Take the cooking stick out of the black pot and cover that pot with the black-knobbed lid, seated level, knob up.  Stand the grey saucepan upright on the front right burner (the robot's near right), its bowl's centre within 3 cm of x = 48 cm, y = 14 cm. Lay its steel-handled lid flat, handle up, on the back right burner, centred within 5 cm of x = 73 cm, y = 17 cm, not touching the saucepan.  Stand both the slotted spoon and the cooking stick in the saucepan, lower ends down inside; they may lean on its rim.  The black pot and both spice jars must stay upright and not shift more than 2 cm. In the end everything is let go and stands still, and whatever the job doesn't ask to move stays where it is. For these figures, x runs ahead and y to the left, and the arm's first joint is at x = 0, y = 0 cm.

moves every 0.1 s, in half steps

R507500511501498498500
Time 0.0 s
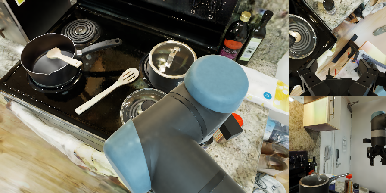C560 R521630287496600499539501408085

R522498540505490494500
R541498586510478487500
R561500642515464481500
R573504701520450475500
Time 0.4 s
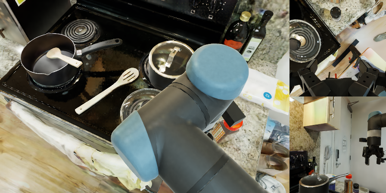C560 R524630293499600502544502410085

R574512755526438470500
R554512712523450475500
R538520742525444471500
R518530764528442471500
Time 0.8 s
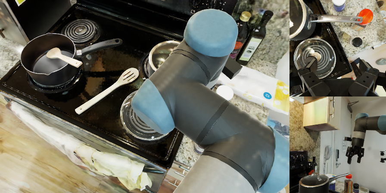C560 R532631320509599512563504423085

R508526713521454476500
R487534735524450476500
R469542738525448474500
R452548740525448474500
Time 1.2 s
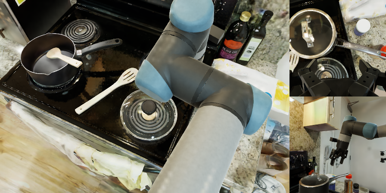C560 R533635352516595527580503441085

R443548720524452476500
R447542673519462482500
R461530614512474489500
R475520567508486493500
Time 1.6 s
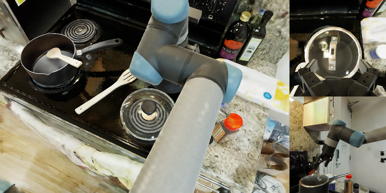C560 R527639374519591538589500455085

R485512534502492497500
R492508517
R497506508
R498504503
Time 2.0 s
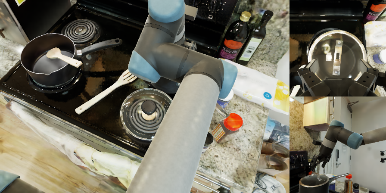C560 R526640377519590539590500457085

hold
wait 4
R505514507502506501500
R513540523502518501500
R515554530502522501500
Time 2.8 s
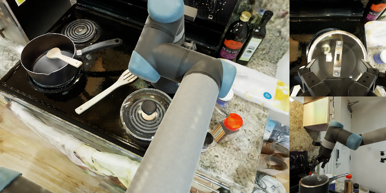C560 R526642378519590539590500455085

R512550527502520501500
R508536519502514501500
R504522511502508501500
R502512507
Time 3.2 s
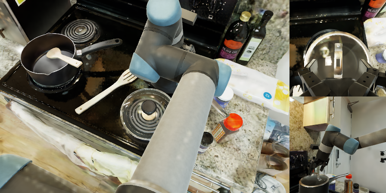C560 R527647381521590538586501450085

R500506503
R500504500
hold
hold
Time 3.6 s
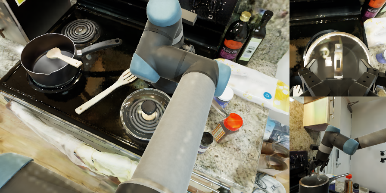C560 R527647382522590538586501449085

hold
R500502500500500500460
R500502500500500500460
R500500500500500500460
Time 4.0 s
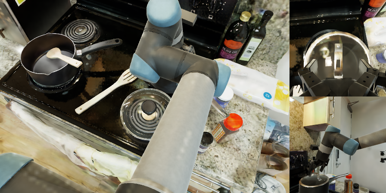C560 R527647381521590538586501449081

hold
R500500500500500500460
R500500500500500500460
R500500500500500500460
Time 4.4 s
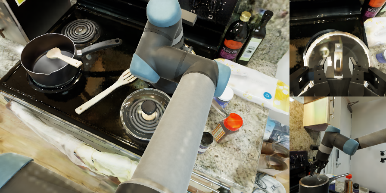C560 R527647381521590538586501449043

R500500500500500500460
R500500500500500500460
R500500500500500500469
R500500500500500500483
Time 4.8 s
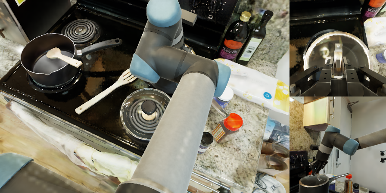C560 R527647381522590538586501449016

R500500500500500500484
R500500500500500500484
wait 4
R500476500
R500450500
R485424496
R471402492
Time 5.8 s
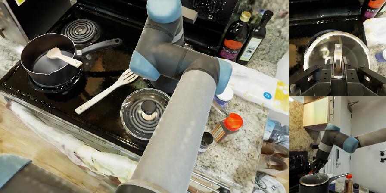C560 R527644381521590538586501449016

R472414493
R477434494
R485454496
R493470499
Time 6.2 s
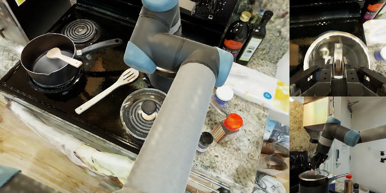C560 R524637380521590537586501449016

R497478500
R499482502
R499484502
R500488500
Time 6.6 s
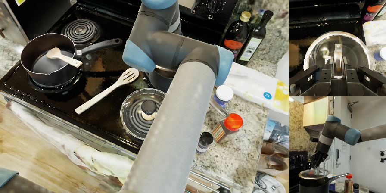C560 R523635380521590538586501449016

R500492500
hold
hold
hold
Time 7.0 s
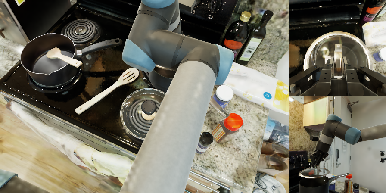C560 R523634380522590539586501449016

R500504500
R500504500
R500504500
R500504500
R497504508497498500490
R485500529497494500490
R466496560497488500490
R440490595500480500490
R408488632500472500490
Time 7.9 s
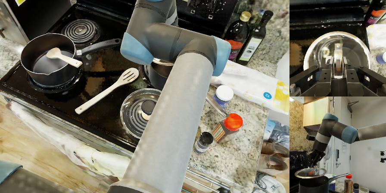C560 R520633386520590539588501453016

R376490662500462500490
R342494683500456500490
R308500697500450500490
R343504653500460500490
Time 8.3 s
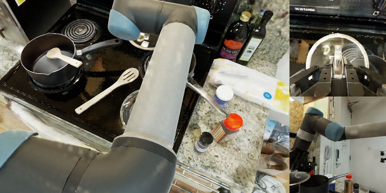C560 R506632404514590541594501466016

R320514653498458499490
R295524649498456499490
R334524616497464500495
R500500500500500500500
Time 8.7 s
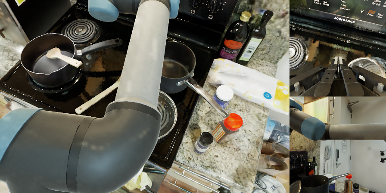C560 R482633424507590544599500484001

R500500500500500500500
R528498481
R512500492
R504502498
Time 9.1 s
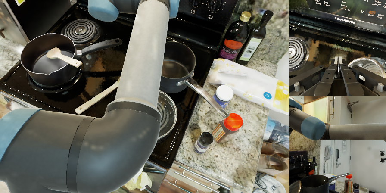C560 R484632423507590544599500483001

hold
hold
R501502498500500500540
R501502498500500500540
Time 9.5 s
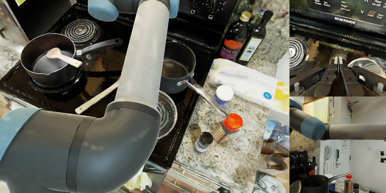C560 R484632423507590544599500483001

R501502498500500500540
R501500498500500500540
R501500498500500500539
R500500500500500500525
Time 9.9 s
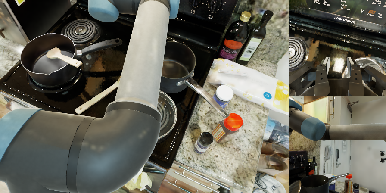C560 R484633423507590544599500483037

R500500500500500500511
R500498500500500500507
hold
hold
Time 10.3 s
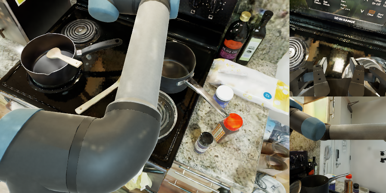C560 R484632423507590544599500483048

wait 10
R502508501497502498500
R507524498489506494500
R514546496477512487500
R520574491461518479500
R528594481448524469500
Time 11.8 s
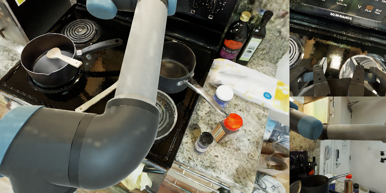C560 R486636422513592536598494479048

R531606471438526459500
R533604462433526449500
R532596456434522442500
R529580454438518440500
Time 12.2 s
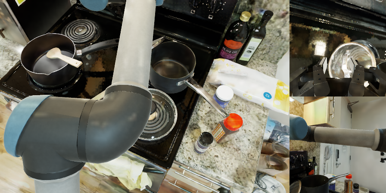C560 R490647418534594509591470473048

R525564459444512442500
R520548465453506450500
R513534474465502460500
R507524485476500473500
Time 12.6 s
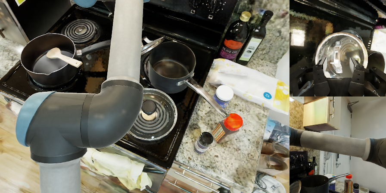C560 R493652413553584489581446478048

R502518491485500483500
R500516497492500491500
R498514499
R497514500
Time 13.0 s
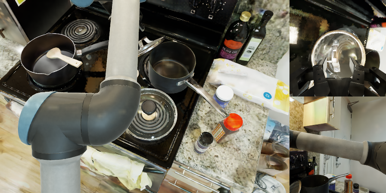C560 R494653413557581486578441480048

R497512500
R497508500
R499506502
hold
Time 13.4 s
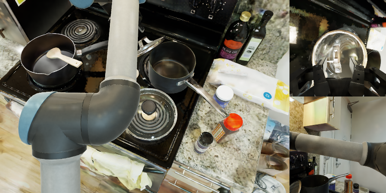C560 R493654413558580485578440481048

hold
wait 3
R514518501497498498500
R540558498493492492500
R552580495490490490500
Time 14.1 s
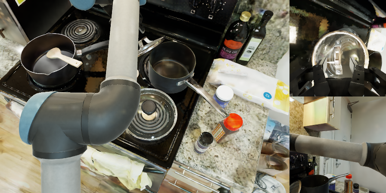C560 R494657413558580485578440482048

R548570494490492490500
R535546495493494492500
R522522495495498496500
R512506497
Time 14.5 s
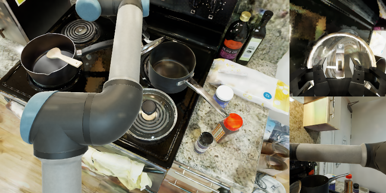C560 R499665413561577484576437487048

R507498498
R505496497
R504496498
R503496500
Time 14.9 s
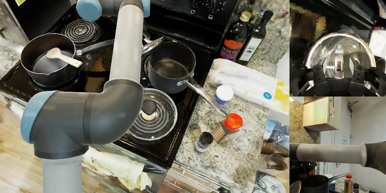C560 R500665413561577483576437487048

R501496498
hold
hold
hold
hold
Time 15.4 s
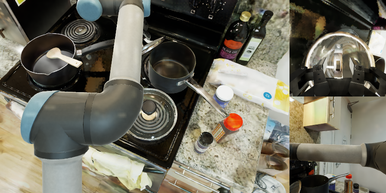C560 R500665412561577483576436487048

hold
hold
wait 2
R497500500500500500484
R496496502500500500484
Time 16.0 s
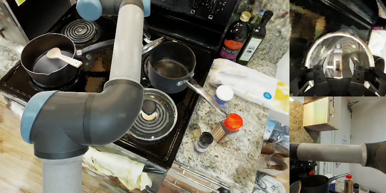C560 R500665412561577483576436487048

R496498502500500500460
R496498502500500500460
R496500502500500500460
R496502502500500500468
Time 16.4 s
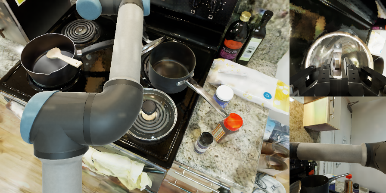C560 R500664412561577483576436487024

R497504500500500500476
R499504502500500500483
R499504502500500500483
R499504502500500500483
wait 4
R508484499
R514466498
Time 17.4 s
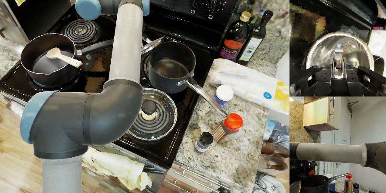C560 R499664413561577484576437487017

R522442497
R531420496
R525416494511496512490
R518420494524494521490
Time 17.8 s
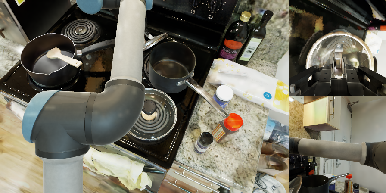C560 R502657413560578484577438486017

R509424492534490532490
R502428491543488539490
R499430492546488542490
R497430490549488544490
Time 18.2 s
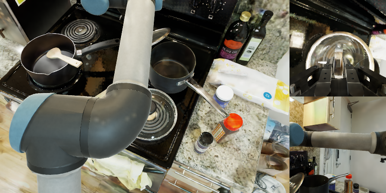C560 R502650412548588499586453481017

R496430489549488544490
R496430489549488544490
R496430489549486544490
R493430489549486544490
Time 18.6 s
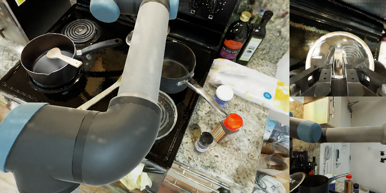C560 R501643411530593519594474478017

R493430489549486544490
R493430489551488545490
R496442489540490534490
R499456492528494522490
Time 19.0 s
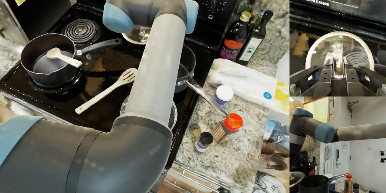C560 R500637411514592537598493480017

R501470493516496512490
R502478494508498506490
R502484494
R502486494
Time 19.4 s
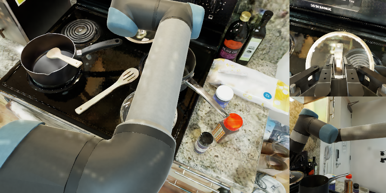C560 R500635411508590543598500481017

R501488496
R501492496
R501496498
hold
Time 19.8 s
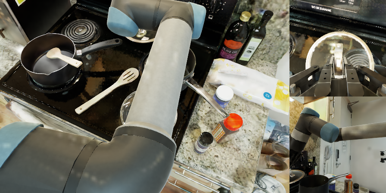C560 R500633410508590543598501481017

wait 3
R490504510
R464504533500494500490
R423506564502486501490
R372510600500476503490
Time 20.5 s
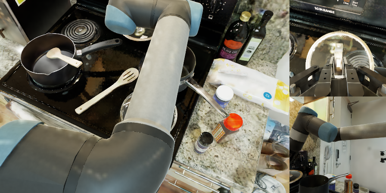C560 R497633413507590544599500483017

R318518626500468503490
R271526640499462504490
R309526612499468504490
R283534606499466504490
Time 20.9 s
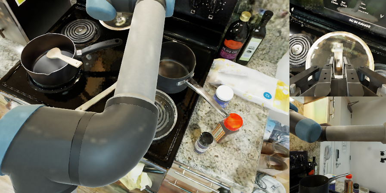C560 R474635428500590544600502497017

R265542597499464504490
R309538573499472504490
R293544565499470504490
R294548551499472504490
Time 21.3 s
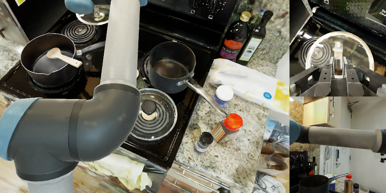C560 R450639438493590544600503509017

R301548542499472504490
R334542529499478504490
R382532516500484503490
R427522508499490502490
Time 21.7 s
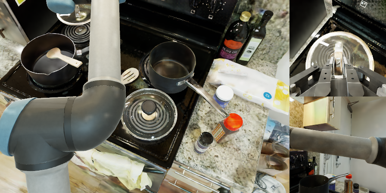C560 R431643442488590543598505518017

R461516505
R478510503
R488508503
R492508501
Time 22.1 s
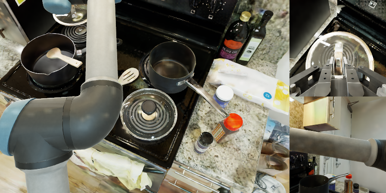C560 R427644442487590542598505520017

R494506501
R497506500
hold
hold
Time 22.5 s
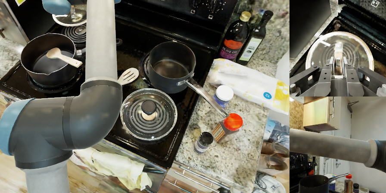C560 R426645442487590542598505521017

hold
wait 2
R501532508
R497606523
R494678531
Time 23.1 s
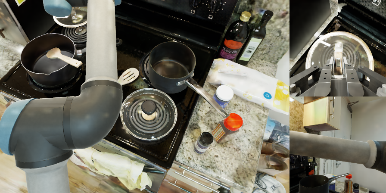C560 R426649443486590542598505521017

R494698531
R494662521
R496610512
R498562506
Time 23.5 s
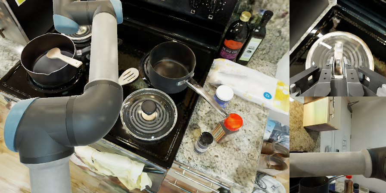C560 R425667446486590542598505521017

R499532502
R500518500
R500510500
R500506500
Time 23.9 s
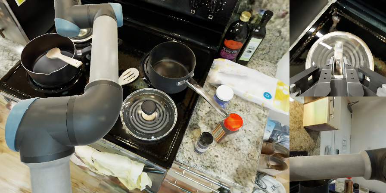C560 R425671447486590542598505521017

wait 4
R500500500
hold
R500502500
hold
R500506500
R500506500
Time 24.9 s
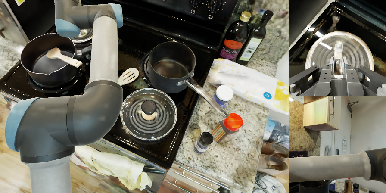C560 R425672447487590542598505520017

R500506500
R500508500
R500506500
R500508500
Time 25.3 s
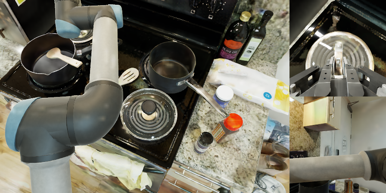C560 R425673447487590542598505520017

R500508500
R500506500
R500506500
R500506500
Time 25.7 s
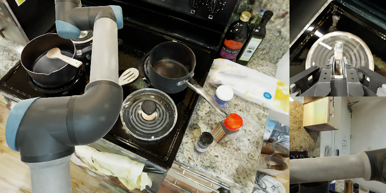C560 R425674447487590542598505520017

R500506500
R500506500
R500508500
R500508500
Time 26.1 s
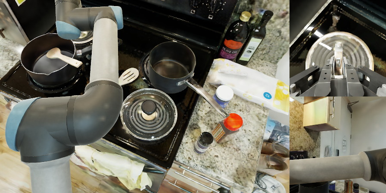C560 R425674447487590542598505520017

R500510500
R498512499
R500500500
hold
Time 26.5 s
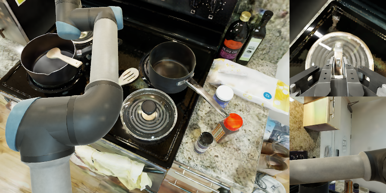C560 R425674447487590542598505520017

hold
hold
hold
R500500500500500500533
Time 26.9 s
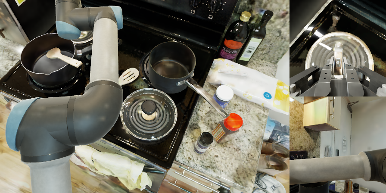C560 R425674447487590542598505520017

R500500500500500500533
R500500500500500500533
R500500500500500500533
R500500500500500500531
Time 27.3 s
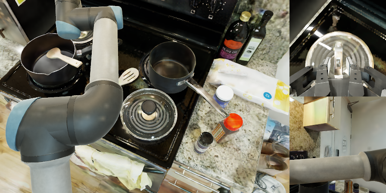C560 R425674447487590542598505520034

R500500500502500501516
hold
hold
hold
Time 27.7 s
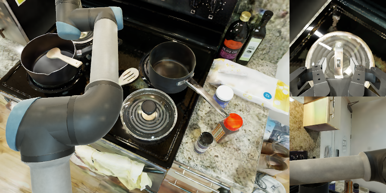C560 R425675447486590542598505521050

R502496501
R502494501
R502492501
R503494500
R502494501
R500464500
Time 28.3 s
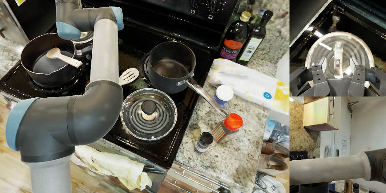C560 R425674447486589542598505521050

R500438500
R506410477498496496500
R513392454495492493500
R518382432492488491500
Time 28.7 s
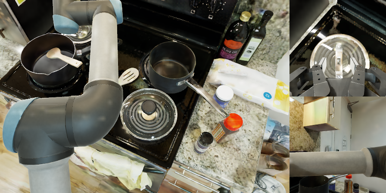C560 R426665445486590542598505522050

R522378418489486488500
R524378409487484487500
R525378405486484489500
R520410427489486491500
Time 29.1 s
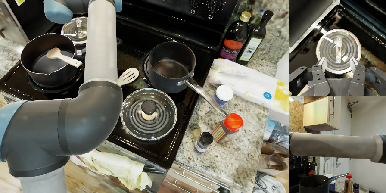C560 R428652436488592537596502527050

R514440450492490494500
R508468471495494496500
R504486485
R503496492
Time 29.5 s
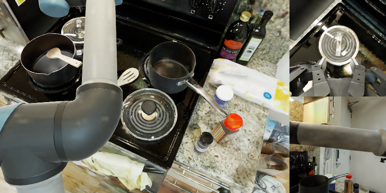C560 R430644430489593534595500530050

R501502496
R501504498
R500504500
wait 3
R499502482497494498500
R499502428486480489500
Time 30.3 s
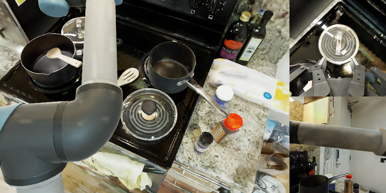C560 R430644430489594534595500531050

R498504351473458479500
R500502271460436471500
R505504213449422467500
R504502260459436475500
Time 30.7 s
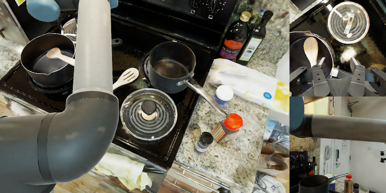C560 R430645407494598517586496552050

R509502263459438478500
R509502308467450484500
R507502363477464490500
R504500411485476493500
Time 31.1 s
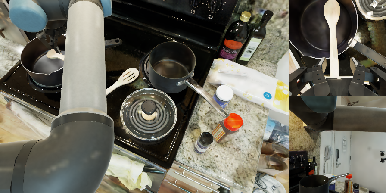C560 R431645383499600502572499569050

R500500452492486497500
R499500476496494499500
R497498488
R498498493
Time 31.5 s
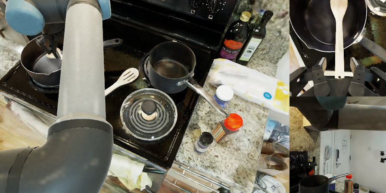C560 R432645379500600499569500572050

R498498496
hold
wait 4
R510524497
R527566488
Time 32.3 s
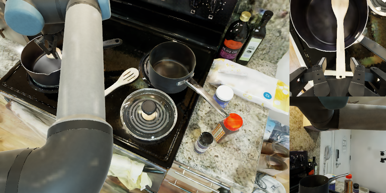C560 R431645378500600499569501572050

R536586483501498498500
R532576485
R524554489
R516532492
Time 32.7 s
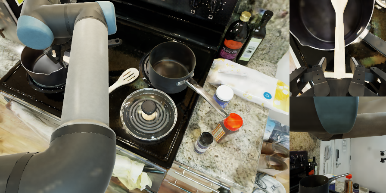C560 R435655376500600500569500573050

R511516496
R506506499
hold
R500496503
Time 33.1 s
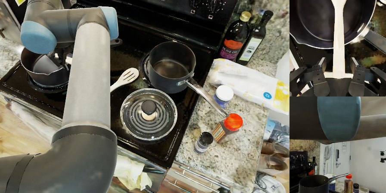C560 R436657375501600500568500573050

R499494502
R499494502
R499494502
R499496502
hold
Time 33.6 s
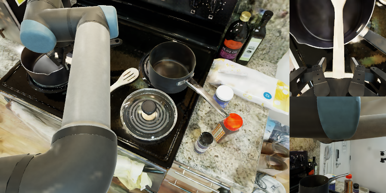C560 R436656376501600500569500573050

hold
hold
hold
hold
R499502502499500502460
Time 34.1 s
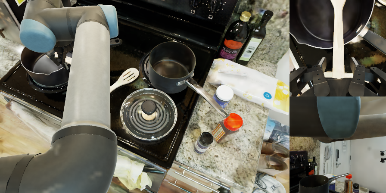C560 R436656376501600500569500573050

R499502502499500502460
R500502500499500502460
hold
R500502500500500500460
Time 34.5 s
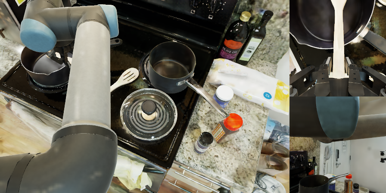C560 R436656376500600500569500573026

R500502500500500500471
R500502500500500500477
R500502500500500500477
R500502500500500500477
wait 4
R504486495
R509470492
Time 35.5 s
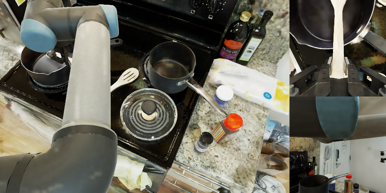C560 R436656376500600500569500573023

R516452487507500508490
R521436481516500515490
R525424479524500524490
R525418474530500529490
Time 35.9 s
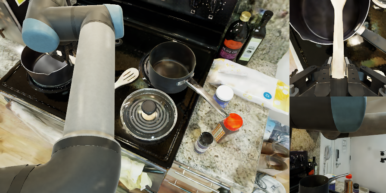C560 R438650374495600504569501573023

R527416473532500533490
R527414473534500535490
R520432478526500525490
R515450484519500518490
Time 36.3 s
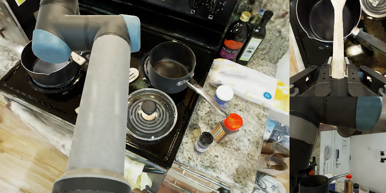C560 R441642371482597516569501573023

R507468491511500509490
R505480494506500505490
R501486496
R500490497
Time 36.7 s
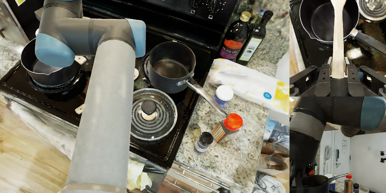C560 R442640371479596519569501573023

R500492497
R500494497
hold
hold
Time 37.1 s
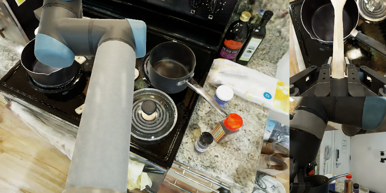C560 R442638370478596520569500573023

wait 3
R509502505
R533502516498498499490
R572502532498494496490
R620500549498490496490
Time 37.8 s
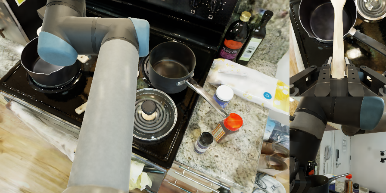C560 R445638371479596519568500573023

R671500561498488493490
R720500570497484495490
R764500569497482495490
R717500552498484496490
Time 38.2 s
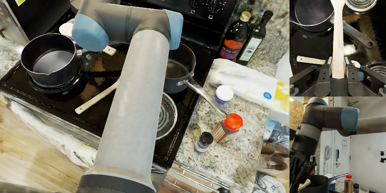C560 R469638379480597517563499577023

R743502542497482498490
R768502529497480498490
R717502519498484499490
R751502508497482500490
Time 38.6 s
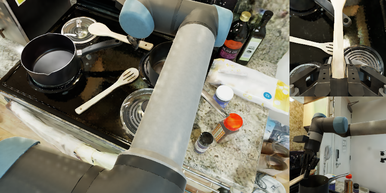C560 R498638383480597514557499582023

R774504492499482502490
R720504490499486502490
R745506474500484503490
R753506458502482504490
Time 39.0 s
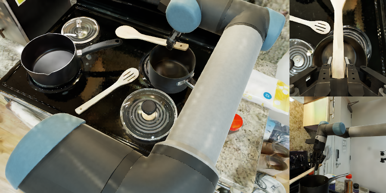C560 R527638382479597513552500586023

R702506464502486504490
R711506450502486504490
R704506442502486504490
R699506436502486504490
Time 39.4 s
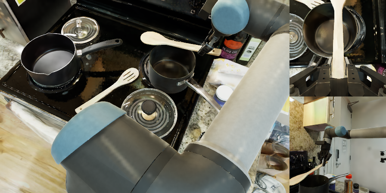C560 R549639377477597512547500588023

R678506437503488505490
R638506448503490502490
R591504465503494502490
R555504479
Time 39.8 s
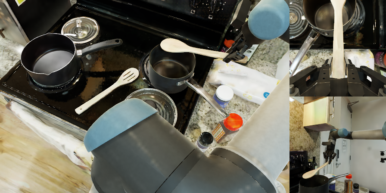C560 R570639369475596512542500591023

R530504491
R515504497
R508502499
R504502501
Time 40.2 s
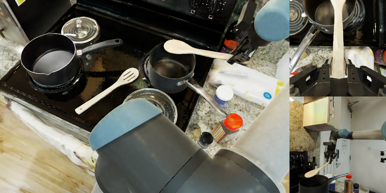C560 R572639368475596512542500591023

R503502502
hold
hold
hold
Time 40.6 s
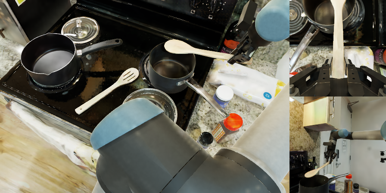C560 R573640368474596512542500591023

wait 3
R492506501497500495490
R475518509485498480490
R452530518474496462490
R432534528466496440490
R419530538464496426490
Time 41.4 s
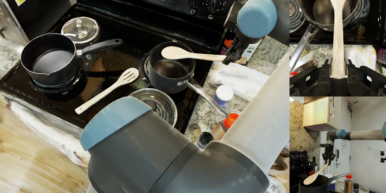C560 R569643370487599503541503591023

R419516541468498421490
R431504535478498431490
R452496526487500452490
R470494515494500469490
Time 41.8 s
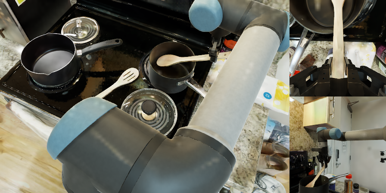C560 R561645375515599492541501591023

R482494506498500483490
R490494503499500492490
R494494501
R496494499
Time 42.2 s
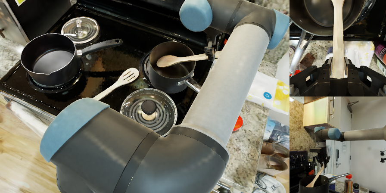C560 R559645376520598491541500591023

R497496498
R498496499
hold
hold
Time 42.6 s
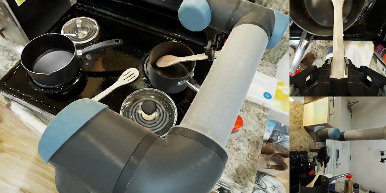C560 R559644375521597491541500591023

hold
R500500500500500500515
R500502500500500500515
R500502500500500500515
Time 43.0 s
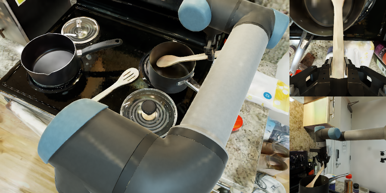C560 R559644375521597491541500591023

R500502500500500500515
R500500500500500500515
hold
hold
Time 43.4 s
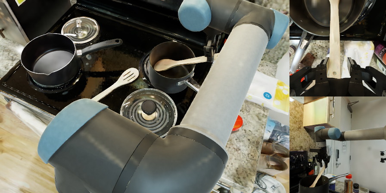C560 R559644375521597491541500591038

hold
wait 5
R488478506
R473456512
R457434519496500492540
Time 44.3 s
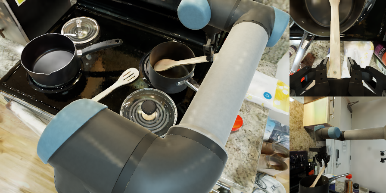C560 R558642376521597491541500591038

R443418527491500483540
R454434522491500483540
R466456517493500487540
R481478511496500492540
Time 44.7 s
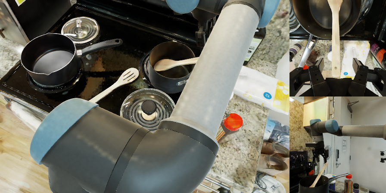C560 R552634378527596488541500591066

R489492507498500496526
R496500505498500499512
R499504504498500499507
R500504503
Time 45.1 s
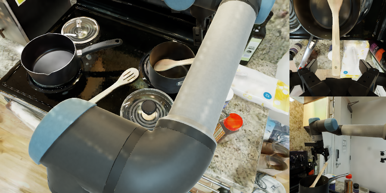C560 R551633379528595488541500591085

R500504503
hold
hold
hold
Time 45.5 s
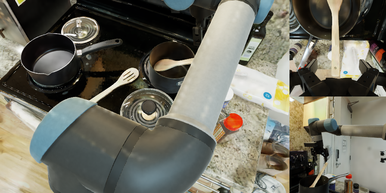C560 R551633379528595487541500591084

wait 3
R497502495
R486506486503502502500
R467512471505504507500
R443520452507508511500
R421528432510510513500
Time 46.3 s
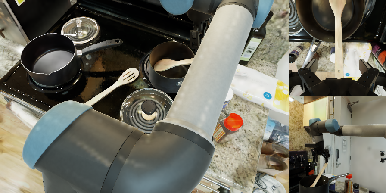C560 R548635376526596488542500591084

R399540412512512517500
R381550393514514521500
R368562377515516522500
R356570366514518524500
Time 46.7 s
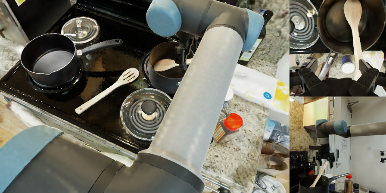C560 R535641365517598492547499588084

R353578358514518524500
R354582356514518524500
R361582359513516523500
R374578372511514521500
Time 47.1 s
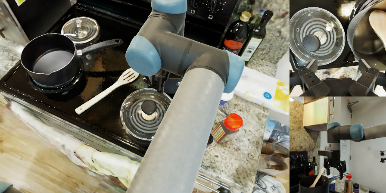C560 R518650348507600497554499584084

R395568391509512517500
R422552418506510512500
R448534446504506508500
R469520468502504504500
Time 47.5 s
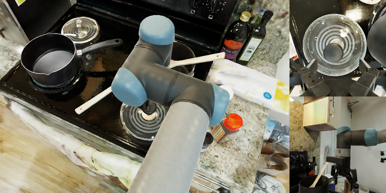C560 R508657338501600499557500582084

R484510482
R490504490
R495500493
R495500496
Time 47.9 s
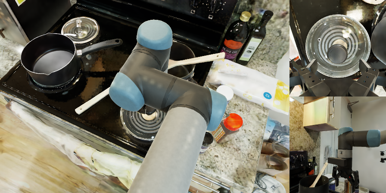C560 R506658336500600499558500582084

hold
hold
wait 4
R500524503
R497568508
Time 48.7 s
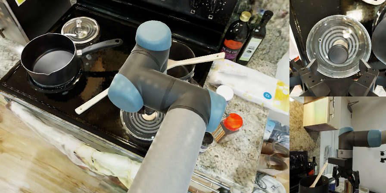C560 R506658336500600500558500582084

R493590509
R494582508
R493560505
R496536502
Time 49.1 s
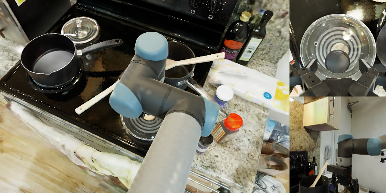C560 R505668337501600500558500582084

R497520500
R500512500
R500508500
R500506500
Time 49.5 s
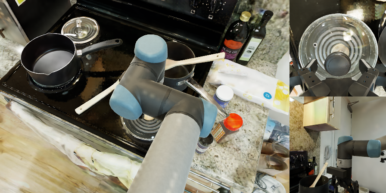C560 R505669337501600500558500582084

hold
hold
hold
hold
hold
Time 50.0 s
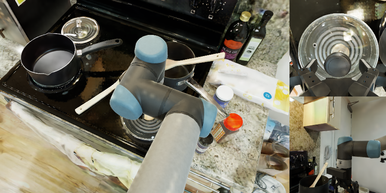C560 R505670337500600499558500582084

R500498500500500500460
R500498500500500500460
R500498500500500500460
hold
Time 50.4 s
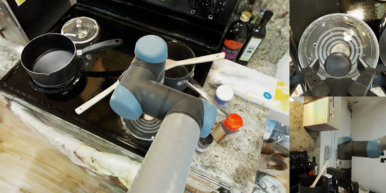C560 R505670337500600499558500582070

R502498501500500500460
R502498501500500500460
R502498501502500501460
R502498501502500501460
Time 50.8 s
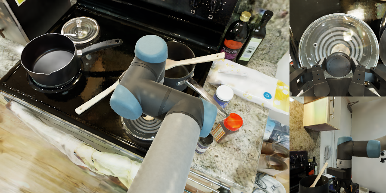C560 R505670337500600499558501582050

R502498501502500501460
hold
hold
hold
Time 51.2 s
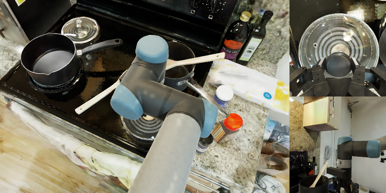C560 R505670337500600500558501582050

hold
R500476500
R500456500
R471420495
R442390490
R413368484
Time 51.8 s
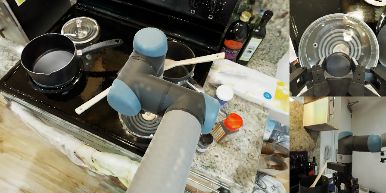C560 R502662337500600500558500582050

R394354480
R413384484
R408382484
R404378483
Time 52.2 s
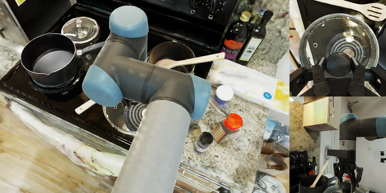C560 R491647335500600500558500582050

R424404486
R445430489
R468458492
R482478496
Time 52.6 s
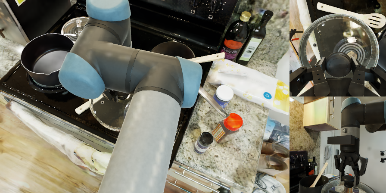C560 R483637333500600500558500582050

R491490498
hold
R504504501
R506508502
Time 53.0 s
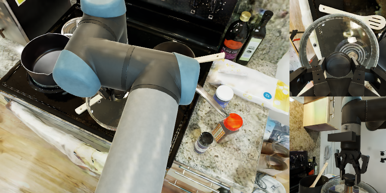C560 R482635333500600500558500582050

R507508501
R504506508
R494500523498506499490
R480490548498512499490
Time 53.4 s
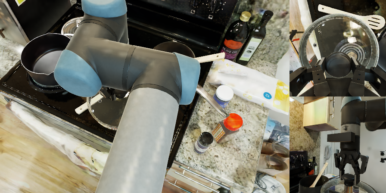C560 R482635334500600500558500581050

R459478580498520499490
R437468611500528500490
R412464640500534500490
R386466660500540500490
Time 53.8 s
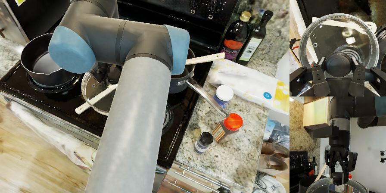C560 R476632346500600500566500575050

R359472674500546500490
R333482682499550502490
R310496679499552502490
R346502636499540502490
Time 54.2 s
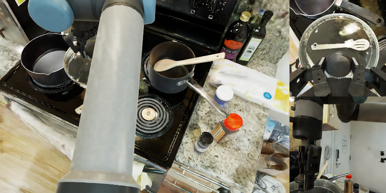C560 R458629367500600500580500560050

R334514626497542500490
R323524615498542499490
R303536610498544499490
R291544600500544500490
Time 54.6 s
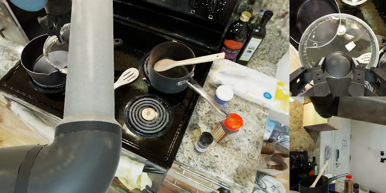C560 R441630380500600500588500547050

R295550582500542500490
R312552563500538500490
R342548545500532500490
R381540528497524500490
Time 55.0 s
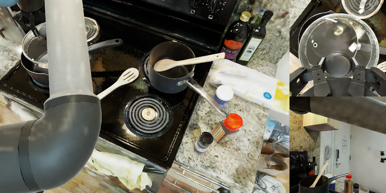C560 R418635390500600500595500532050

R421528516497514500490
R453518508497508500490
R475512503
R486508502
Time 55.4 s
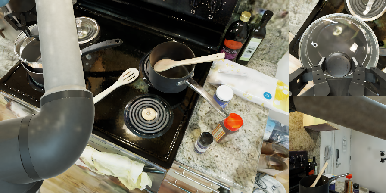C560 R409638392500600500597500526050

R493506499
R494504498
R496504499
R496504499
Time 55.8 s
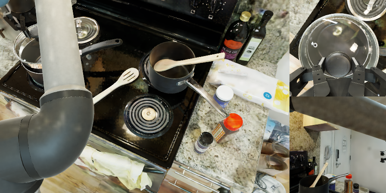C560 R408639392500600499597500526050

R498502499
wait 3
R503508500
R503518500503500500490
R501516498
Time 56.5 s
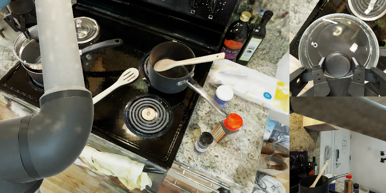C560 R408640392500600499597500526050

R501518498
R501518498
R501520498
R501520498
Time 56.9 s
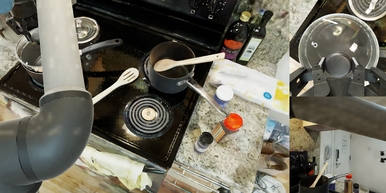C560 R408644392500600499597500526050

R501518498
R502516497
R502512497
R501508498
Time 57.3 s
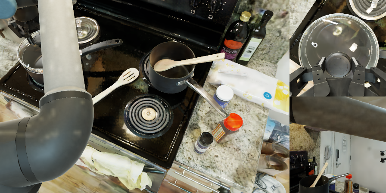C560 R408647392500600499597500526050

R503506500
R503506500
R503504500
R503504500
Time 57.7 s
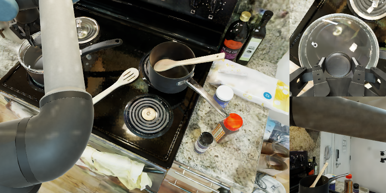C560 R408648392500600499597500526050

R503504500
R503502500
R501502498
R501500498
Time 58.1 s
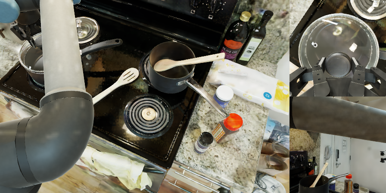C560 R408650392500600499597500526050

R501498498
R503498500
R503498500
R503500500
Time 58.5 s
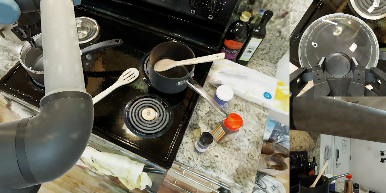C560 R408651392500600500597500526050

R501500498
R501500498
R501502498
R503502500
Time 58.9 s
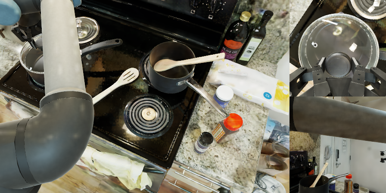C560 R408651392500600500597500526050

R503502500
hold
hold
R503496500
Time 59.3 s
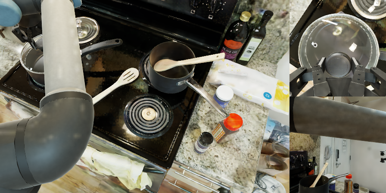C560 R408652392500600500597500526050

R503496500
R501496498
R501496498
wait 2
R502498501500500500525
R502500501500500500525
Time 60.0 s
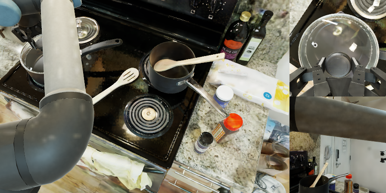C560 R408651392500600500597500526050

R502500501500500500525
R499500502500500500525
R499500502500500500525
R499500502500500500512
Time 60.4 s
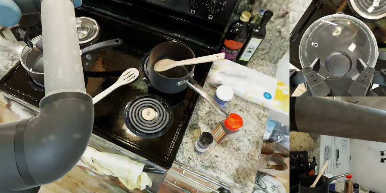C560 R408651392500600500597500526075

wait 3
R500504500
R500506500
R500506500
R500506500
R500474500
R500444500
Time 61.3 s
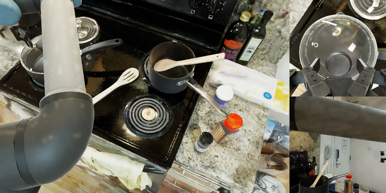C560 R408650392500600500597500526075

R520412478500516500467
R542390457500532500467
R562378437500548500467
R576366423500558500490
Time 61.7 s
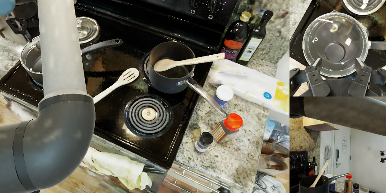C560 R412639388500600500599500515060

R562394437500548500475
R544426454500534500489
R527454473500520500500
R515474484500510500500
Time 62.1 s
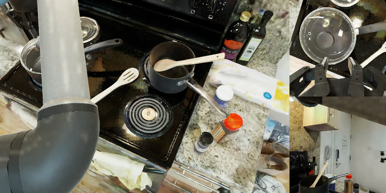C560 R418630382500600499600500499042

R507484491
R505490494
R504492495
R502496497
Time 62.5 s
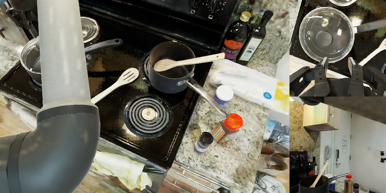C560 R418628381500600499600500497042

hold
hold
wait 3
R502504501
R508516499500508500500
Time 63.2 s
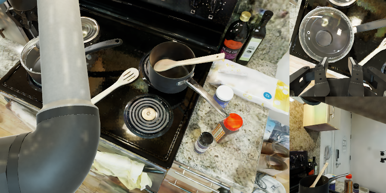C560 R419628381500600500600500497042

R519532492500516500500
R532552485500528500500
R547572473500540500500
R559592460500550500500
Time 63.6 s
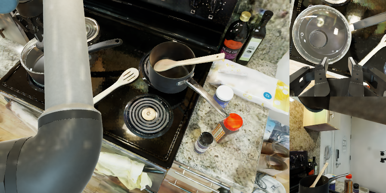C560 R422634380500600499599500487042

R572610445500558500500
R578626427500564500500
R584636411500568500500
R583644395500570500500
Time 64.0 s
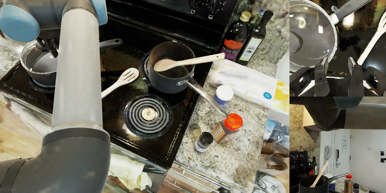C560 R431648372500600499593499463042

R582644384500568500500
R577640377502566501500
R568630375502562501500
R559616381500554500500
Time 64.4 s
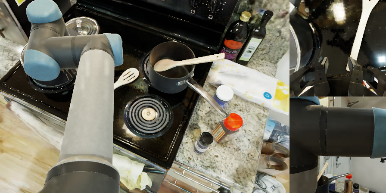C560 R441665358500600500579500439042

R546596396500546500500
R534572422500534500500
R521546448500522500500
R514526470500512500500
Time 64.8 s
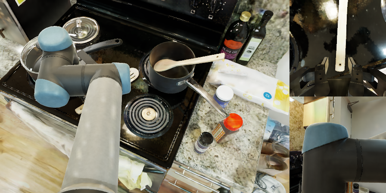C560 R445674348500600500569500428042

R507514485500506500500
R503506492
R502502497
hold
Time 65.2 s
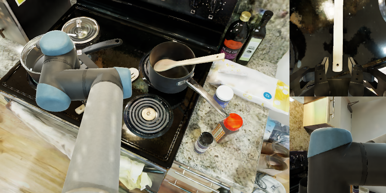C560 R446676346500600500568500426042

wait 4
R505518507
R515552517
R521570522
R518564519
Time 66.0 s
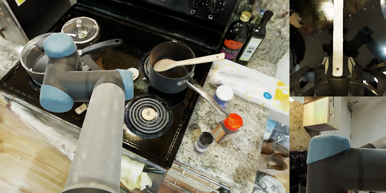C560 R447678347500600500567500426042

R514548514
R509530507
R505518504
R502512501
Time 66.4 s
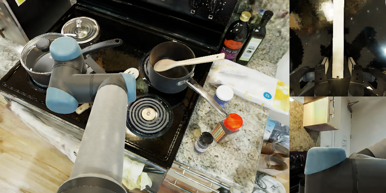C560 R449683349500600500567500426042

R500510500
R500508500
R500504500
hold
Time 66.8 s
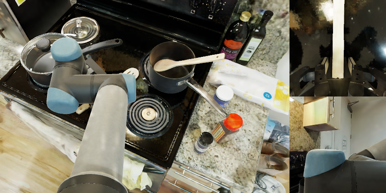C560 R449684349500600500567500426042

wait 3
R508480509
R527446527500498500500
R535428536
R532434533
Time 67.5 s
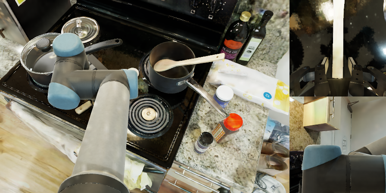C560 R451681351500600499568499427042

R523448523
R514466514
R507478508
R503486505
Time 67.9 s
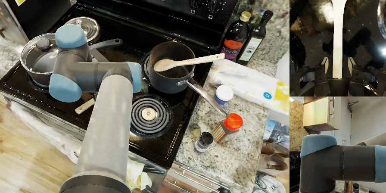C560 R453677353500600499568499427042

R502488504
R500490503
R500494503
hold
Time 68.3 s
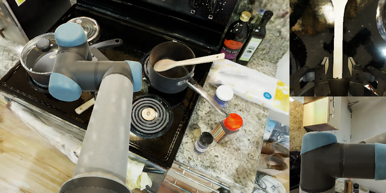C560 R453676353500600499568500427042

hold
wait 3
R495520496
R486554489500504500500
R482572484500506500500
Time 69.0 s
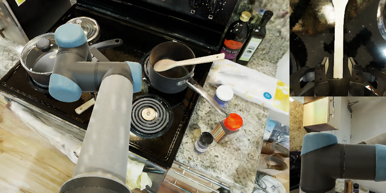C560 R453676354500600500568500427042

R485566483
R488550486
R493534489
R495522493
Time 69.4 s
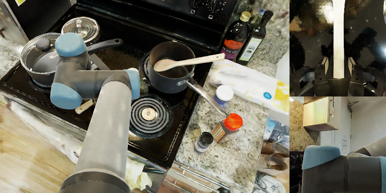C560 R452683352500600501566501425042

R495516493
R497510495
R498506496
hold
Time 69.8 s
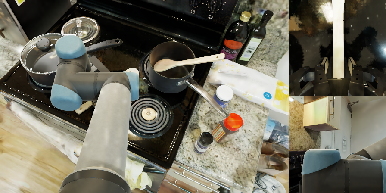C560 R451684352500600500566500425042

hold
hold
hold
hold
R502498501500500500460
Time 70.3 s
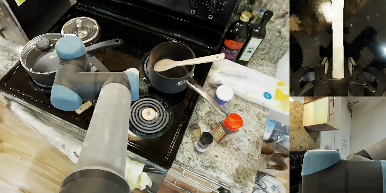C560 R451685351500600500566500425042

R502496501500500500460
R500496503500500500460
R500496503
R500498503500500500466
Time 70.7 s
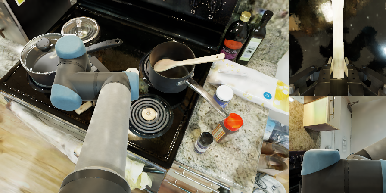C560 R451684351500600499566499425022

R500498503500500500478
R502500501500500500478
R500500500500500500478
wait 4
R500486500
R500472500
R513428493498490503490
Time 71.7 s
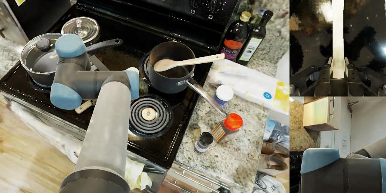C560 R451683351500600499566499425022

R527386488496480505490
R541352481494470508490
R549330477491464508490
R539364480494472508490
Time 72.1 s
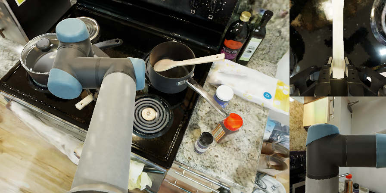C560 R455668350498600496574499433022

R540358478492470507490
R541354477491468508490
R545338475491466508490
R550326473490462510490
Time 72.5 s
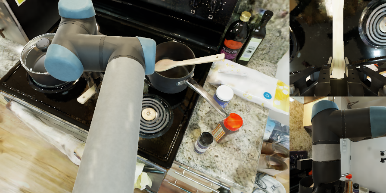C560 R461652347496600491582499443022

R540360478494470508490
R528402484495480506490
R516440490498488503490
R507468495499494502490
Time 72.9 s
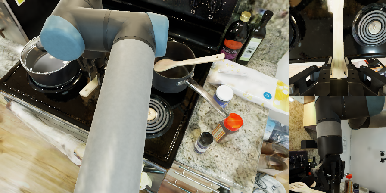C560 R465639345494599488587499451022

R502482497
R500488497
R498492499
R498496499
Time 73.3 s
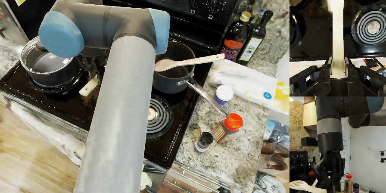C560 R465637345494599488588499452022

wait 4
R502504501
R508504503502496501490
R517504508502492501490
R528504512503486500490
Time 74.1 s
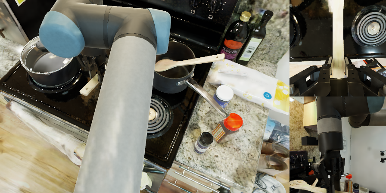C560 R465636346494599489588500453022

R542502518503478500490
R555504523503472500490
R569504529503466500490
R581504533506460499490
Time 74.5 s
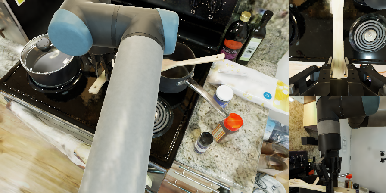C560 R471637348495599490593501463022

R594504536506454499490
R604504539506450499490
R614504539504444498490
R624504540504442498490
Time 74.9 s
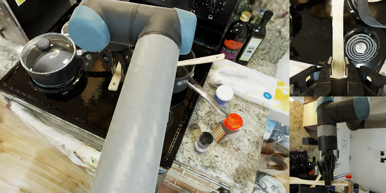C560 R483637352497600491598501483022

R634504537505438497490
R641504535504436495490
R646504531504432495490
R651504528501432496490
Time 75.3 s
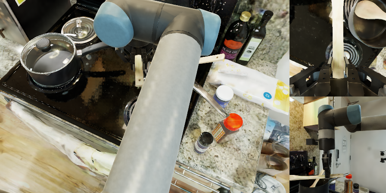C560 R496637356500600493600500506022

R657504525501430496490
R659504521499430494490
R661504515499430494490
R661504510497430495490
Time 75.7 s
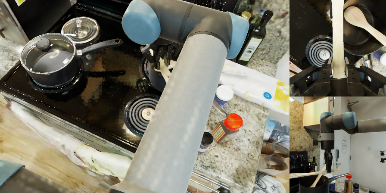C560 R517637359504600494593498538022

R660506504497430495490
R658506500495432493490
R653506496494434495490
R649504493492436494490
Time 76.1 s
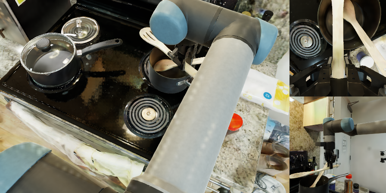C560 R535638359508600495578497562022

R642504488492440494490
R634504486491444495490
R625504484491448495490
R616504482492452497490
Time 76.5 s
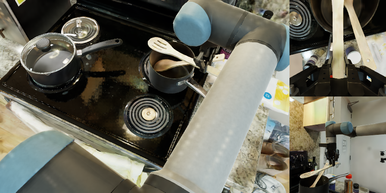C560 R551638357512599494561498579022

R603504482492458497490
R592504484492462497490
R578504485494470498490
R563504488494476498490
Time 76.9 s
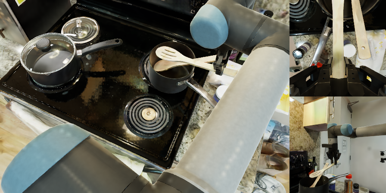C560 R561638355514599494549499587022

R546504490496482499490
R531504494497488500490
R518504496498494499490
R511504499
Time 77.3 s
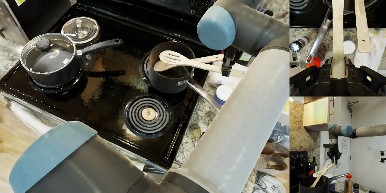C560 R566638354515599493542500591022

R507504501
R506504499
R504506501
R503506500
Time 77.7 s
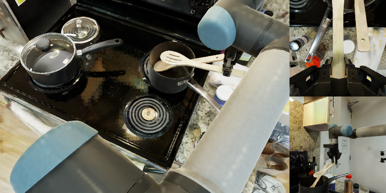C560 R566638354515599493542500591022

R503504500
hold
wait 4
R494502501497498498490
R485510506492498488490
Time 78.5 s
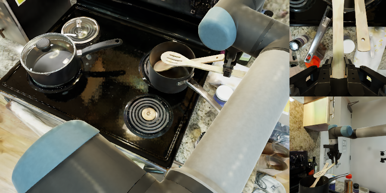C560 R567638354516598493542500591022

R473520512483496474490
R458528521474494459490
R445530528471490444490
R433526536470488435490
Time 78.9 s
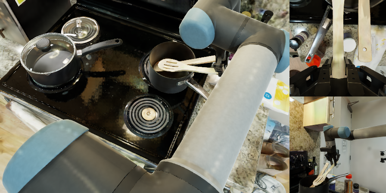C560 R563641356530594484540502592022

R428516540473486430490
R429508541480488435490
R443502534485490448490
R459500523493492464490
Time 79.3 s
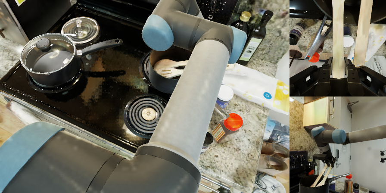C560 R556643360553582478536502593022

R473500514496494479490
R484500508499496489490
R492502504
R493502502
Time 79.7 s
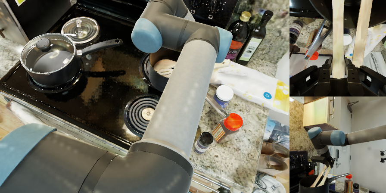C560 R553642362560577478534500594022

R496502502
R497502500
hold
hold
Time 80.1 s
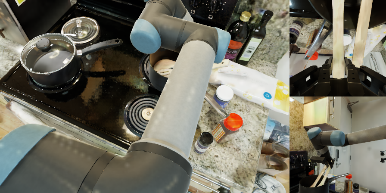C560 R552643362561576478534500594022

R500500500500502500516
R500500500500502500516
R500500500500500500516
R500498500500500500516
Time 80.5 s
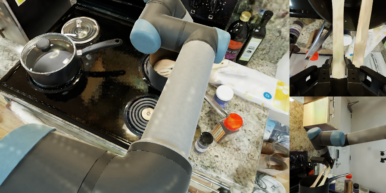C560 R552643362561576478534500594029

R502498501500500500516
hold
hold
hold
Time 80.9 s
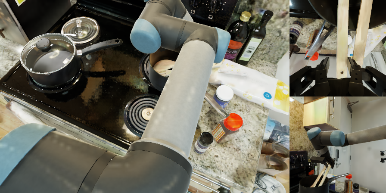C560 R552643362561576478534500594038

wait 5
R486478504
R471456510
R460444515504496514500
R454438517508494529500
R448438517513490541500
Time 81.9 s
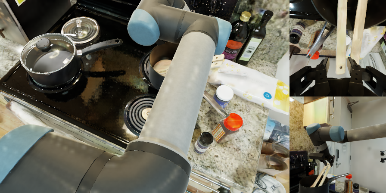C560 R549638364557580479533501594038

R448436517516488551500
R448434517518488555500
R448434517519486556500
R459446513515490542500
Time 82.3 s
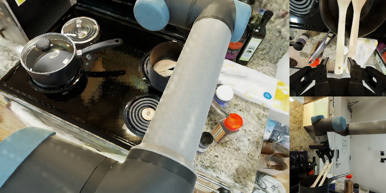C560 R543631366539591487528502596038

R471460508510492529500
R482474504508496516500
R490482500504498508500
R496488499
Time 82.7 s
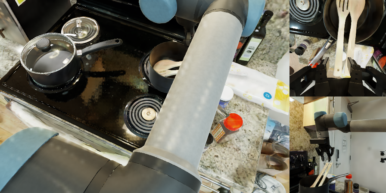C560 R540628367530595491526501597038

R497490498
R498492499
R498494499
hold
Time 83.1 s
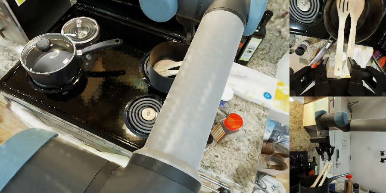C560 R540627367530595491526501597038

hold
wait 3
R496518499500498503500
R481558495502492514500
R457612486503484528500
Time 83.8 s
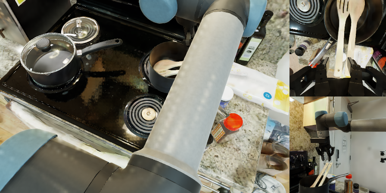C560 R539629366528596492525501597038

R433660475508478542500
R415690463509472550500
R408690458511472550500
R420658459511476541500
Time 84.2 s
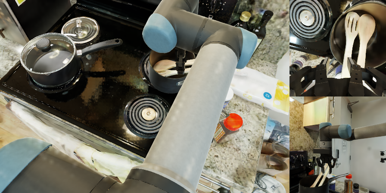C560 R530649363511599497515501599038

R442610470508484529500
R463566479506490518500
R479536488503494510500
R489518494501498506500
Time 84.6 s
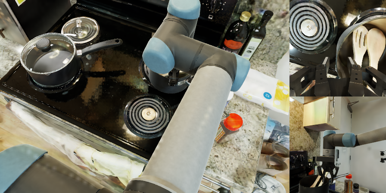C560 R525659360502600500509499600038

R495510496
R497506498
R500504497
R500504497
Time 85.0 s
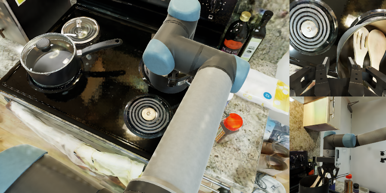C560 R524659360501600500509499600038

hold
hold
hold
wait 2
R500498500500500500462
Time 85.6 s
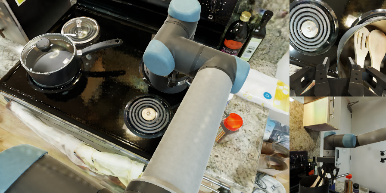C560 R524660360500600500509500600038

R500498500500500500462
R502498501500500500462
R500498503
R500498503501500498469
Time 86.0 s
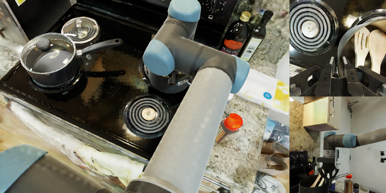C560 R524660360500600500509500600012

R500498503501500498484
R500500503501500498493
R499500502500500500493
R499500502500500500493
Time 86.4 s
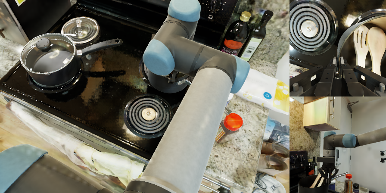C560 R524660360501600500509500600006

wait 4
R500490500
R500480500
R494454488498500503493
R490430477494500508493
R489436479495500506494
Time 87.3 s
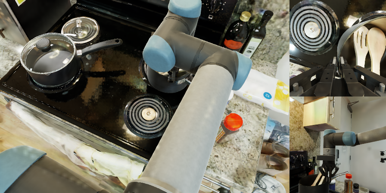C560 R524656359499600499509502600006

R492448484496500505493
R496464489
R499476494
R502484497
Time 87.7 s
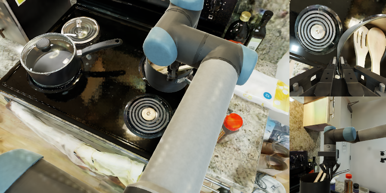C560 R523652357498600497509504600006

R503488500
R503490500
R502494501
R502496501
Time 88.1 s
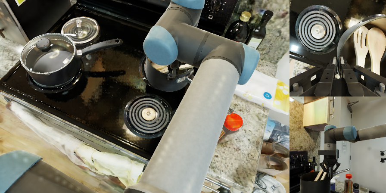C560 R523651357498600497509503600006

hold
hold
R494500488
R479500458
R456500414500504500493
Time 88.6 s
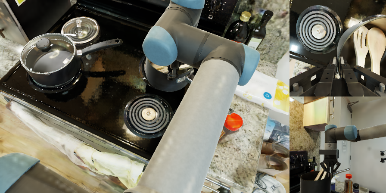C560 R523650357498600498509502600006

R432506364499508502493
R411516322499512502494
R398530297499514502494
R395542292499514502494
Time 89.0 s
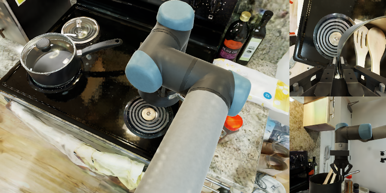C560 R513650337498600498513502599006

R401550309497512500494
R423548350497510500493
R447538397497506500493
R467528438
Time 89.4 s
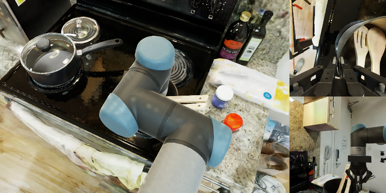C560 R503655318497600498517503598006

R483518466
R491512483
R496510492
R497508495
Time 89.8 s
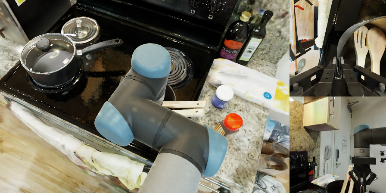C560 R502656315497600498518503598006

R498508496
R498506499
hold
hold
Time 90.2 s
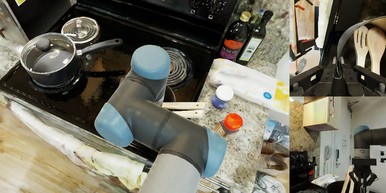C560 R502657315497600497518504598006

hold
R502502501
R502504501
R502504501
R500506500
R500506500
R500506500
R500506500
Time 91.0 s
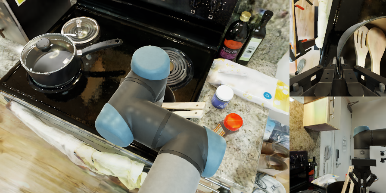C560 R502657315497600497518503598006

R500508500
R500508500
R501508498
R500510497
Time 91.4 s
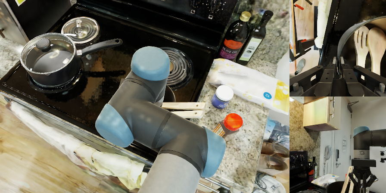C560 R502658315497600497518503598006

R500508497
R500510497
R500510497
R500510497
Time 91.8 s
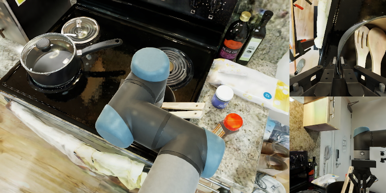C560 R502658315498600498518503598007

R500510497
R500512497
R500510497
R500512497
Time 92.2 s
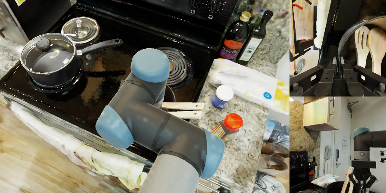C560 R502659315498600498518503598007

R500512497
R500512497
R500500500500500500493
hold
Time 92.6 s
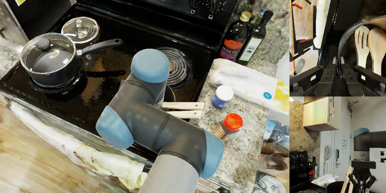C560 R502659316498600498518502598007

hold
hold
R498498499500500500538
R498498499500500500538
R498498499500500500538
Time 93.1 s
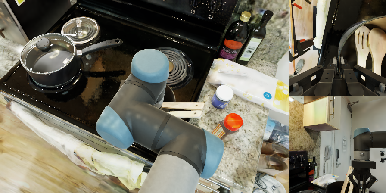C560 R502659316498600498518502598010

R500498500500500500538
R500498500500500500532
R500498500500500500518
R500498500500500500505
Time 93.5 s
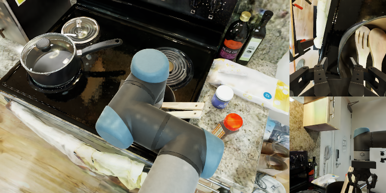C560 R502659315498600498518503598044

R502500501
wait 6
R500470500
R500440500
R488404521503516502505
R476378543503530505505
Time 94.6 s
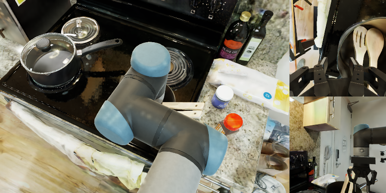C560 R502653316498600498520502598045

R463360563507544508505
R455350576508554509505
R462384561505544507500
R471420543503530505500
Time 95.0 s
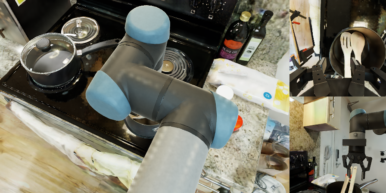C560 R498637324495600502538500593050

R483456525502518504500
R490478513500508503500
R493490505
R496496502
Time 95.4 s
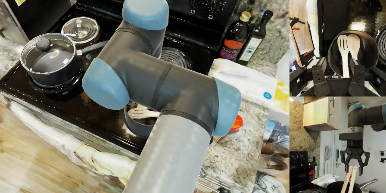C560 R496633327494600503543500590050

hold
hold
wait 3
R501502506
R500498523501506498500
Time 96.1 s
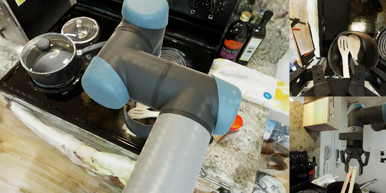C560 R496633327493600503543501590050

R499496553504512498500
R496490592507518495500
R493488632509526495500
R484490671514534496500
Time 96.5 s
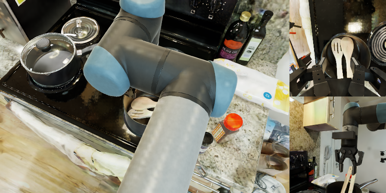C560 R496632334495600504547499588050

R473494705515540497500
R457504734518546499500
R436514758520550501500
R445516704517540501500
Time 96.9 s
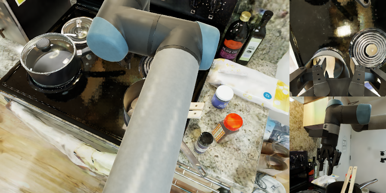C560 R491632363497599513563492577050

R427526715518542504500
R405540723521546506500
R377556745523550510500
R396550696518540509500
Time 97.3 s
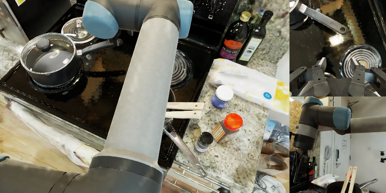C560 R483635386498598520575488565050

R377562701520542511500
R358576696520544513500
R384562653516536512500
R363576657518538516500
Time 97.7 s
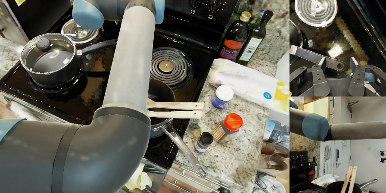C560 R466644412498596529587488548050

R347586654518538519500
R330598654519540521500
R320606646518540522500
R323606627517538524500
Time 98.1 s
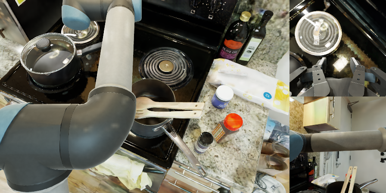C560 R447655430495593536594492533050

R338598604514534521500
R365582580511528519500
R401562554509520515500
R437540534505512509500
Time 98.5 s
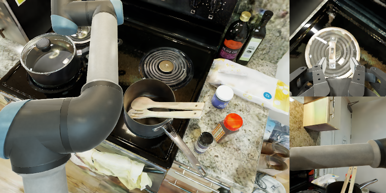C560 R430665440492591541598499521050

R464524520503506505500
R481514511
R492508507
R496504505
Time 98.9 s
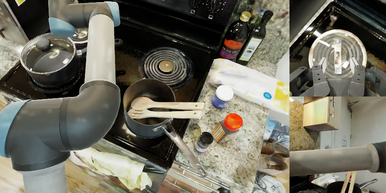C560 R426667442492590542598500519050

hold
hold
hold
hold
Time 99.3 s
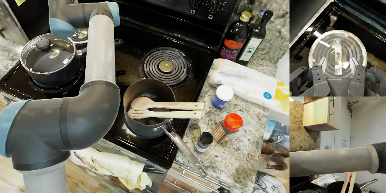C560 R426667442492590543598500519050

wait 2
R498516509
R495544529
R493560538500498500500
R494552533
R494538523
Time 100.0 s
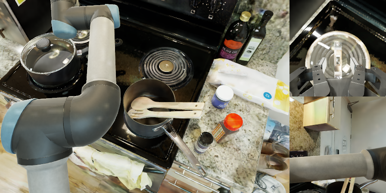C560 R426673446491590543598500519050

R497522513
R498512506
R499504502
hold
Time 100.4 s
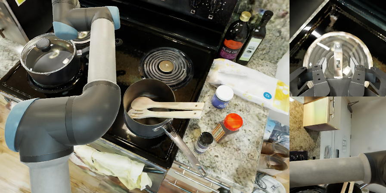C560 R425675447491590543598500520050

hold
R501496498
R501496498
R501496498
R501496498
R501496498
R501496498
R501496498
R500496500
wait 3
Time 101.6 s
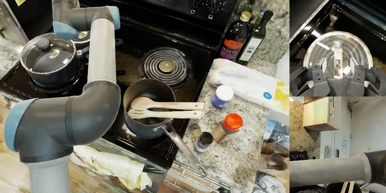C560 R425675447491590542598500520050

R500498500500500500460
R500498500500500500460
R500498500500500500460
hold
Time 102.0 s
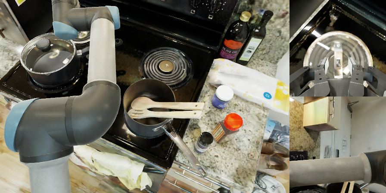C560 R425675447491590542598500520035

R500498500500500500460
R500498500500500500472
R500500500500500500484
R500500500500500500484
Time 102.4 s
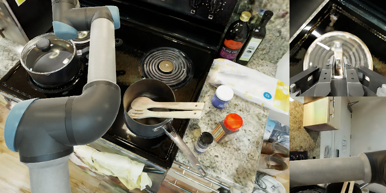C560 R425675447491590542598500520016

R500500500502500501484
hold
hold
hold
hold
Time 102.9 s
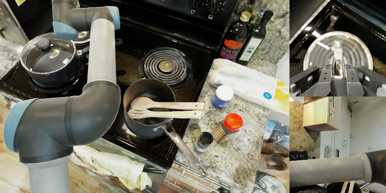C560 R425675447491590543598500520016

R502468497
R505438491
R506408487
R505384484
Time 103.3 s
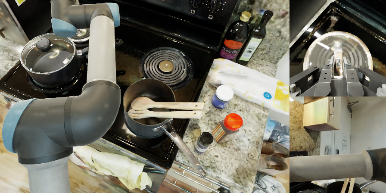C560 R425669446491590543598501520016

R506372482
R506366482
R506372467500506500490
R503382451500512500490
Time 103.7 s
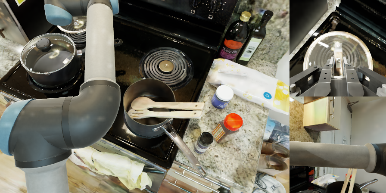C560 R426655444491590543598501519016

R503390438500516500490
R500396429500520500490
R498424442498516499490
R497450459498512499490
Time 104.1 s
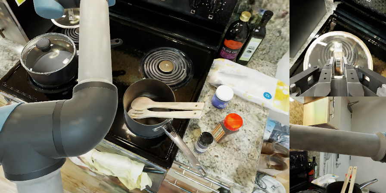C560 R427643437493590543599501513016

R497472475498508499490
R497486488
R498494493
R498498496
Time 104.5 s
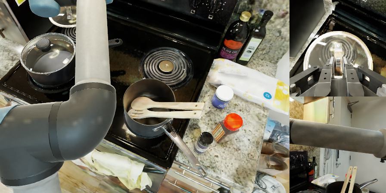C560 R426640434495590543600501510016

hold
hold
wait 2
R517500501500502500490
R567500499500514500490
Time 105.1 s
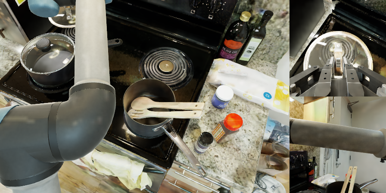C560 R427640434496590543600500509016

R641502492500532500490
R725506480500552500490
R703506479500546500490
R757510459499560502490
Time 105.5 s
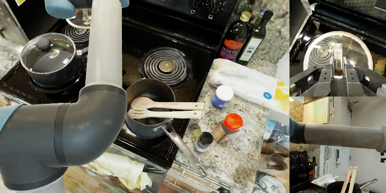C560 R447640432503590543600500493016

R800514431499572502490
R749514437499560502490
R784520406500570500490
R709516423500552500490
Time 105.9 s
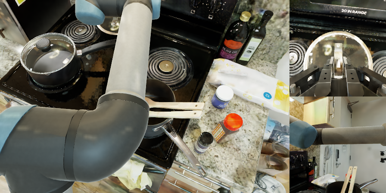C560 R478641425513591540594501467016

R737522394500562500490
R751526367500568500490
R703522388500556500490
R702526374500558500490
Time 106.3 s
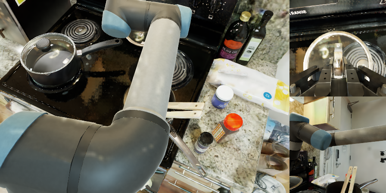C560 R503643413522591536585501447016

R675524379501552498490
R643522394501544498490
R601518421501532498490
R561512452500520500490
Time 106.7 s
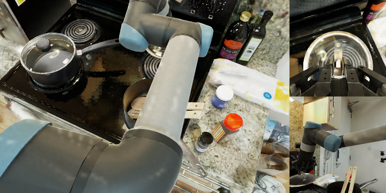C560 R523645399530590531572500430016

R534508473500510500490
R518506486
R511506493
R507506498
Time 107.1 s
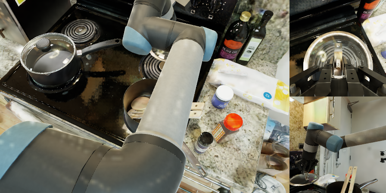C560 R526646397531590530569500428016

R504504498
R503504500
hold
hold
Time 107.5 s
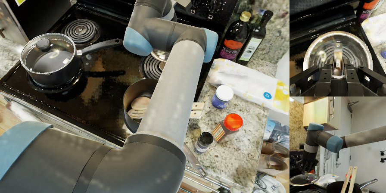C560 R526646397531590530569500428016

hold
R499532504
R501604506
R499672504
R498690499
R497656498
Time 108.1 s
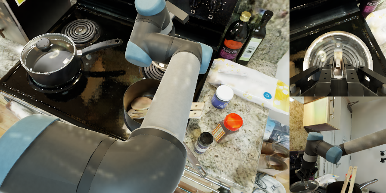C560 R527661397531590531569501428016

R497606495
R497562498
R498534499
R498520499
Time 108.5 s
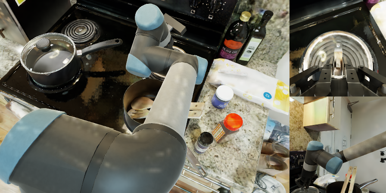C560 R527670397531590531569501428016

R497514500
R497510500
R499506502
hold
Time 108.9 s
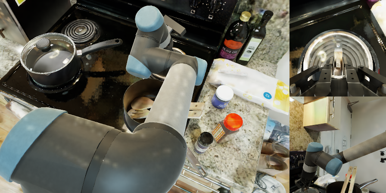C560 R527672397531590530569500428016

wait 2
R500496500
R500494500
R500494500
R500494500
R500494500
R500494500
R500494500
R500498500
R500500500
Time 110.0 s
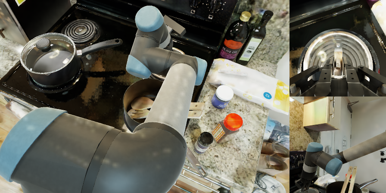C560 R526672397531590530569500428016

R500502500
R500506500
R500508500
R500508500
R500512500
R498514499
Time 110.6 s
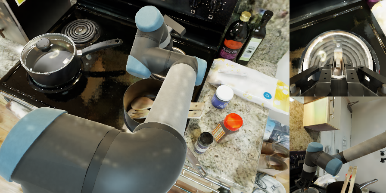C560 R527672397531590531569501428016

R498514499
R500518497
R500520497
R500520497
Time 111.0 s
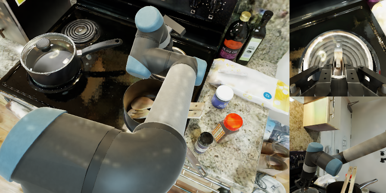C560 R526672397531590531569501428016

R500520497
R500520497
R500520497
R500522497
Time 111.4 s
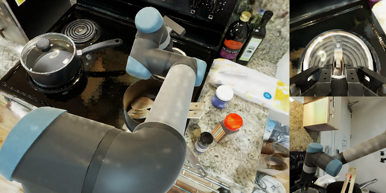C560 R526673397531590531569501428016

R500522497
R500522497
R500522497
R500522497
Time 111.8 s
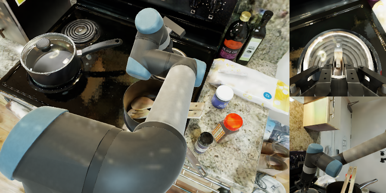C560 R526674397531590531569501428016

R500520497
R500522497
R500522497
R500522497
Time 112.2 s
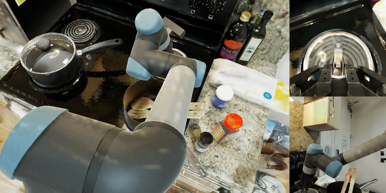C560 R527674397531590531569501428016

R500524497
R500500500500500500490
hold
R498498499
hold
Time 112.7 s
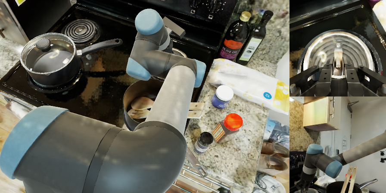C560 R527674397531590532569501428016

R498498499500500500534
R500498500500500500534
R500498500500500500534
R500498500500500500534
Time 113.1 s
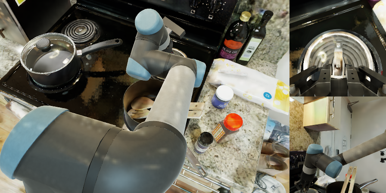C560 R527674397531590532569501428027

R500498500500500500531
R500498500500500500516
hold
hold
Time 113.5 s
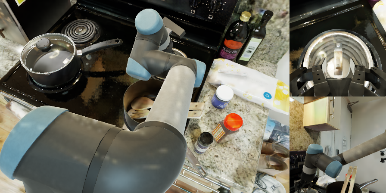C560 R527674397531590531569501428050

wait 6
R500456500
R500412500
R484376482500500500535
R465356464500500500535
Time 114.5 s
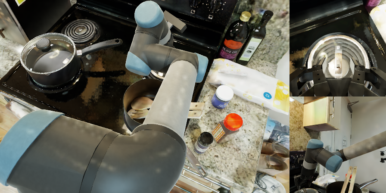C560 R526665397531590532569501428050

R447346448500500500535
R436344436500500500535
R449382449500500500527
R463420463500500500513
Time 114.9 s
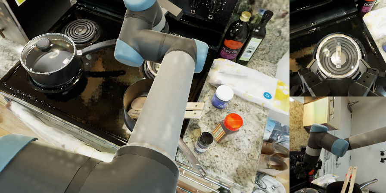C560 R520648391531590532570501428084

R479454478
R490478490
R497490495
hold
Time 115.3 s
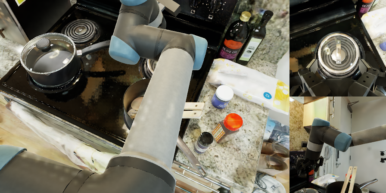C560 R518643389531590532570501428085

hold
R502504501
R502504501
R502504501
R502504501
R502504501
R502506501
R500506500
R500506500
R500504500
R500504500
hold
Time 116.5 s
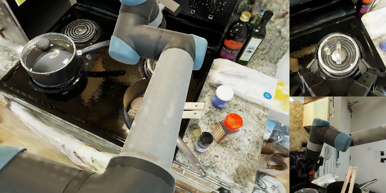C560 R518643389531589532569501428085

hold
hold
hold
hold
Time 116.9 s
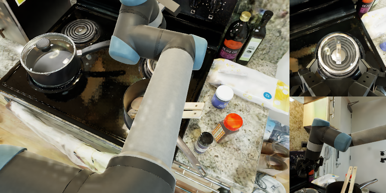C560 R518644389531590532569501428085

hold
hold
hold
hold
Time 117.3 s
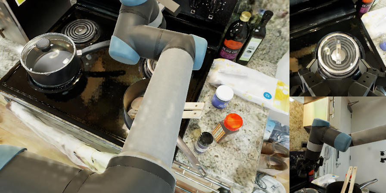C560 R518644389531590532569501428085

hold
hold
hold
hold
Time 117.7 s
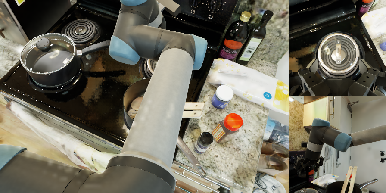C560 R518644389531590532569501428085

done
